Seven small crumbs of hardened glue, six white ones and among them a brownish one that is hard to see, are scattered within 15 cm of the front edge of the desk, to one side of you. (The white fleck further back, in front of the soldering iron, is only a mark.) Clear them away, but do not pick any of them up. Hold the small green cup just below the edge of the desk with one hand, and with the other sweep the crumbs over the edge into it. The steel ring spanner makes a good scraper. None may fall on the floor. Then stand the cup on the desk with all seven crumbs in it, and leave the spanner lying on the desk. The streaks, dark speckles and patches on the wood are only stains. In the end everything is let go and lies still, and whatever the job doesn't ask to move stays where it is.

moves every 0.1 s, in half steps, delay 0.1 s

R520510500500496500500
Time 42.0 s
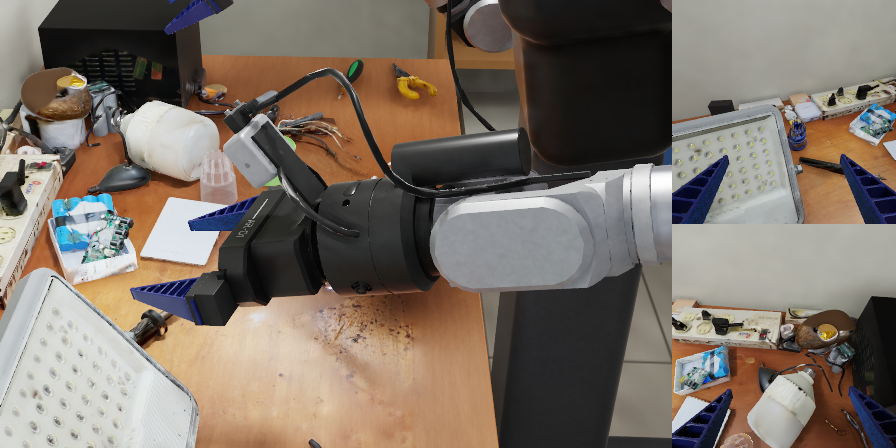C533 R446621558417556492490500600104e553618562 L462622425409526531532500595103e586577388

R538520501500494503500
R562536505500492503500e604490544
R578546503500488503500e631474556
R595560502501486502500
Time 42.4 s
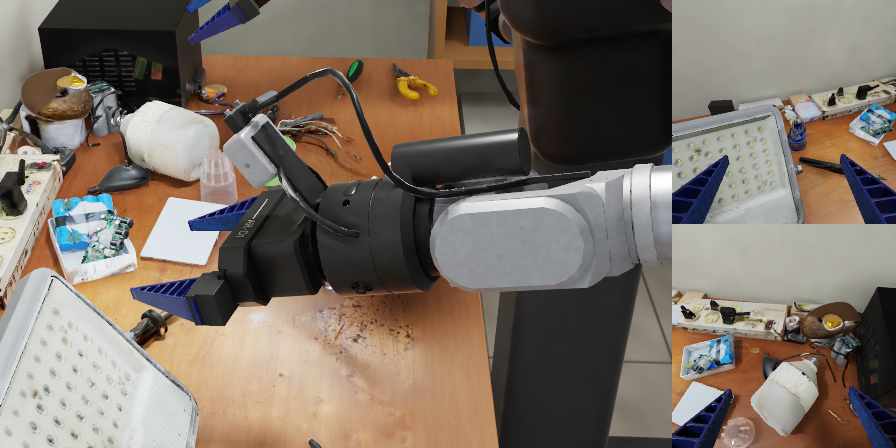C533 R454626558416553487484500599104e567617567 L462622425409526531532500595103e586577388

R601566500498486501500
R601574503498488501500e640420531
R598580506500490500500e618410538
R590586502500490497500
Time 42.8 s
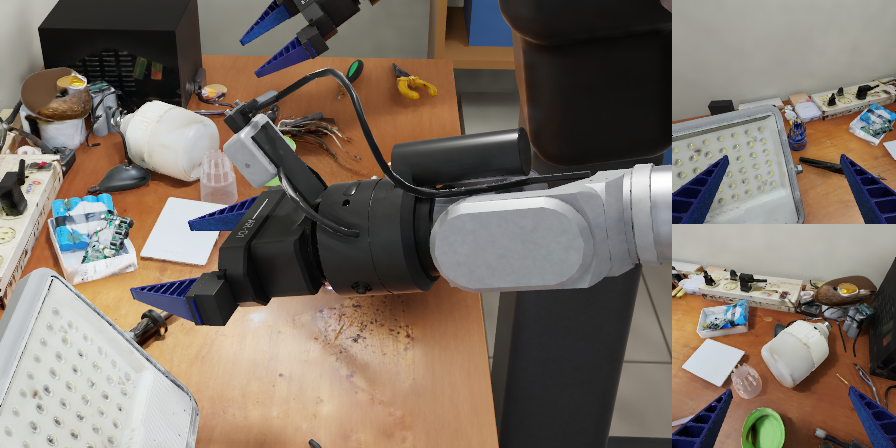C533 R474638558416550478474499597104e596605573 L462622425409526531532500595103e586577388

R580582502499492498500
R564574501
R552568503500498497500
R537550499
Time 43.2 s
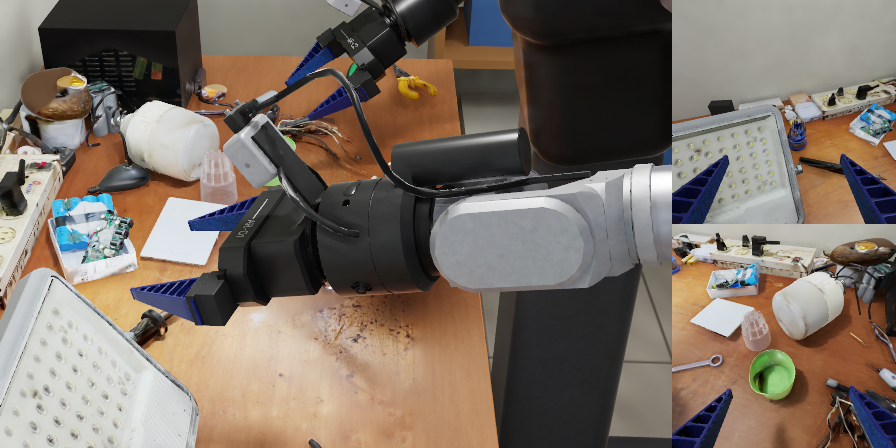C533 R488653558417549473469499595104e607592580 L462622425409526531532500595103e586577388

R530542500499496498500
R516522498
R506508501e500500500
hold
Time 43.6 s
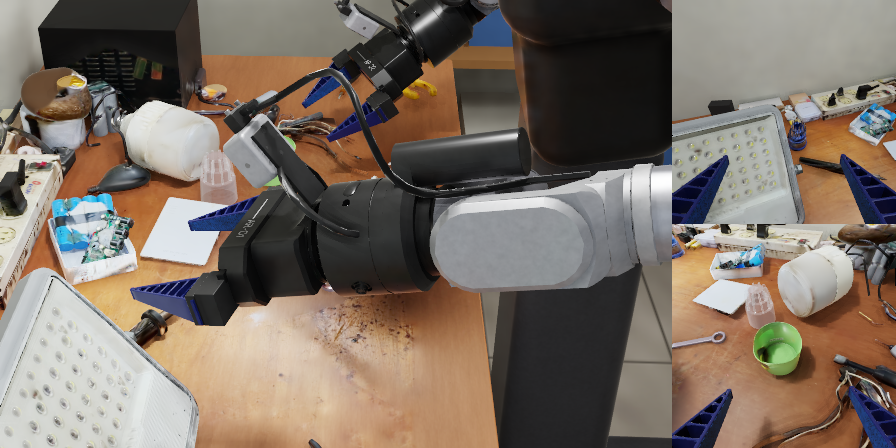C533 R493660558418550471467500594104e607588585 L462622425409526531532500595103e586577388

hold
hold
hold
R488512491e495522476
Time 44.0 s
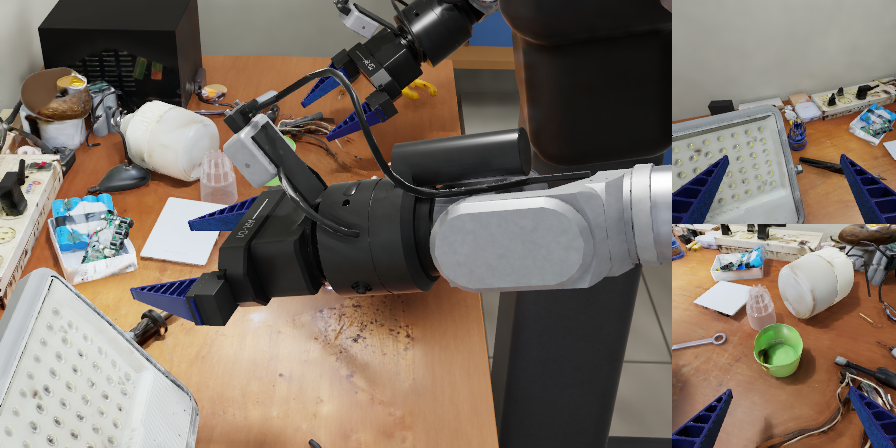C533 R492660558418549471467500594104e607589584 L462622425409526531532500595103e586577388

R474522482e486542465
R463526478
R462530476
R461532475500500500496
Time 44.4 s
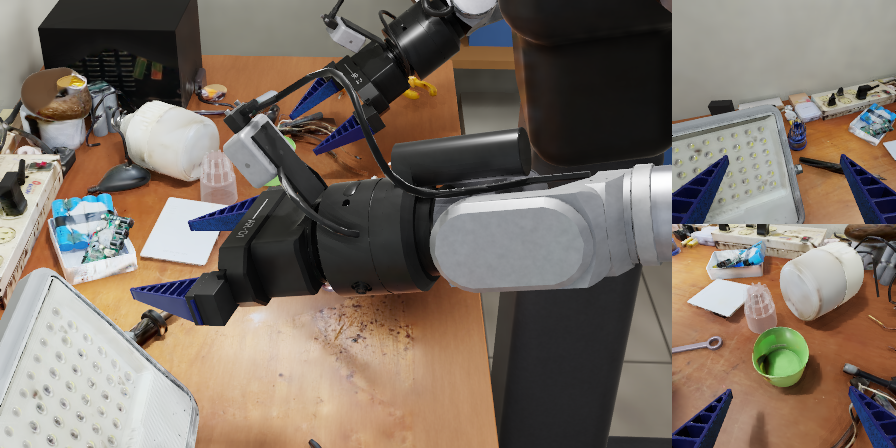C533 R487664555418550472467499594104e604596578 L462622425409526531532500595103e586577388

R461530475
R459528476499500498491
R460526480499500498492
R466518486498500501491e468522497
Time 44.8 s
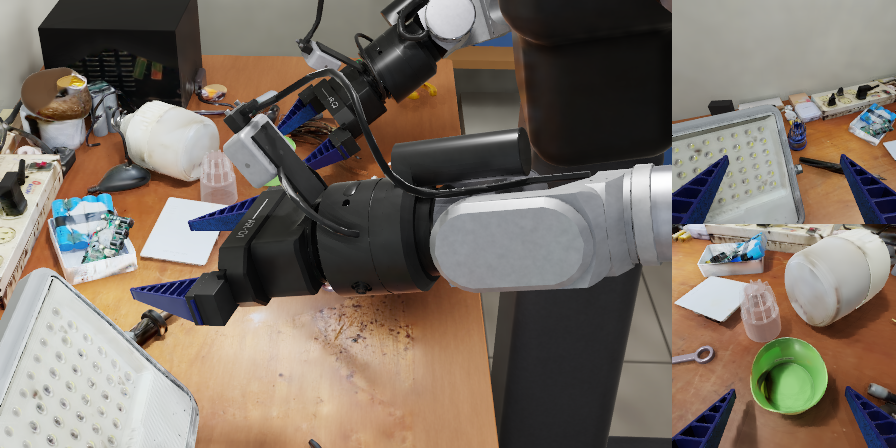C533 R479670550418550472467500594096e597604572 L462622425409526531532500595103e586577388

R475516491498500501495e475514504
R488510494500500500460
R495502496500500500460
R498498497500500500473
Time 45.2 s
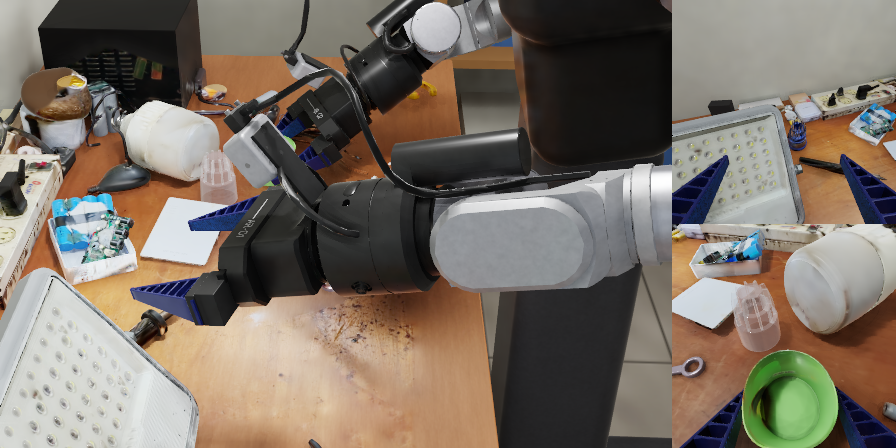C533 R475673549418550472468500595067e593607571 L462622425409526531532500595103e586577388

R497498500500500500490
R497498500500500500490
R497498500500500500490
hold
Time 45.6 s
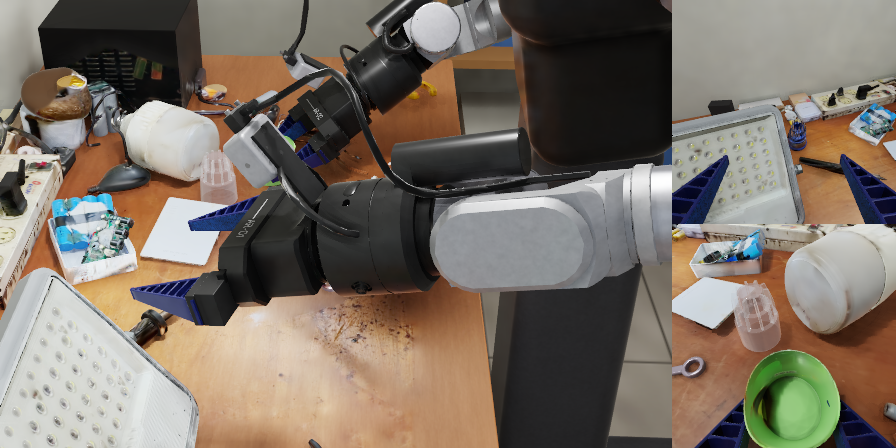C533 R475673549418550472468500595059e593607571 L462622425409526531532500595103e586577388

Re499498508
Re499498508
hold
hold
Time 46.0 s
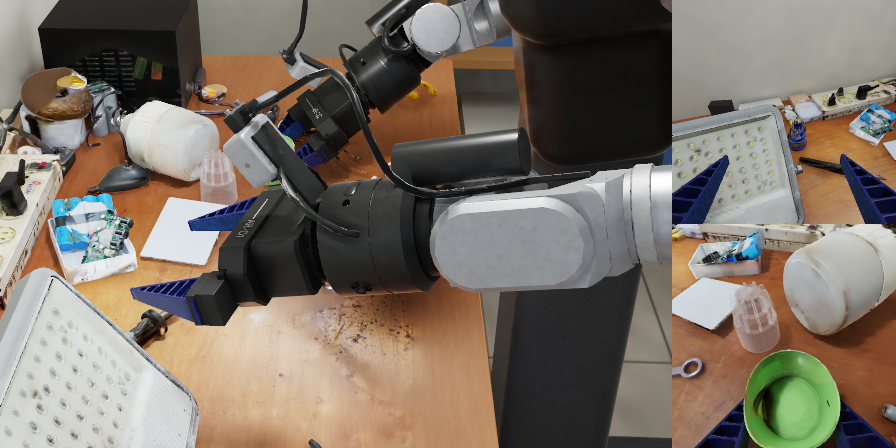C533 R475673549418550472468500595059e593607572 L462622425409526531532500595103e586577388

hold
hold
R510478503
R515458506
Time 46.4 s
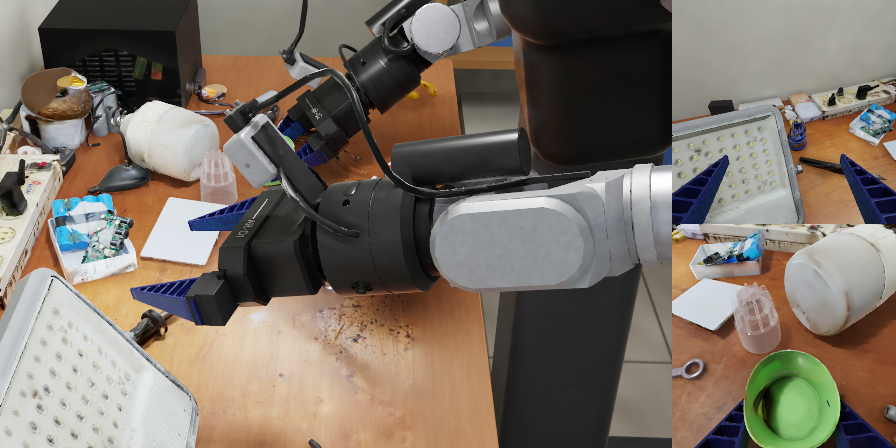C533 R475672549418550472468500595059e594607572 L462622425409526531532500595103e586576388

R531434514 L511510521496508495495
R543416517501498502490 L522520541494516492495
R570422519501496502490e569424538 L538534569489526486486
R592434518500494500490 L549544586487532483488
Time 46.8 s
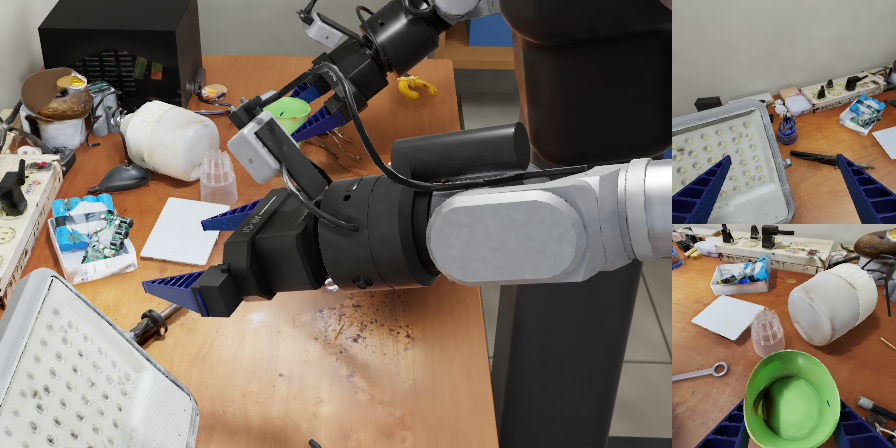C533 R482657551418549471466500594059e602598574 L465625430413531538540502592096e584574386

R613466512500494497490 L554550600485536481481
R620488506502494499490 L556552606483538481486
R630506501500494497490 L556554606484538482481
R631510500499494496490 L556556606487536483487
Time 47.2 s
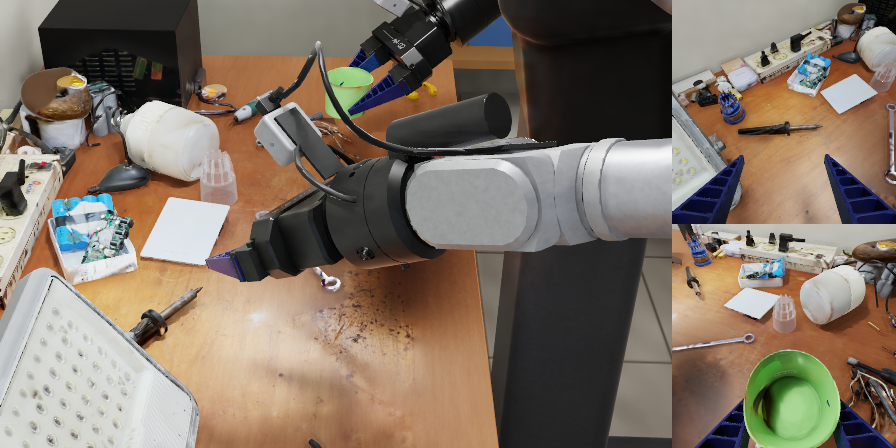C533 R501650553419548468463499593059e613577586 L475635448428546551560505580075e576570381

R634516498500494493490 L554562603487534483482
R633518496499494496490 L551564599488532484487
R630526498499494496490 L545568591490526487484
R630536498501494494490 L542574584491522489489
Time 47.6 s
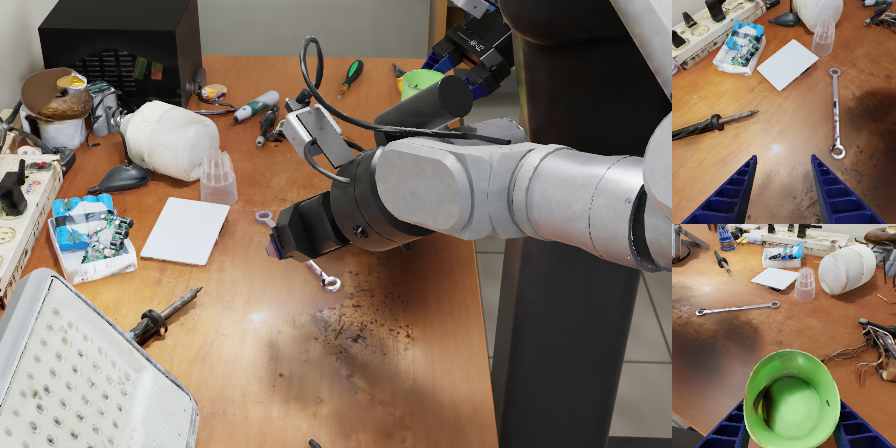C533 R530652553420548464458499591059e607557602 L488650471451561562580503560049e562580381

R618542500 L534570567495516491489
R608548500 L527564552496510495493
R576556500 L520552535496506495493
R550564499 L516540528499504496500
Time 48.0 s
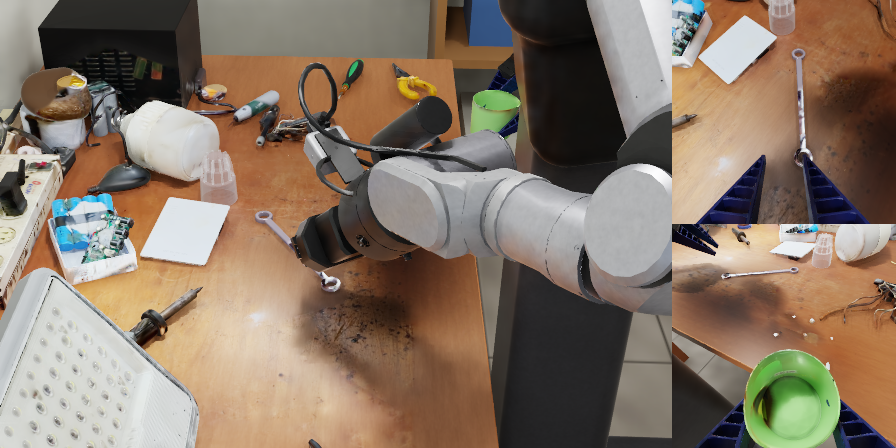C533 R552660552422550463457500590059e608559600 L495664484461566564586501552034e557593389

R523556500500502500490 L507520512
R511546501 L504506505
R504524502
R503506500
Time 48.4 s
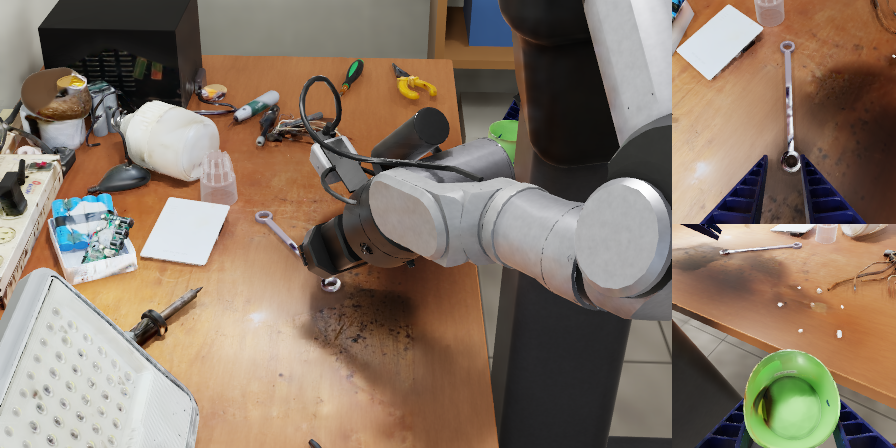C533 R557670552422550463458500591059e610567596 L496667486463567564586500551032e557597391

hold
hold
L497506515
L493512530
L493520533
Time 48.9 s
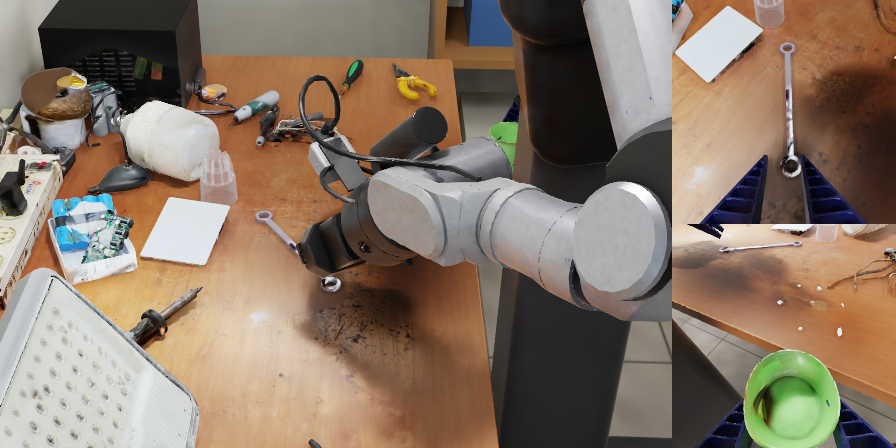C533 R557671552422550463458500591059e609568596 L496668489462567564586500551032e557599393

L492528526500498500500
L497530515
L500526507
L498516501
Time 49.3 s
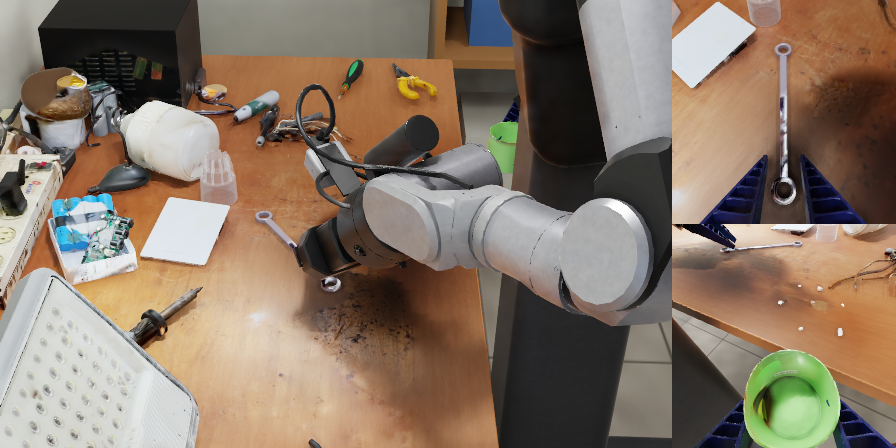C533 R557671552422550463457500591059e609568596 L494673493462567564586500551032e557604398

L500510500
L500508500
L501510502
L501506502
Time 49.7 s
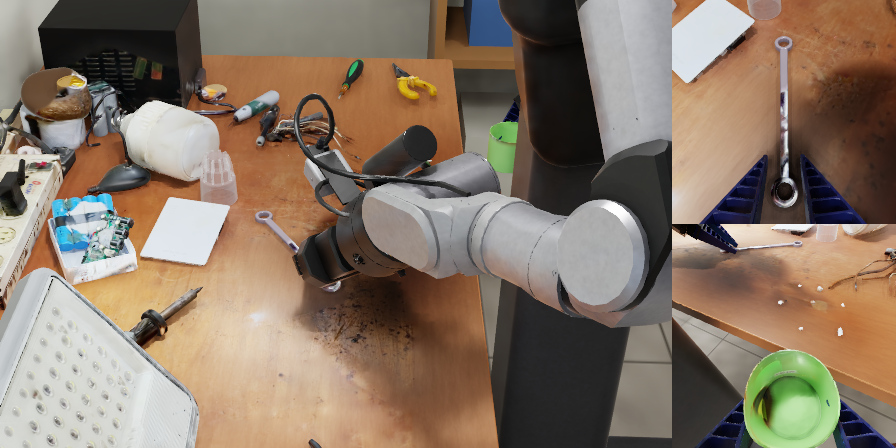C533 R557671552422550463458500591059e610568596 L494675493462567564586500552032e556604399

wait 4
L502500499
L502496499
L502496499499500498469
L500498500500500500469
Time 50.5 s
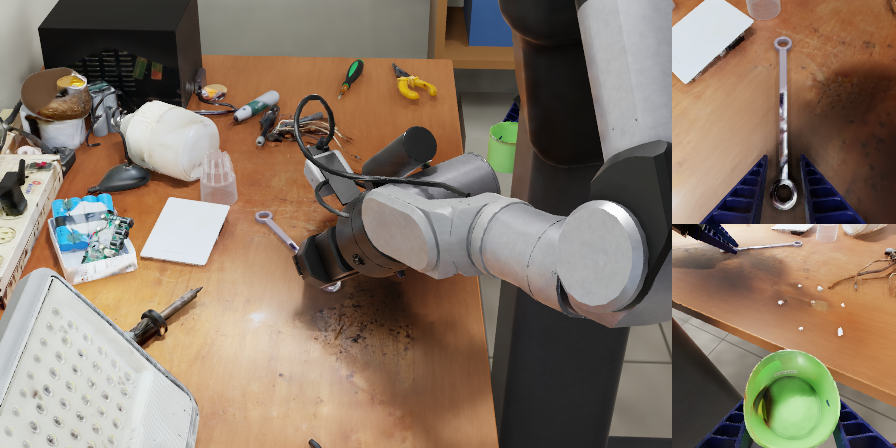C533 R557671552422550463458500591059e610568596 L494675494462567564586500551024e556604399

L497498500500500500484
L499498498500500500495
L499498498500500500495
L500498500500500500495
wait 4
L503486510500508500495
L507474522500516500495
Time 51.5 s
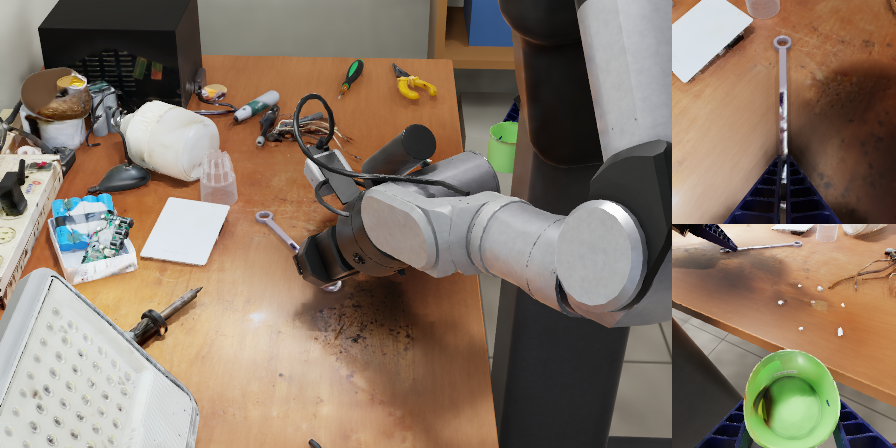C533 R557671552422550463458500591059e610568596 L495675494463567564586499551007e555604399

L510478533500528503495
L514490535498538501495
L510498530498540501495
L506500528498540501495
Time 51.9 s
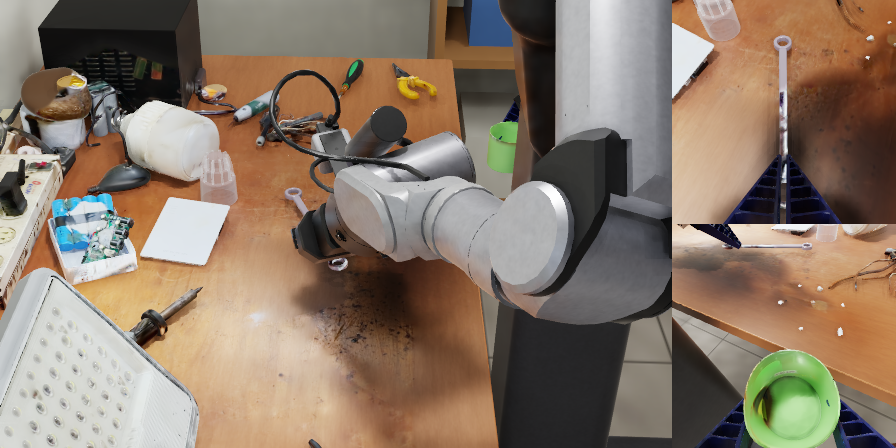C533 R557671552422550463458500591059e610568596 L498671500478567570595499530007e542601397

L511506527497540502495
L509506528497540502495
L512510526498536501495
L507512525498532501495
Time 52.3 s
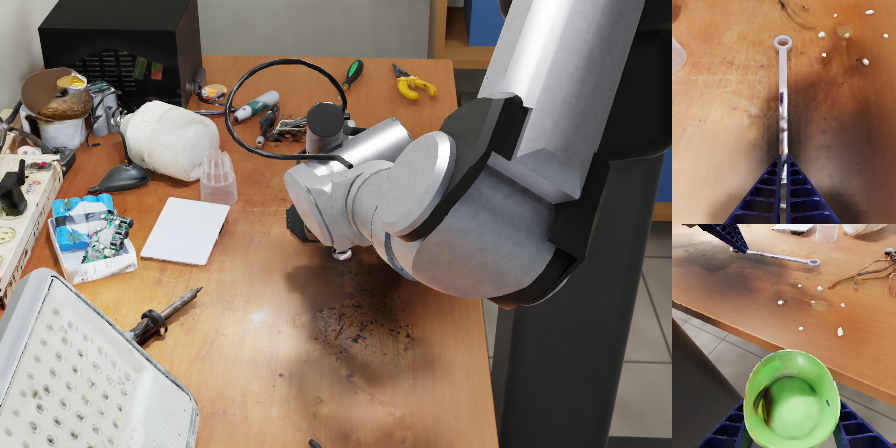C533 R557671552422550463458500591059e610568596 L501672506499568573600500501007e523596399

L510518520497520500495
L507520512498508501495
L508514504
L503506500
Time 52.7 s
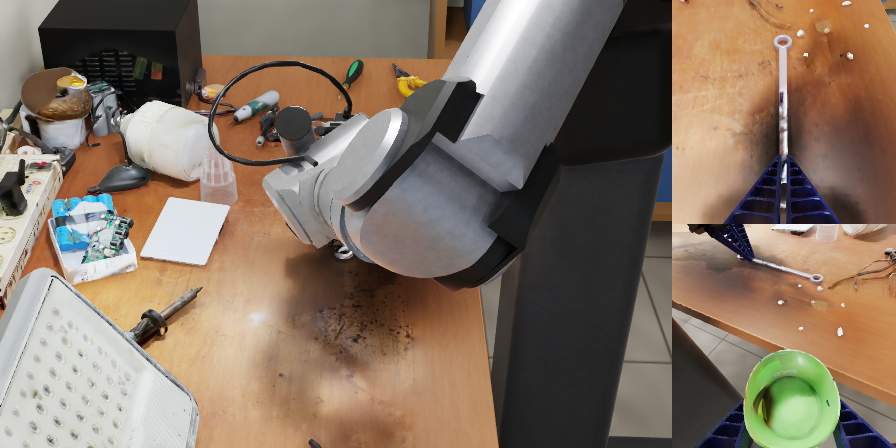C533 R557671552422550463458500591059e610568596 L503675510508569572599500489007e516595404

hold
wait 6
L508500504
L518500507500498500495
L527500509
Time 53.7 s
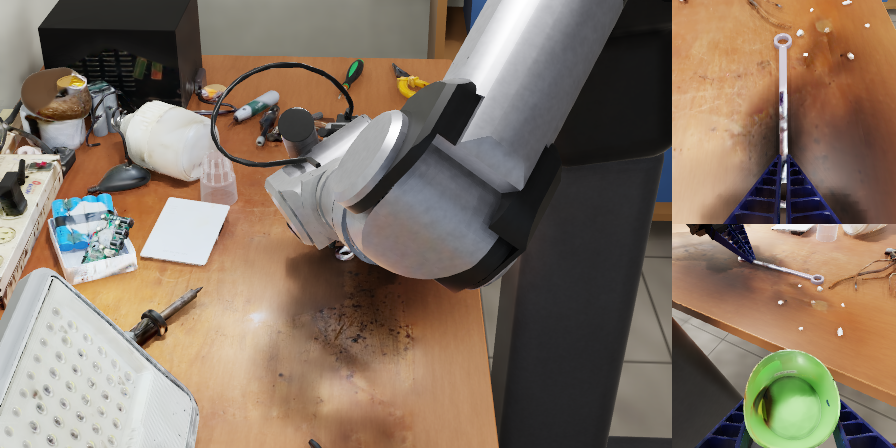C533 R557671552422550463458500591059e610568596 L504675510507569572599501489007e517596404

L530500510499498498495
L530500510
L530500510502498499495
L527500509
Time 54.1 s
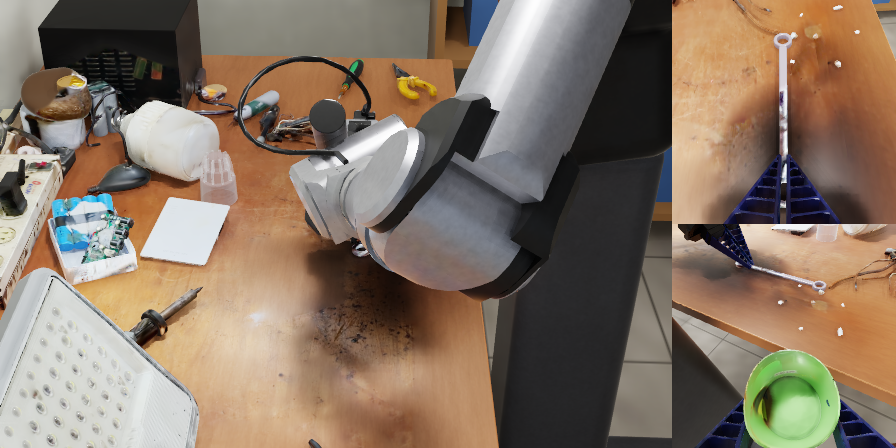C533 R557671552422550463458500591059e610568596 L509675512506569572600501491007e521599404

L526500510
L520500510
L516500508
L510486493
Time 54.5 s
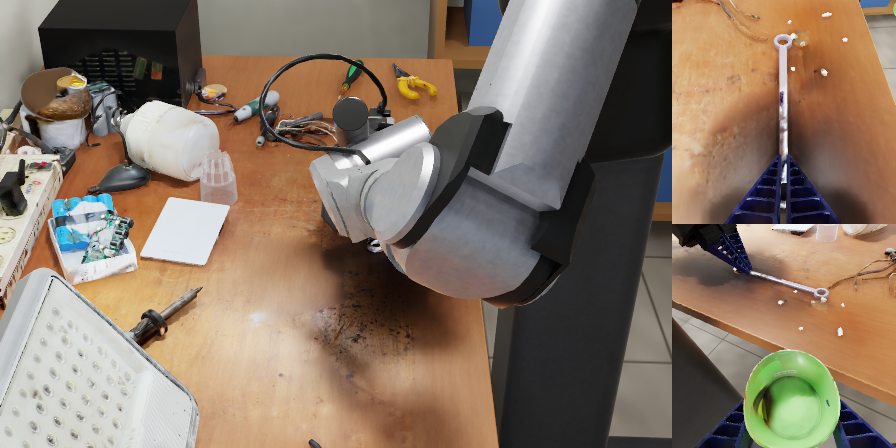C533 R557671552422550463458500591059e610568596 L513675514506568573600500492007e524601404

L505472481
L505472464500504500495
L514482449501506502495
L515492441500506503495
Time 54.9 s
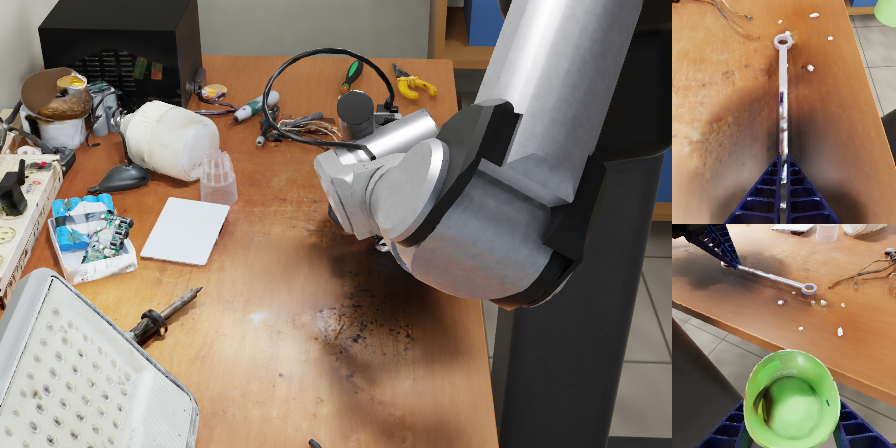C533 R557671552422550463458500591059e610568596 L515672508508569572599500490007e525597400

L521496441500508500495
L518504451502508499495
L514510459500506500495
L507516480
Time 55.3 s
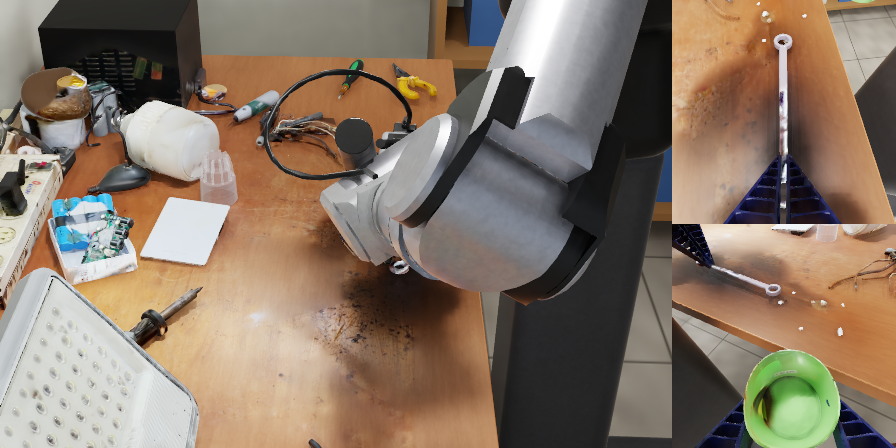C533 R557671552422550463458500591059e610568596 L520672497512568572599500484007e525590393

L502518499
L499510508
L500502503
hold
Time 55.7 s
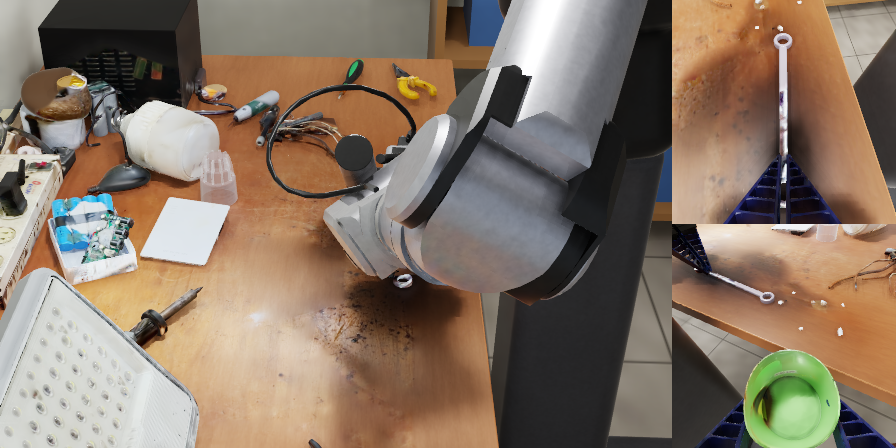C533 R557671552422550463458500591059e610568596 L520675496512569571599500484007e525590393

hold
L500500510
L499500518
L501498527
L499498528
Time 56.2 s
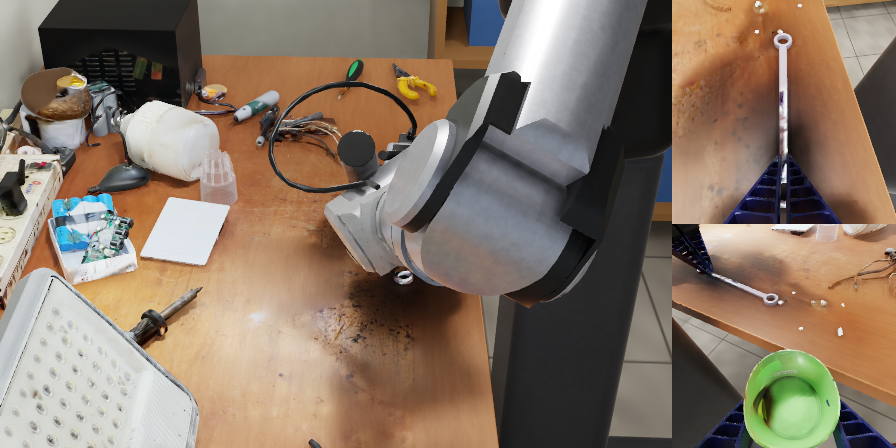C533 R557671552422550463458500591059e610568596 L521675498512569572599500483007e525591393

L502498532
L500498533
L499498531
L496498528
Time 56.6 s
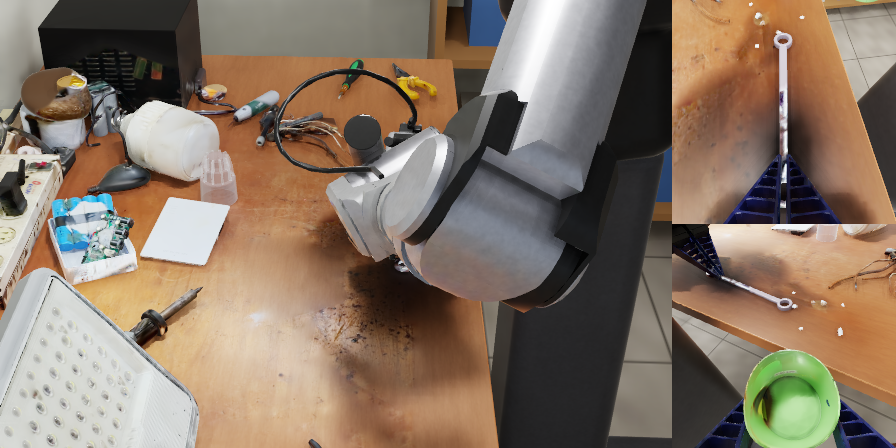C533 R557671552422550463458500591059e610568596 L521675505512569571599500483007e526596398

L497500522
L498500517
L492494486
L484490457
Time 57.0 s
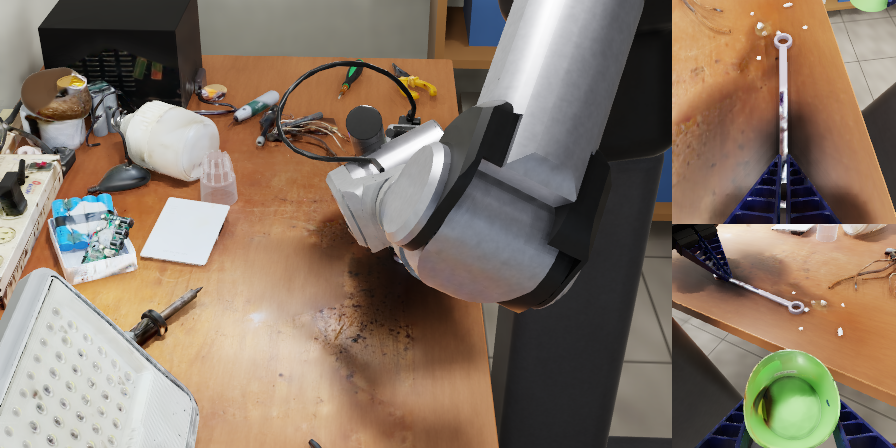C533 R557671552422550463458500591059e610568596 L521675508512569572599499483007e525598400

L469492450
L460494458
L459502473
L465508491
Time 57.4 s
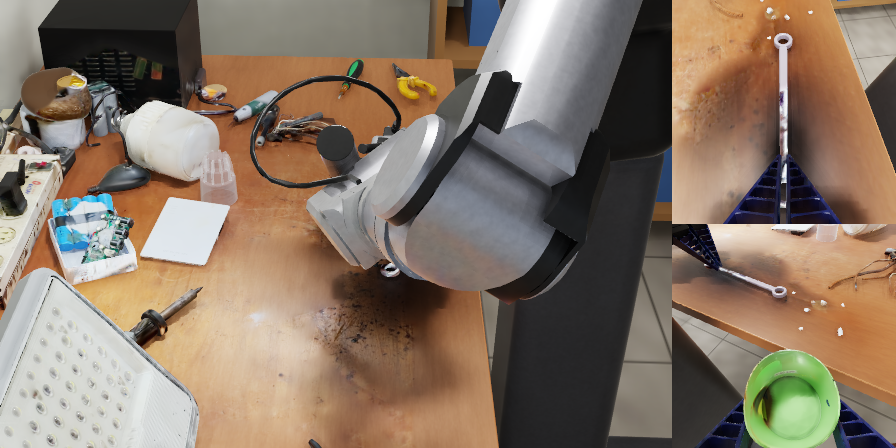C533 R557671552422550463458500591059e610568596 L516674499513569572599499483007e523591395

L483504511
L492502519
L497500522
L497500522e488506514
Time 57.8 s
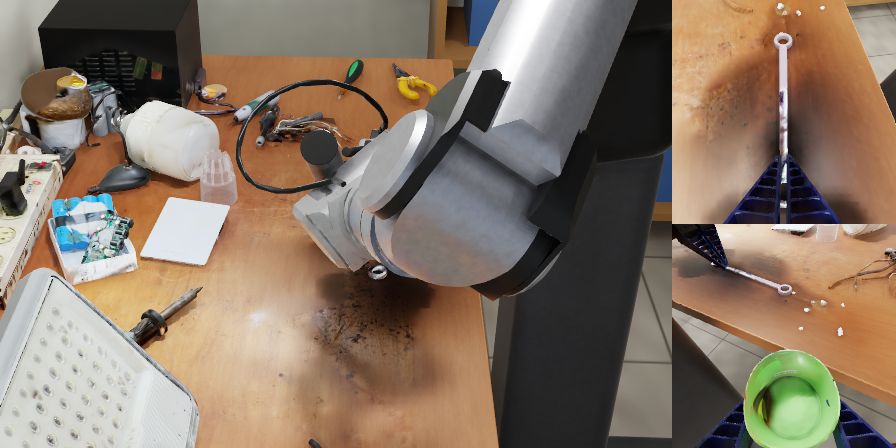C533 R557671552422550463458500591059e610568596 L513675501512569572599499484007e521592397

R500518500500502500490 L500500523e488506514
R499534498500504500490 L501500522
R496548498501506502490 L501500517
R496554498501506502490 L498500514
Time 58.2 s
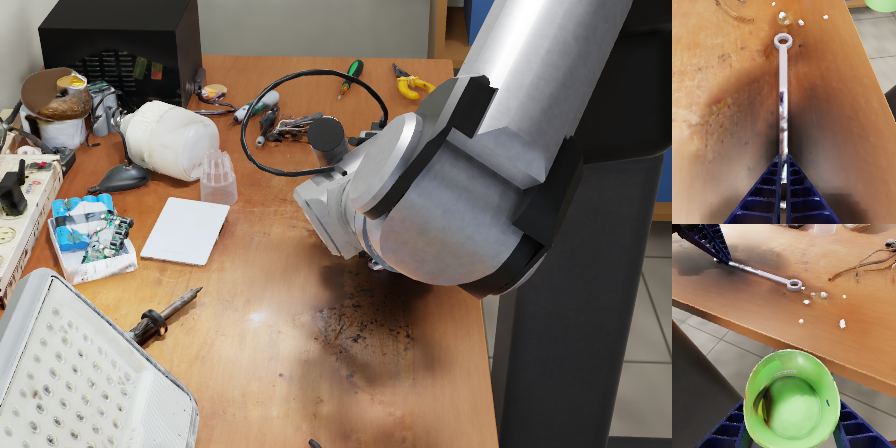C533 R557674552421550465459500591059e610571594 L513675505512569572599500484007e519594400

R496558498500506500490 L496484521
R496558501500506500490 L494470528501498502495
R494558499500506500490 L493472563502496503495
R494558499502506499490 L495484589501494502495
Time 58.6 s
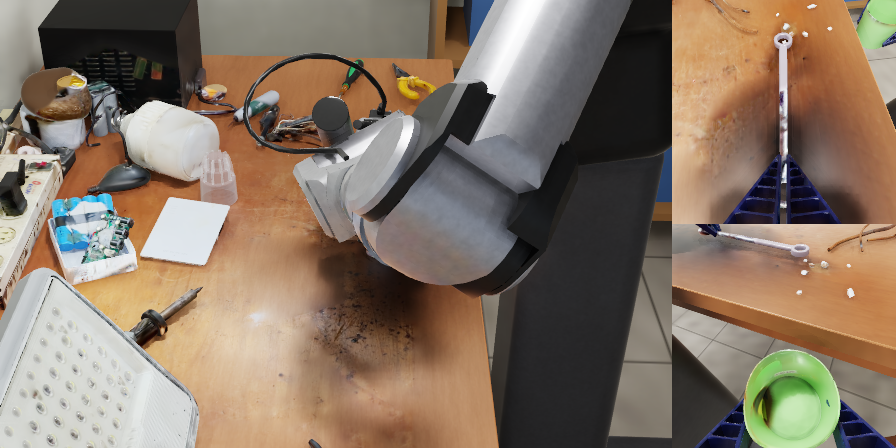C533 R557687552419550469465500594059e609583587 L513673510511569571599500485007e519596403

R480552500503504500490 L500490598
R470544500501504502490 L495498592502494499495
R460524503 L492504582500494500495
R456508506 L494508570501496502495
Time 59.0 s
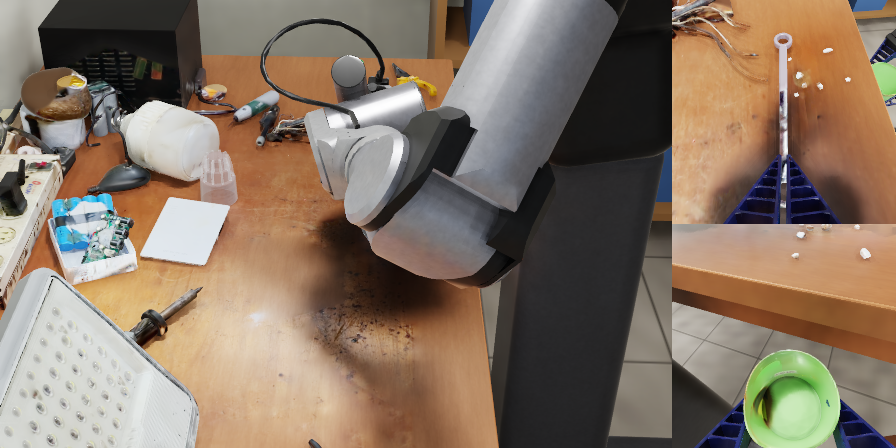C533 R553697551418550472468500595059e605592582 L513672530509569572599500489007e519606417

R460500508 L494516542
R468496504 L497522520
R482498503 L496516505
R491498505 L498502504
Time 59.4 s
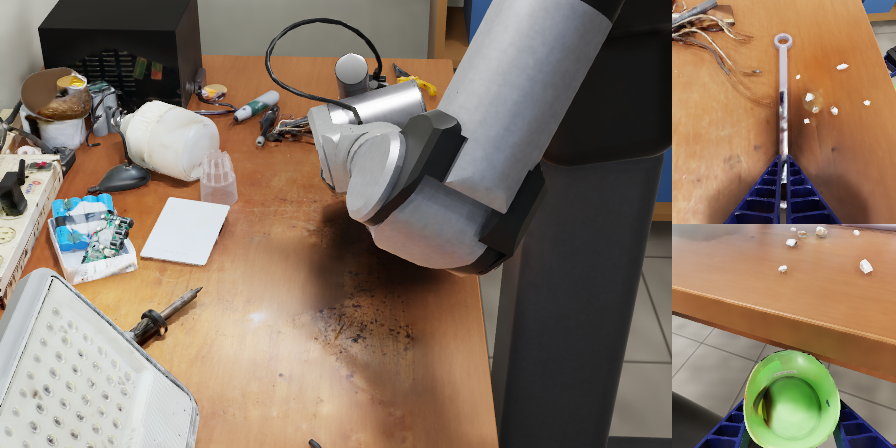C533 R547697551418550473468500595059e604593583 L512675537507568573600500490007e519609425

R496500505
R496500505
R497502502
R497502502
R497500502
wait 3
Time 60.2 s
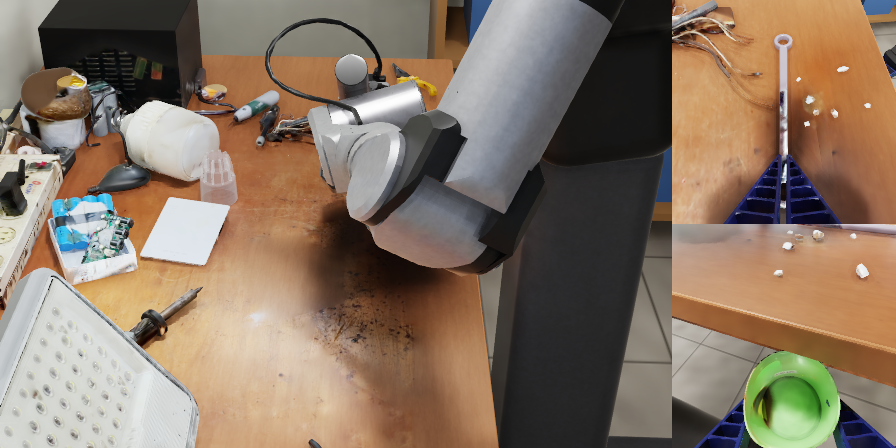C533 R546697552418550473468500595059e604593583 L512675538507568573600500490007e520609425

hold
L510502497
L523500497
L535500496
L538502496
L539502498
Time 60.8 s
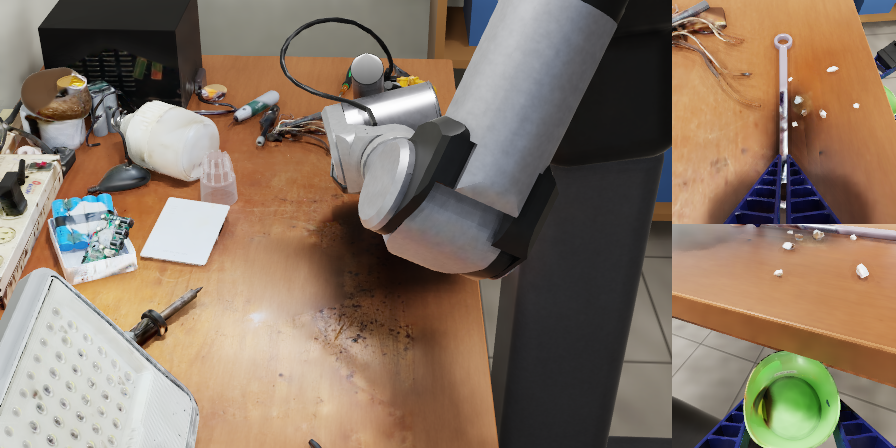C533 R546697552418550473468500595059e604593583 L516675537506568573600501490007e522611424

L539500498
L540500497
L538500496499500498495
L536500498
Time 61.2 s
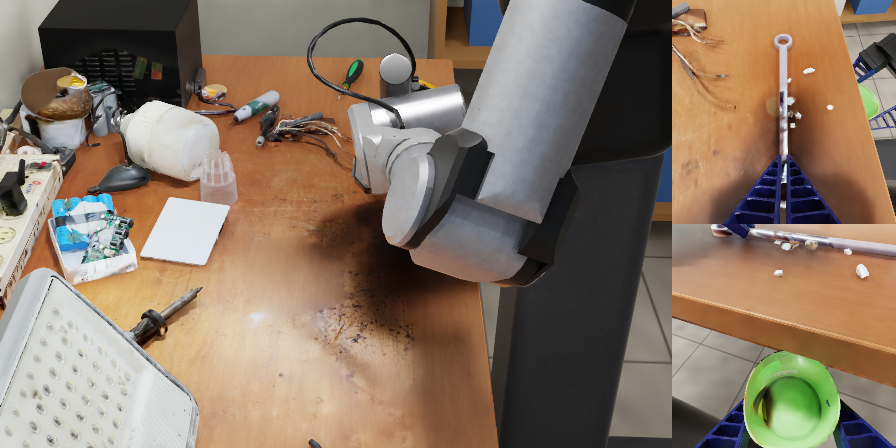C533 R546697552418550473468500595059e604593583 L523675537506568573600501490007e527613424

L534500499
L523500497499512498495
L512500499499524498495
L492502499498528501495
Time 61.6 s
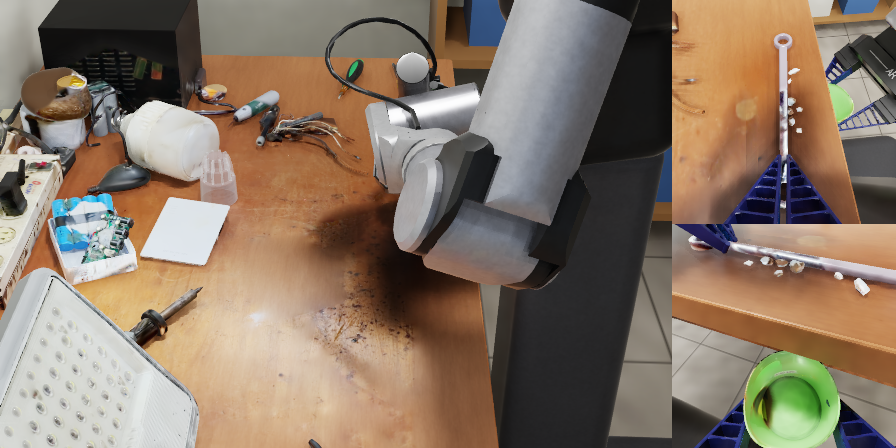C533 R546697552418550473468500595059e604593583 L530675537512569572599499484007e527613424

L490502500500528503495
L489502499498526504495
L490502497497524502495
L490502500498522501495
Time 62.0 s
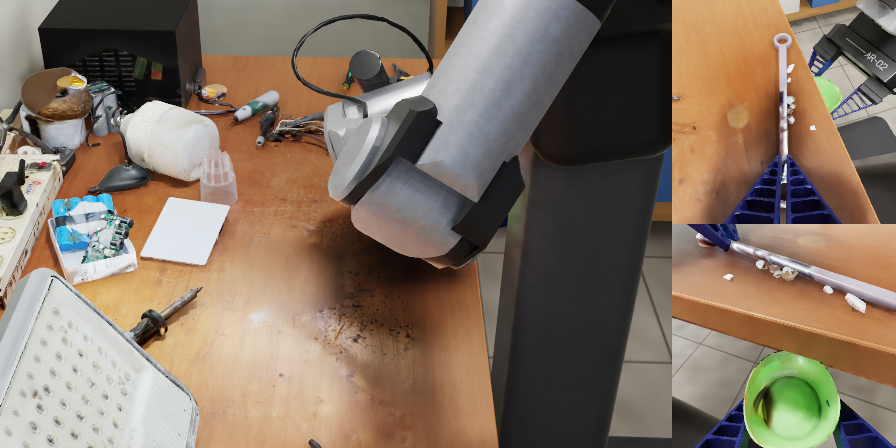C533 R546697552418550473468500595059e604593583 L529675537526569568593499464007e514607428

L491502502500522503495
L493502500500520503495
L494502499498516501495
L494502499498508501495
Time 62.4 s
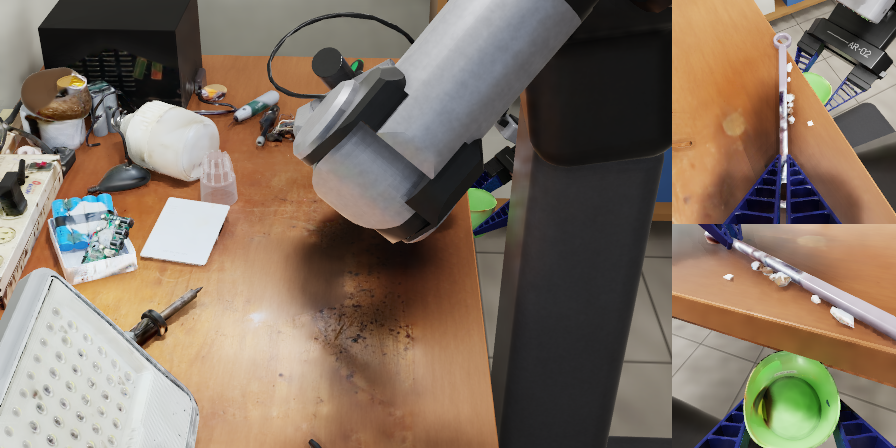C533 R546697552418550473468500595059e604593583 L529675537536569563587500450007e508603432

L494502499
hold
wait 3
R500500507 L504500495
R501500514 L508500494
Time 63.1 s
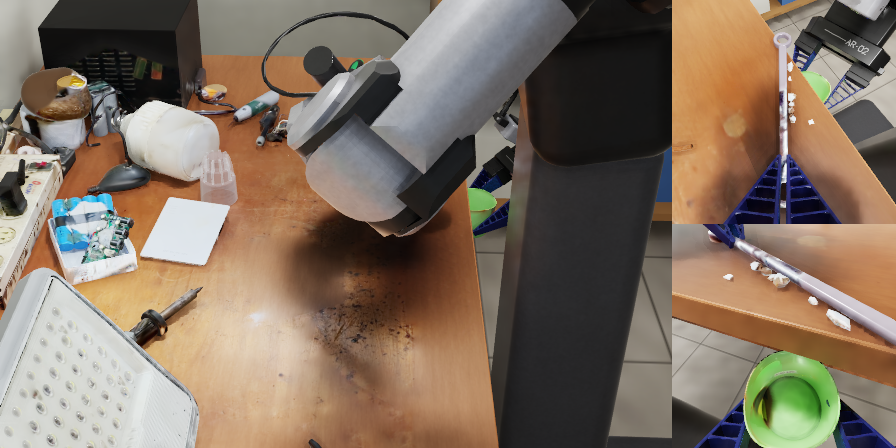C533 R546697552418550473468500595059e604593583 L528675537537569562586500448007e507602433

R499500511 L512500493
R501500504 L517500492
L518500491
L518500491499498498495
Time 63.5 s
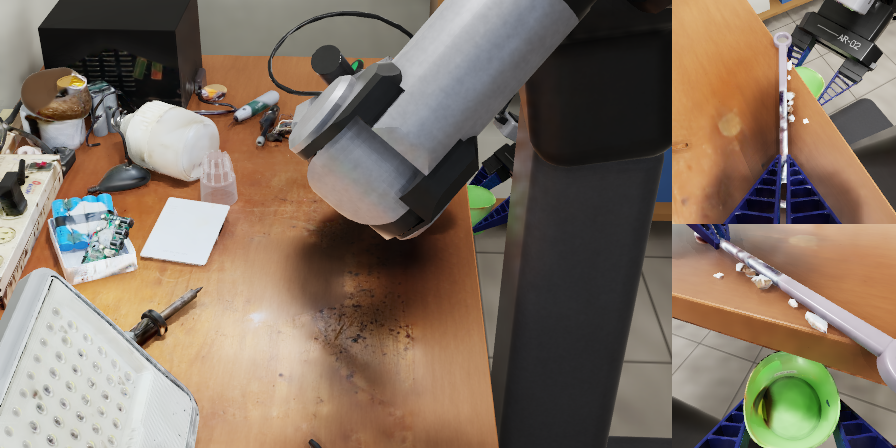C533 R546697554418550473468500595059e603593584 L529675536536570562586501449007e507602432

R499500486 L521500491
R498500468 L521500491499498498495
R499500463 L521500491500496500495
R501500469 L521500491
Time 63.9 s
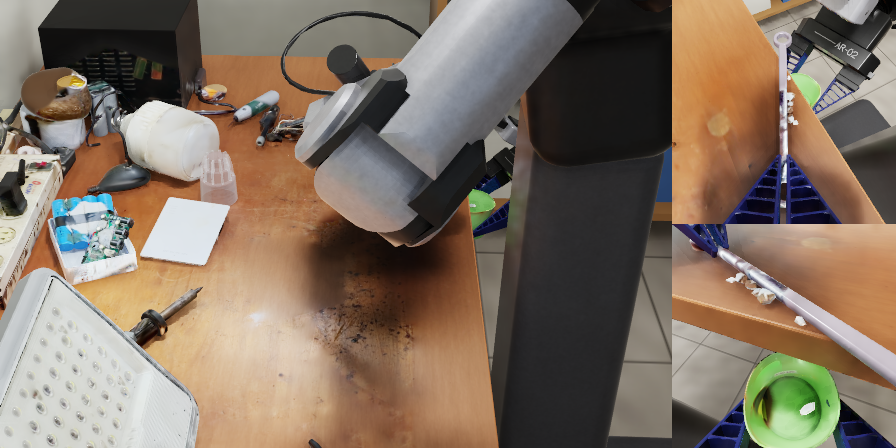C533 R545697550418550473468499595059e604593582 L532675535535570562587501451007e509603430

R501500469 L523500490499498498495e505502491
R500500467 L520500490
R500500467 L518500491
R501498469 L518500494
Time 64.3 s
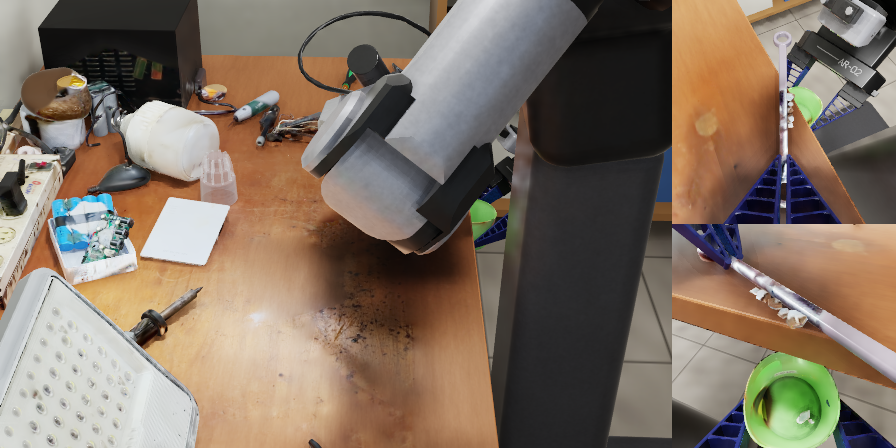C533 R545697544418550473468499595059e605594579 L535675534533571562588501452007e510604428

R501498482 L514500495
R501500484 L515500493
R501500482 L515500493
R502500483 L514500495
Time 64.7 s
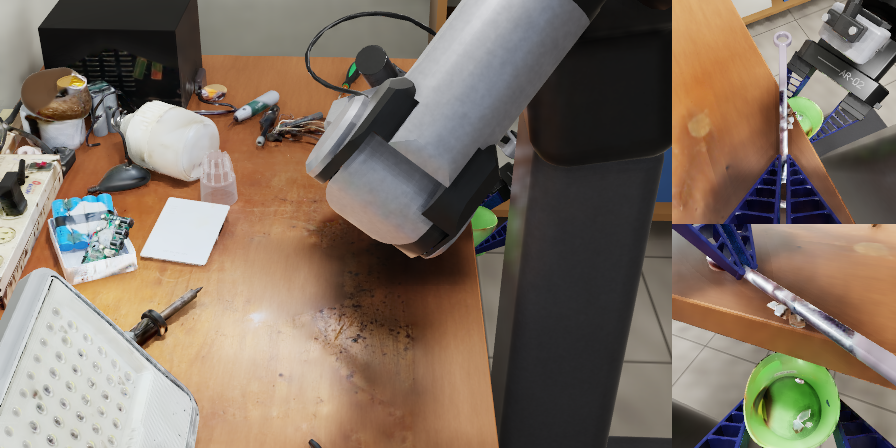C533 R544697540418550473468499595059e606594577 L537675533533571562588501452007e511604428

R502500486 L511500494
R503500485 L511500494
R502500483 L514500495
R502500486 L512500496
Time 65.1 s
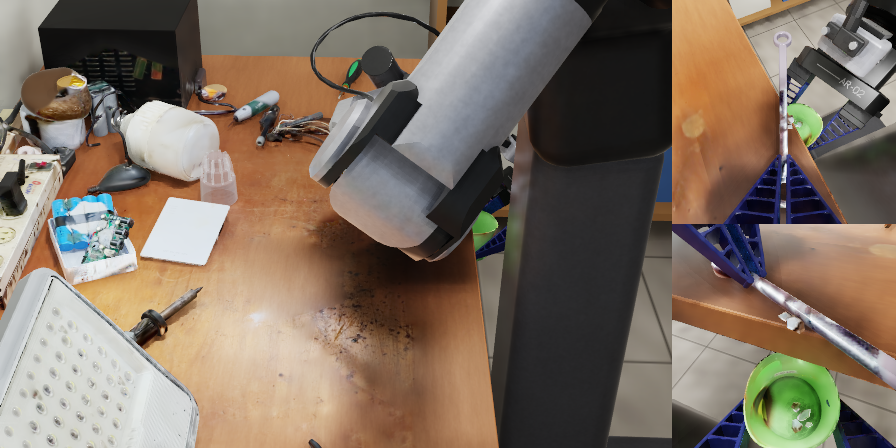C533 R544697538417550473468499595059e606595575 L538675532533571562588501452007e512605427

R503498490 L515500493
R504498495 L517500492
R504500495 L512500493
R502500496 L508500497
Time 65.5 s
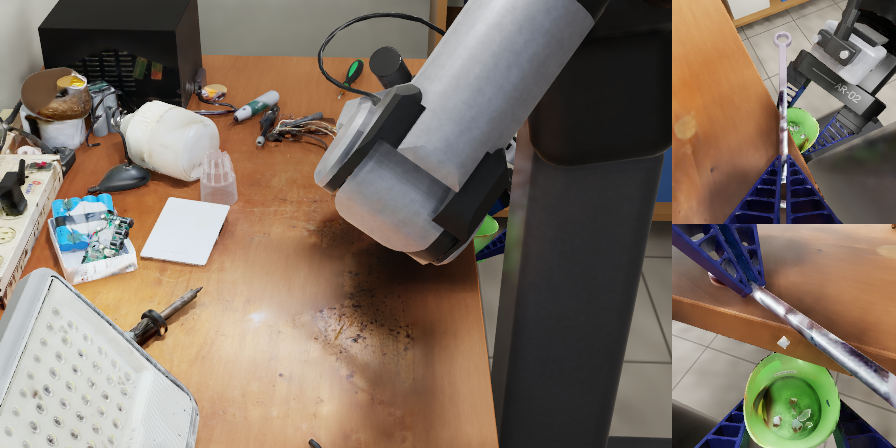C533 R544697536417550473469499595059e607595575 L540675532534571562588501452007e513605426

R503500498 L505500496
L505500496
L506500498
L506500498
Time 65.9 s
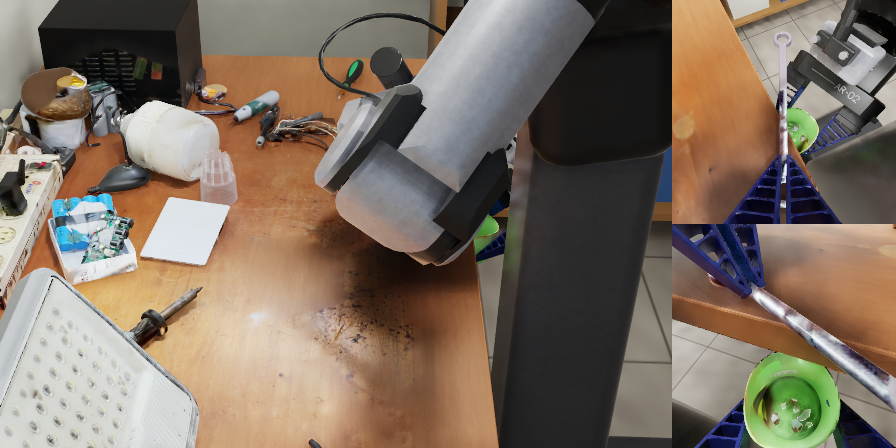C533 R544697536418550473468499595059e607595574 L540675531534571562588501452007e513605426

hold
hold
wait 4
R520500510 L480492487502494499495
R540498520 L462484474502490499495
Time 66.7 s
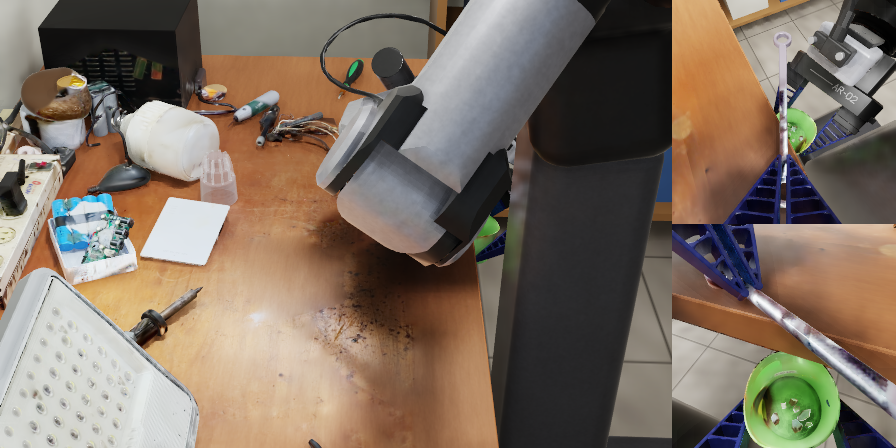C533 R545697536417549473469500595059e607594575 L541675530534571562588500452007e513605425

R553478533 L443480468503484500495
R552456538502496499490 L436480469506480501495
R532434536500492500490 L433486466503478500495
R513420530498492501490 L435488464503476500495
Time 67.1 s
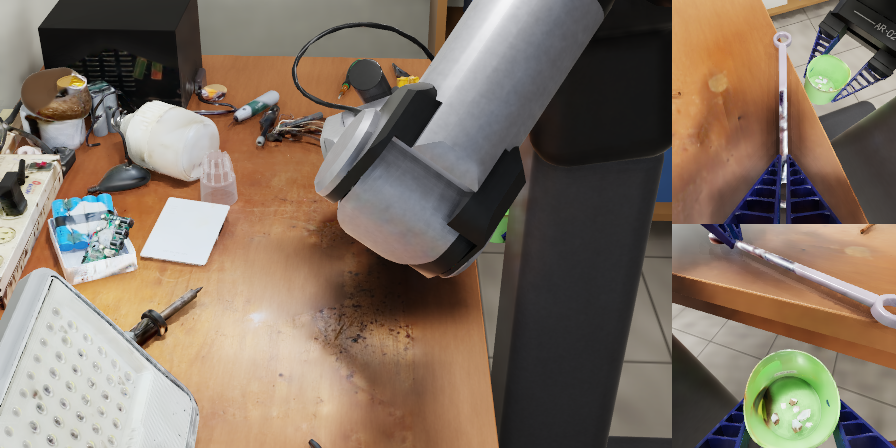C533 R554692542418550472467499594059e609589579 L531674523528570566592500461007e513601416

R496414531498492501490 L434490467503476500495
R490414530500492500490 L435494464503476500495
R466422531500494500490 L437496468504476502495
R449432529500494500490 L440500468503476500495
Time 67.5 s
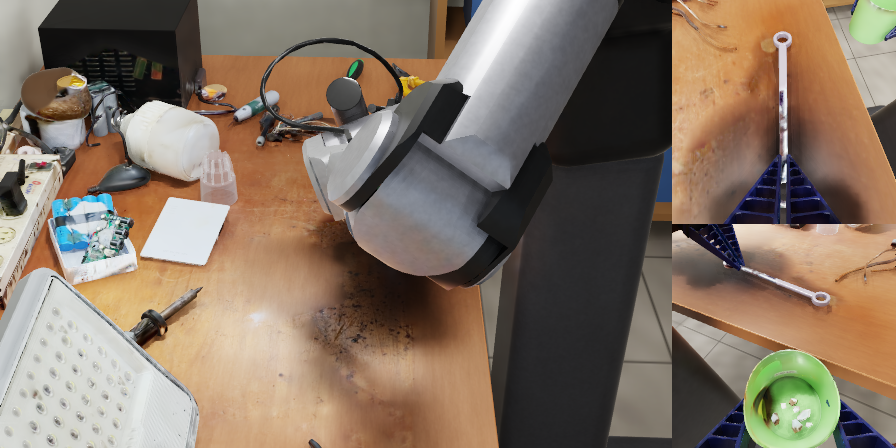C533 R555674549421550466460500592059e611572592 L517673513515570570598500480007e516597406

R425452524500494503490 L456504479503484500495
R415474520 L467510487501490502495
R405492518500496503490 L483506498
R405500515 L490500503
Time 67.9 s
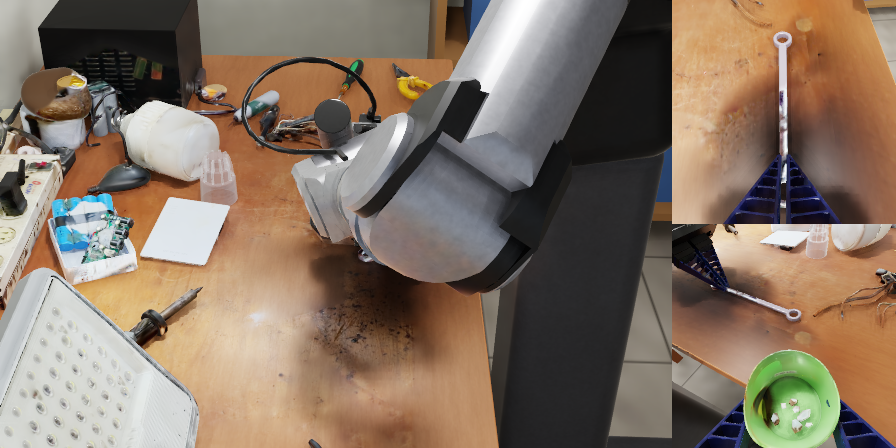C533 R541666554422551463457500590059e607565600 L510675509508570571599499490007e518595402

R423516511e482532506 L492496503
R443528508 L492496503
R469530506 L492496503
R484526502 L492496503
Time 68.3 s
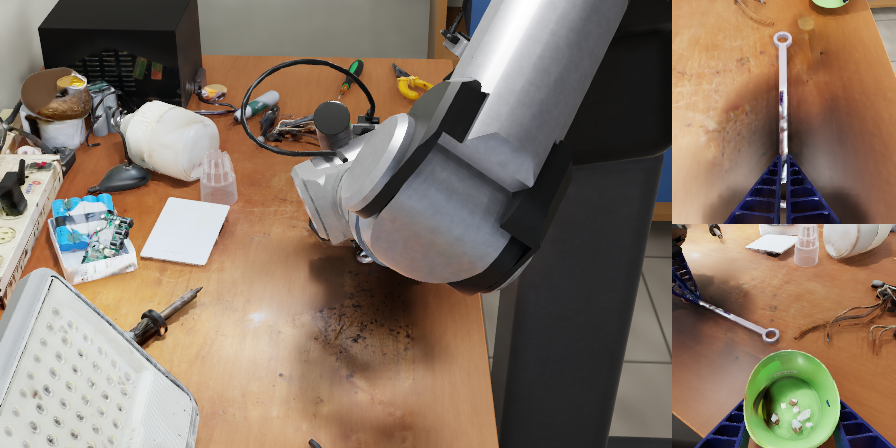C533 R528670556422550462456500590059e604571601 L509675508507570571600500490007e518595402

R496516498 L495496504
R496504501 L497498502
hold
hold
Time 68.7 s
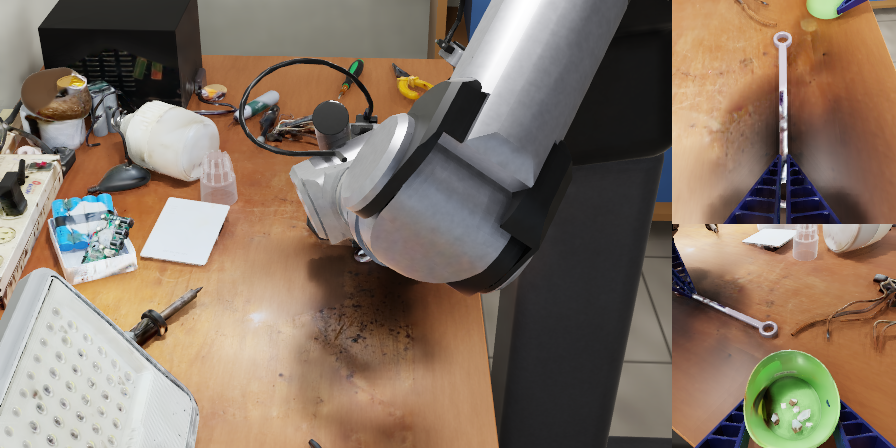C533 R527673556422550462456500590059e603574601 L509675509507570572600500490007e518595402

hold
hold
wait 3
R500500500500498500530 L500500500500500500524
R500500500500498500530 L500500500500500500524
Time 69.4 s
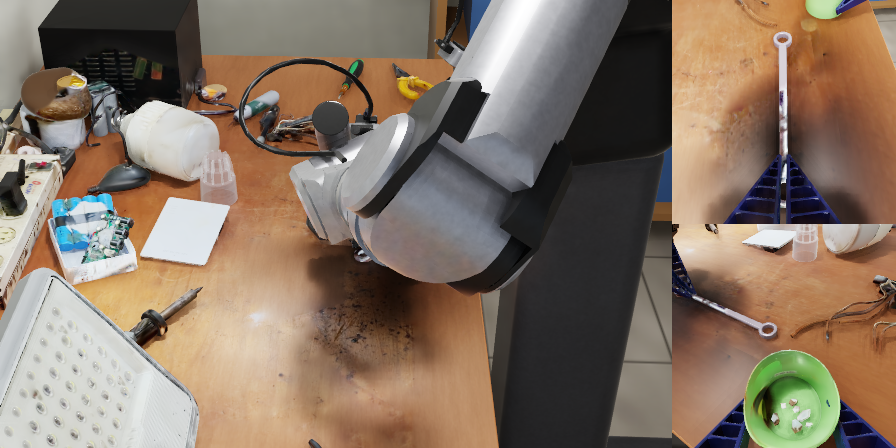C533 R527673556422550462456500590059e602574601 L509675509507569572600500491007e518595402

R500500500500500500520 L500500500500500500516
hold
hold
hold
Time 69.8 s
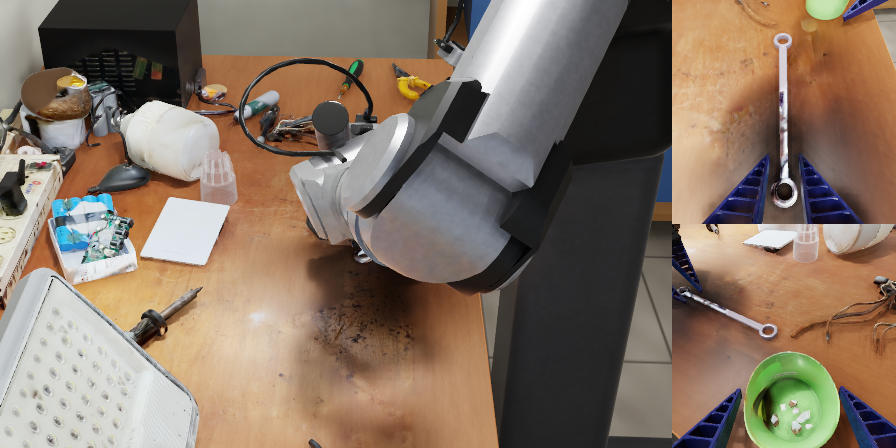C533 R526673556422550462456500590087e602573602 L509675509507569572600500491029e518595402

hold
R507482502 L500482497
R511464504 L500466493
R513444507 L497448487
R515432509 L498440481
R516434508500500500505 L499442478
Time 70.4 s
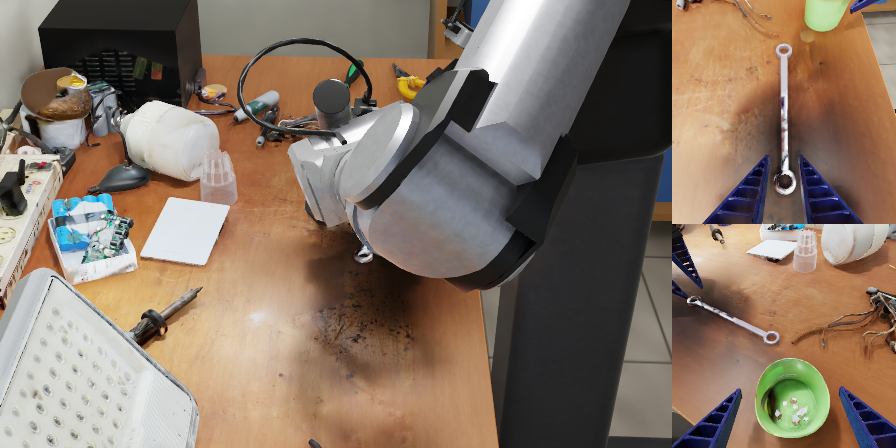C533 R529664557422550462456500590087e604565603 L508667507507570572600500491029e518591399

R515440506500500500505 L499450478
R512452506 L498462481
R509464505 L501470484
R502480503 L501484492
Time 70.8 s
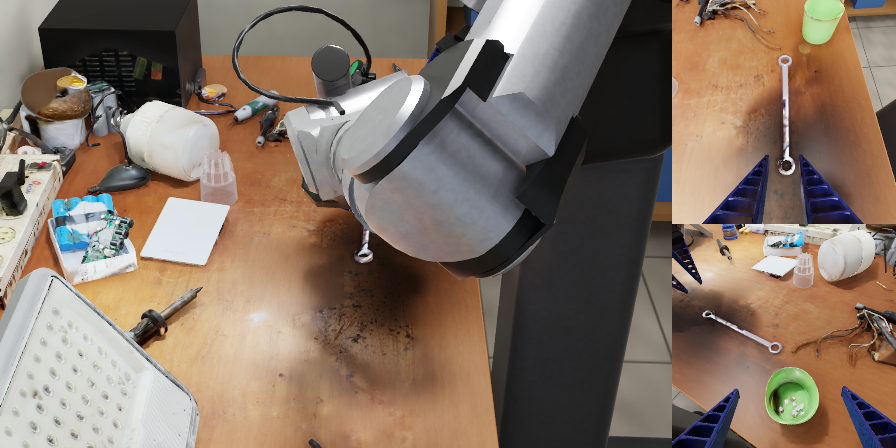C533 R532653559422550462456500590091e604554605 L508658502507569572600500491029e517585394

R498494501 L500494497
hold
hold
hold
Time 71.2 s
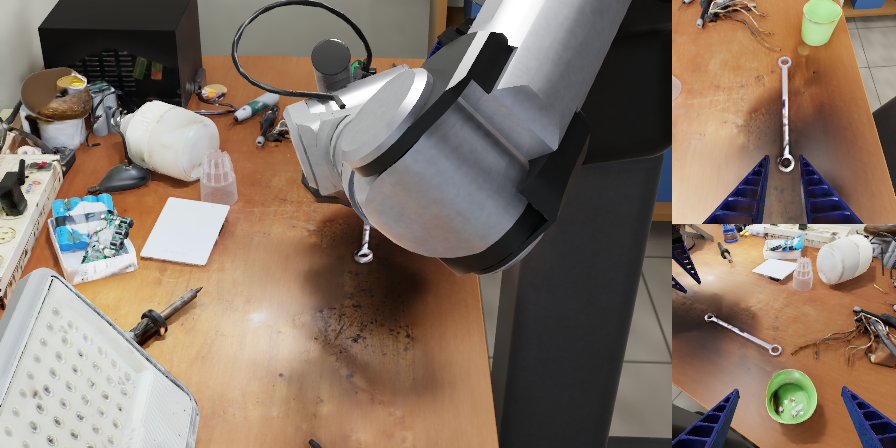C533 R532651559422550462456500590091e604552606 L508657502507569572600500491029e517583393

hold
hold
hold
hold
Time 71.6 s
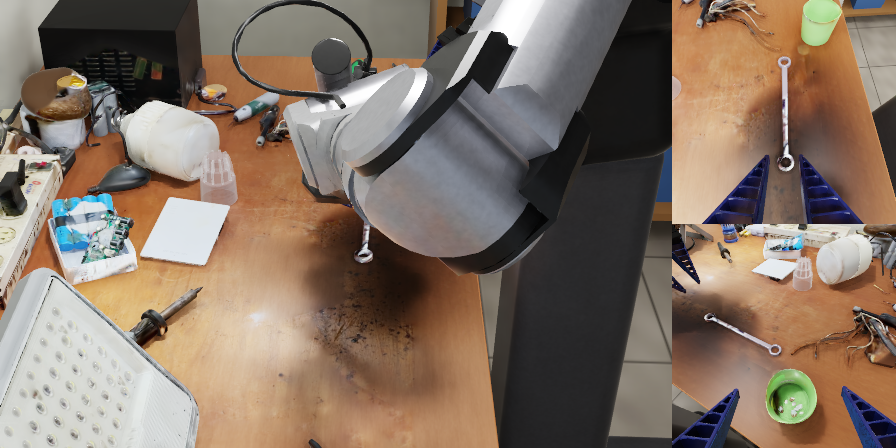C533 R532652559422550462456500590091e604552606 L508657502507569572600500491029e517583393

hold
hold
hold
hold
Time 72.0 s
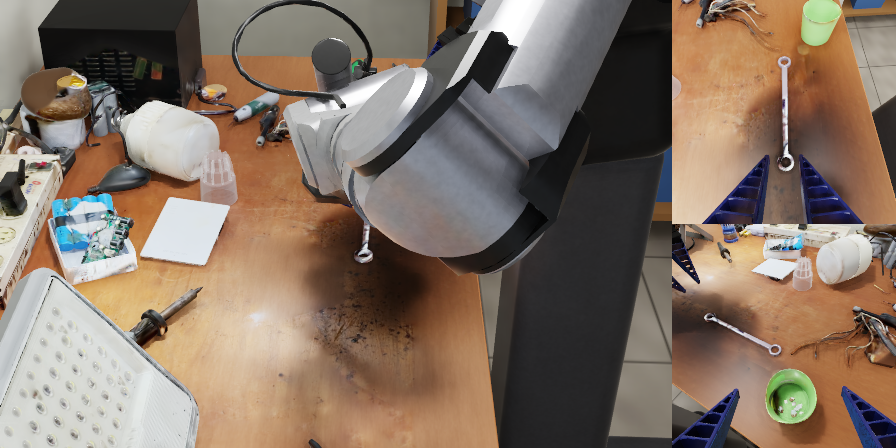C533 R532652559422550462456500590091e604552606 L508657502507569572600500491029e517583393

hold
hold
hold
hold
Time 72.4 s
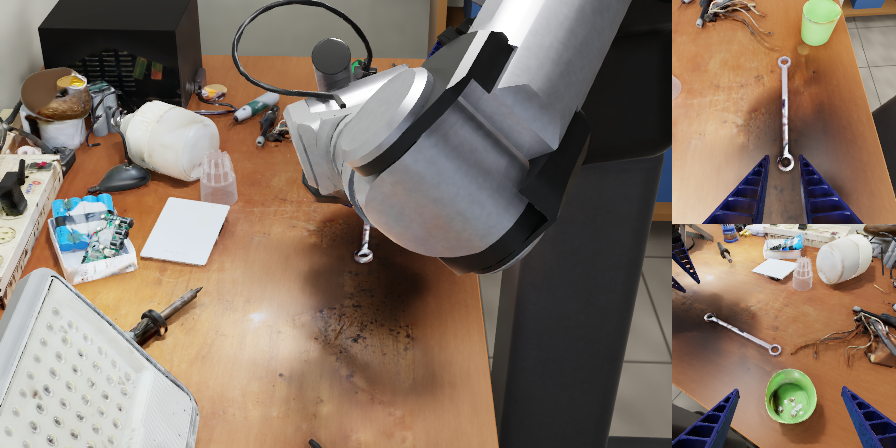C533 R532652559422550462456500590091e604552606 L508657502507569572600500491029e517583393

done
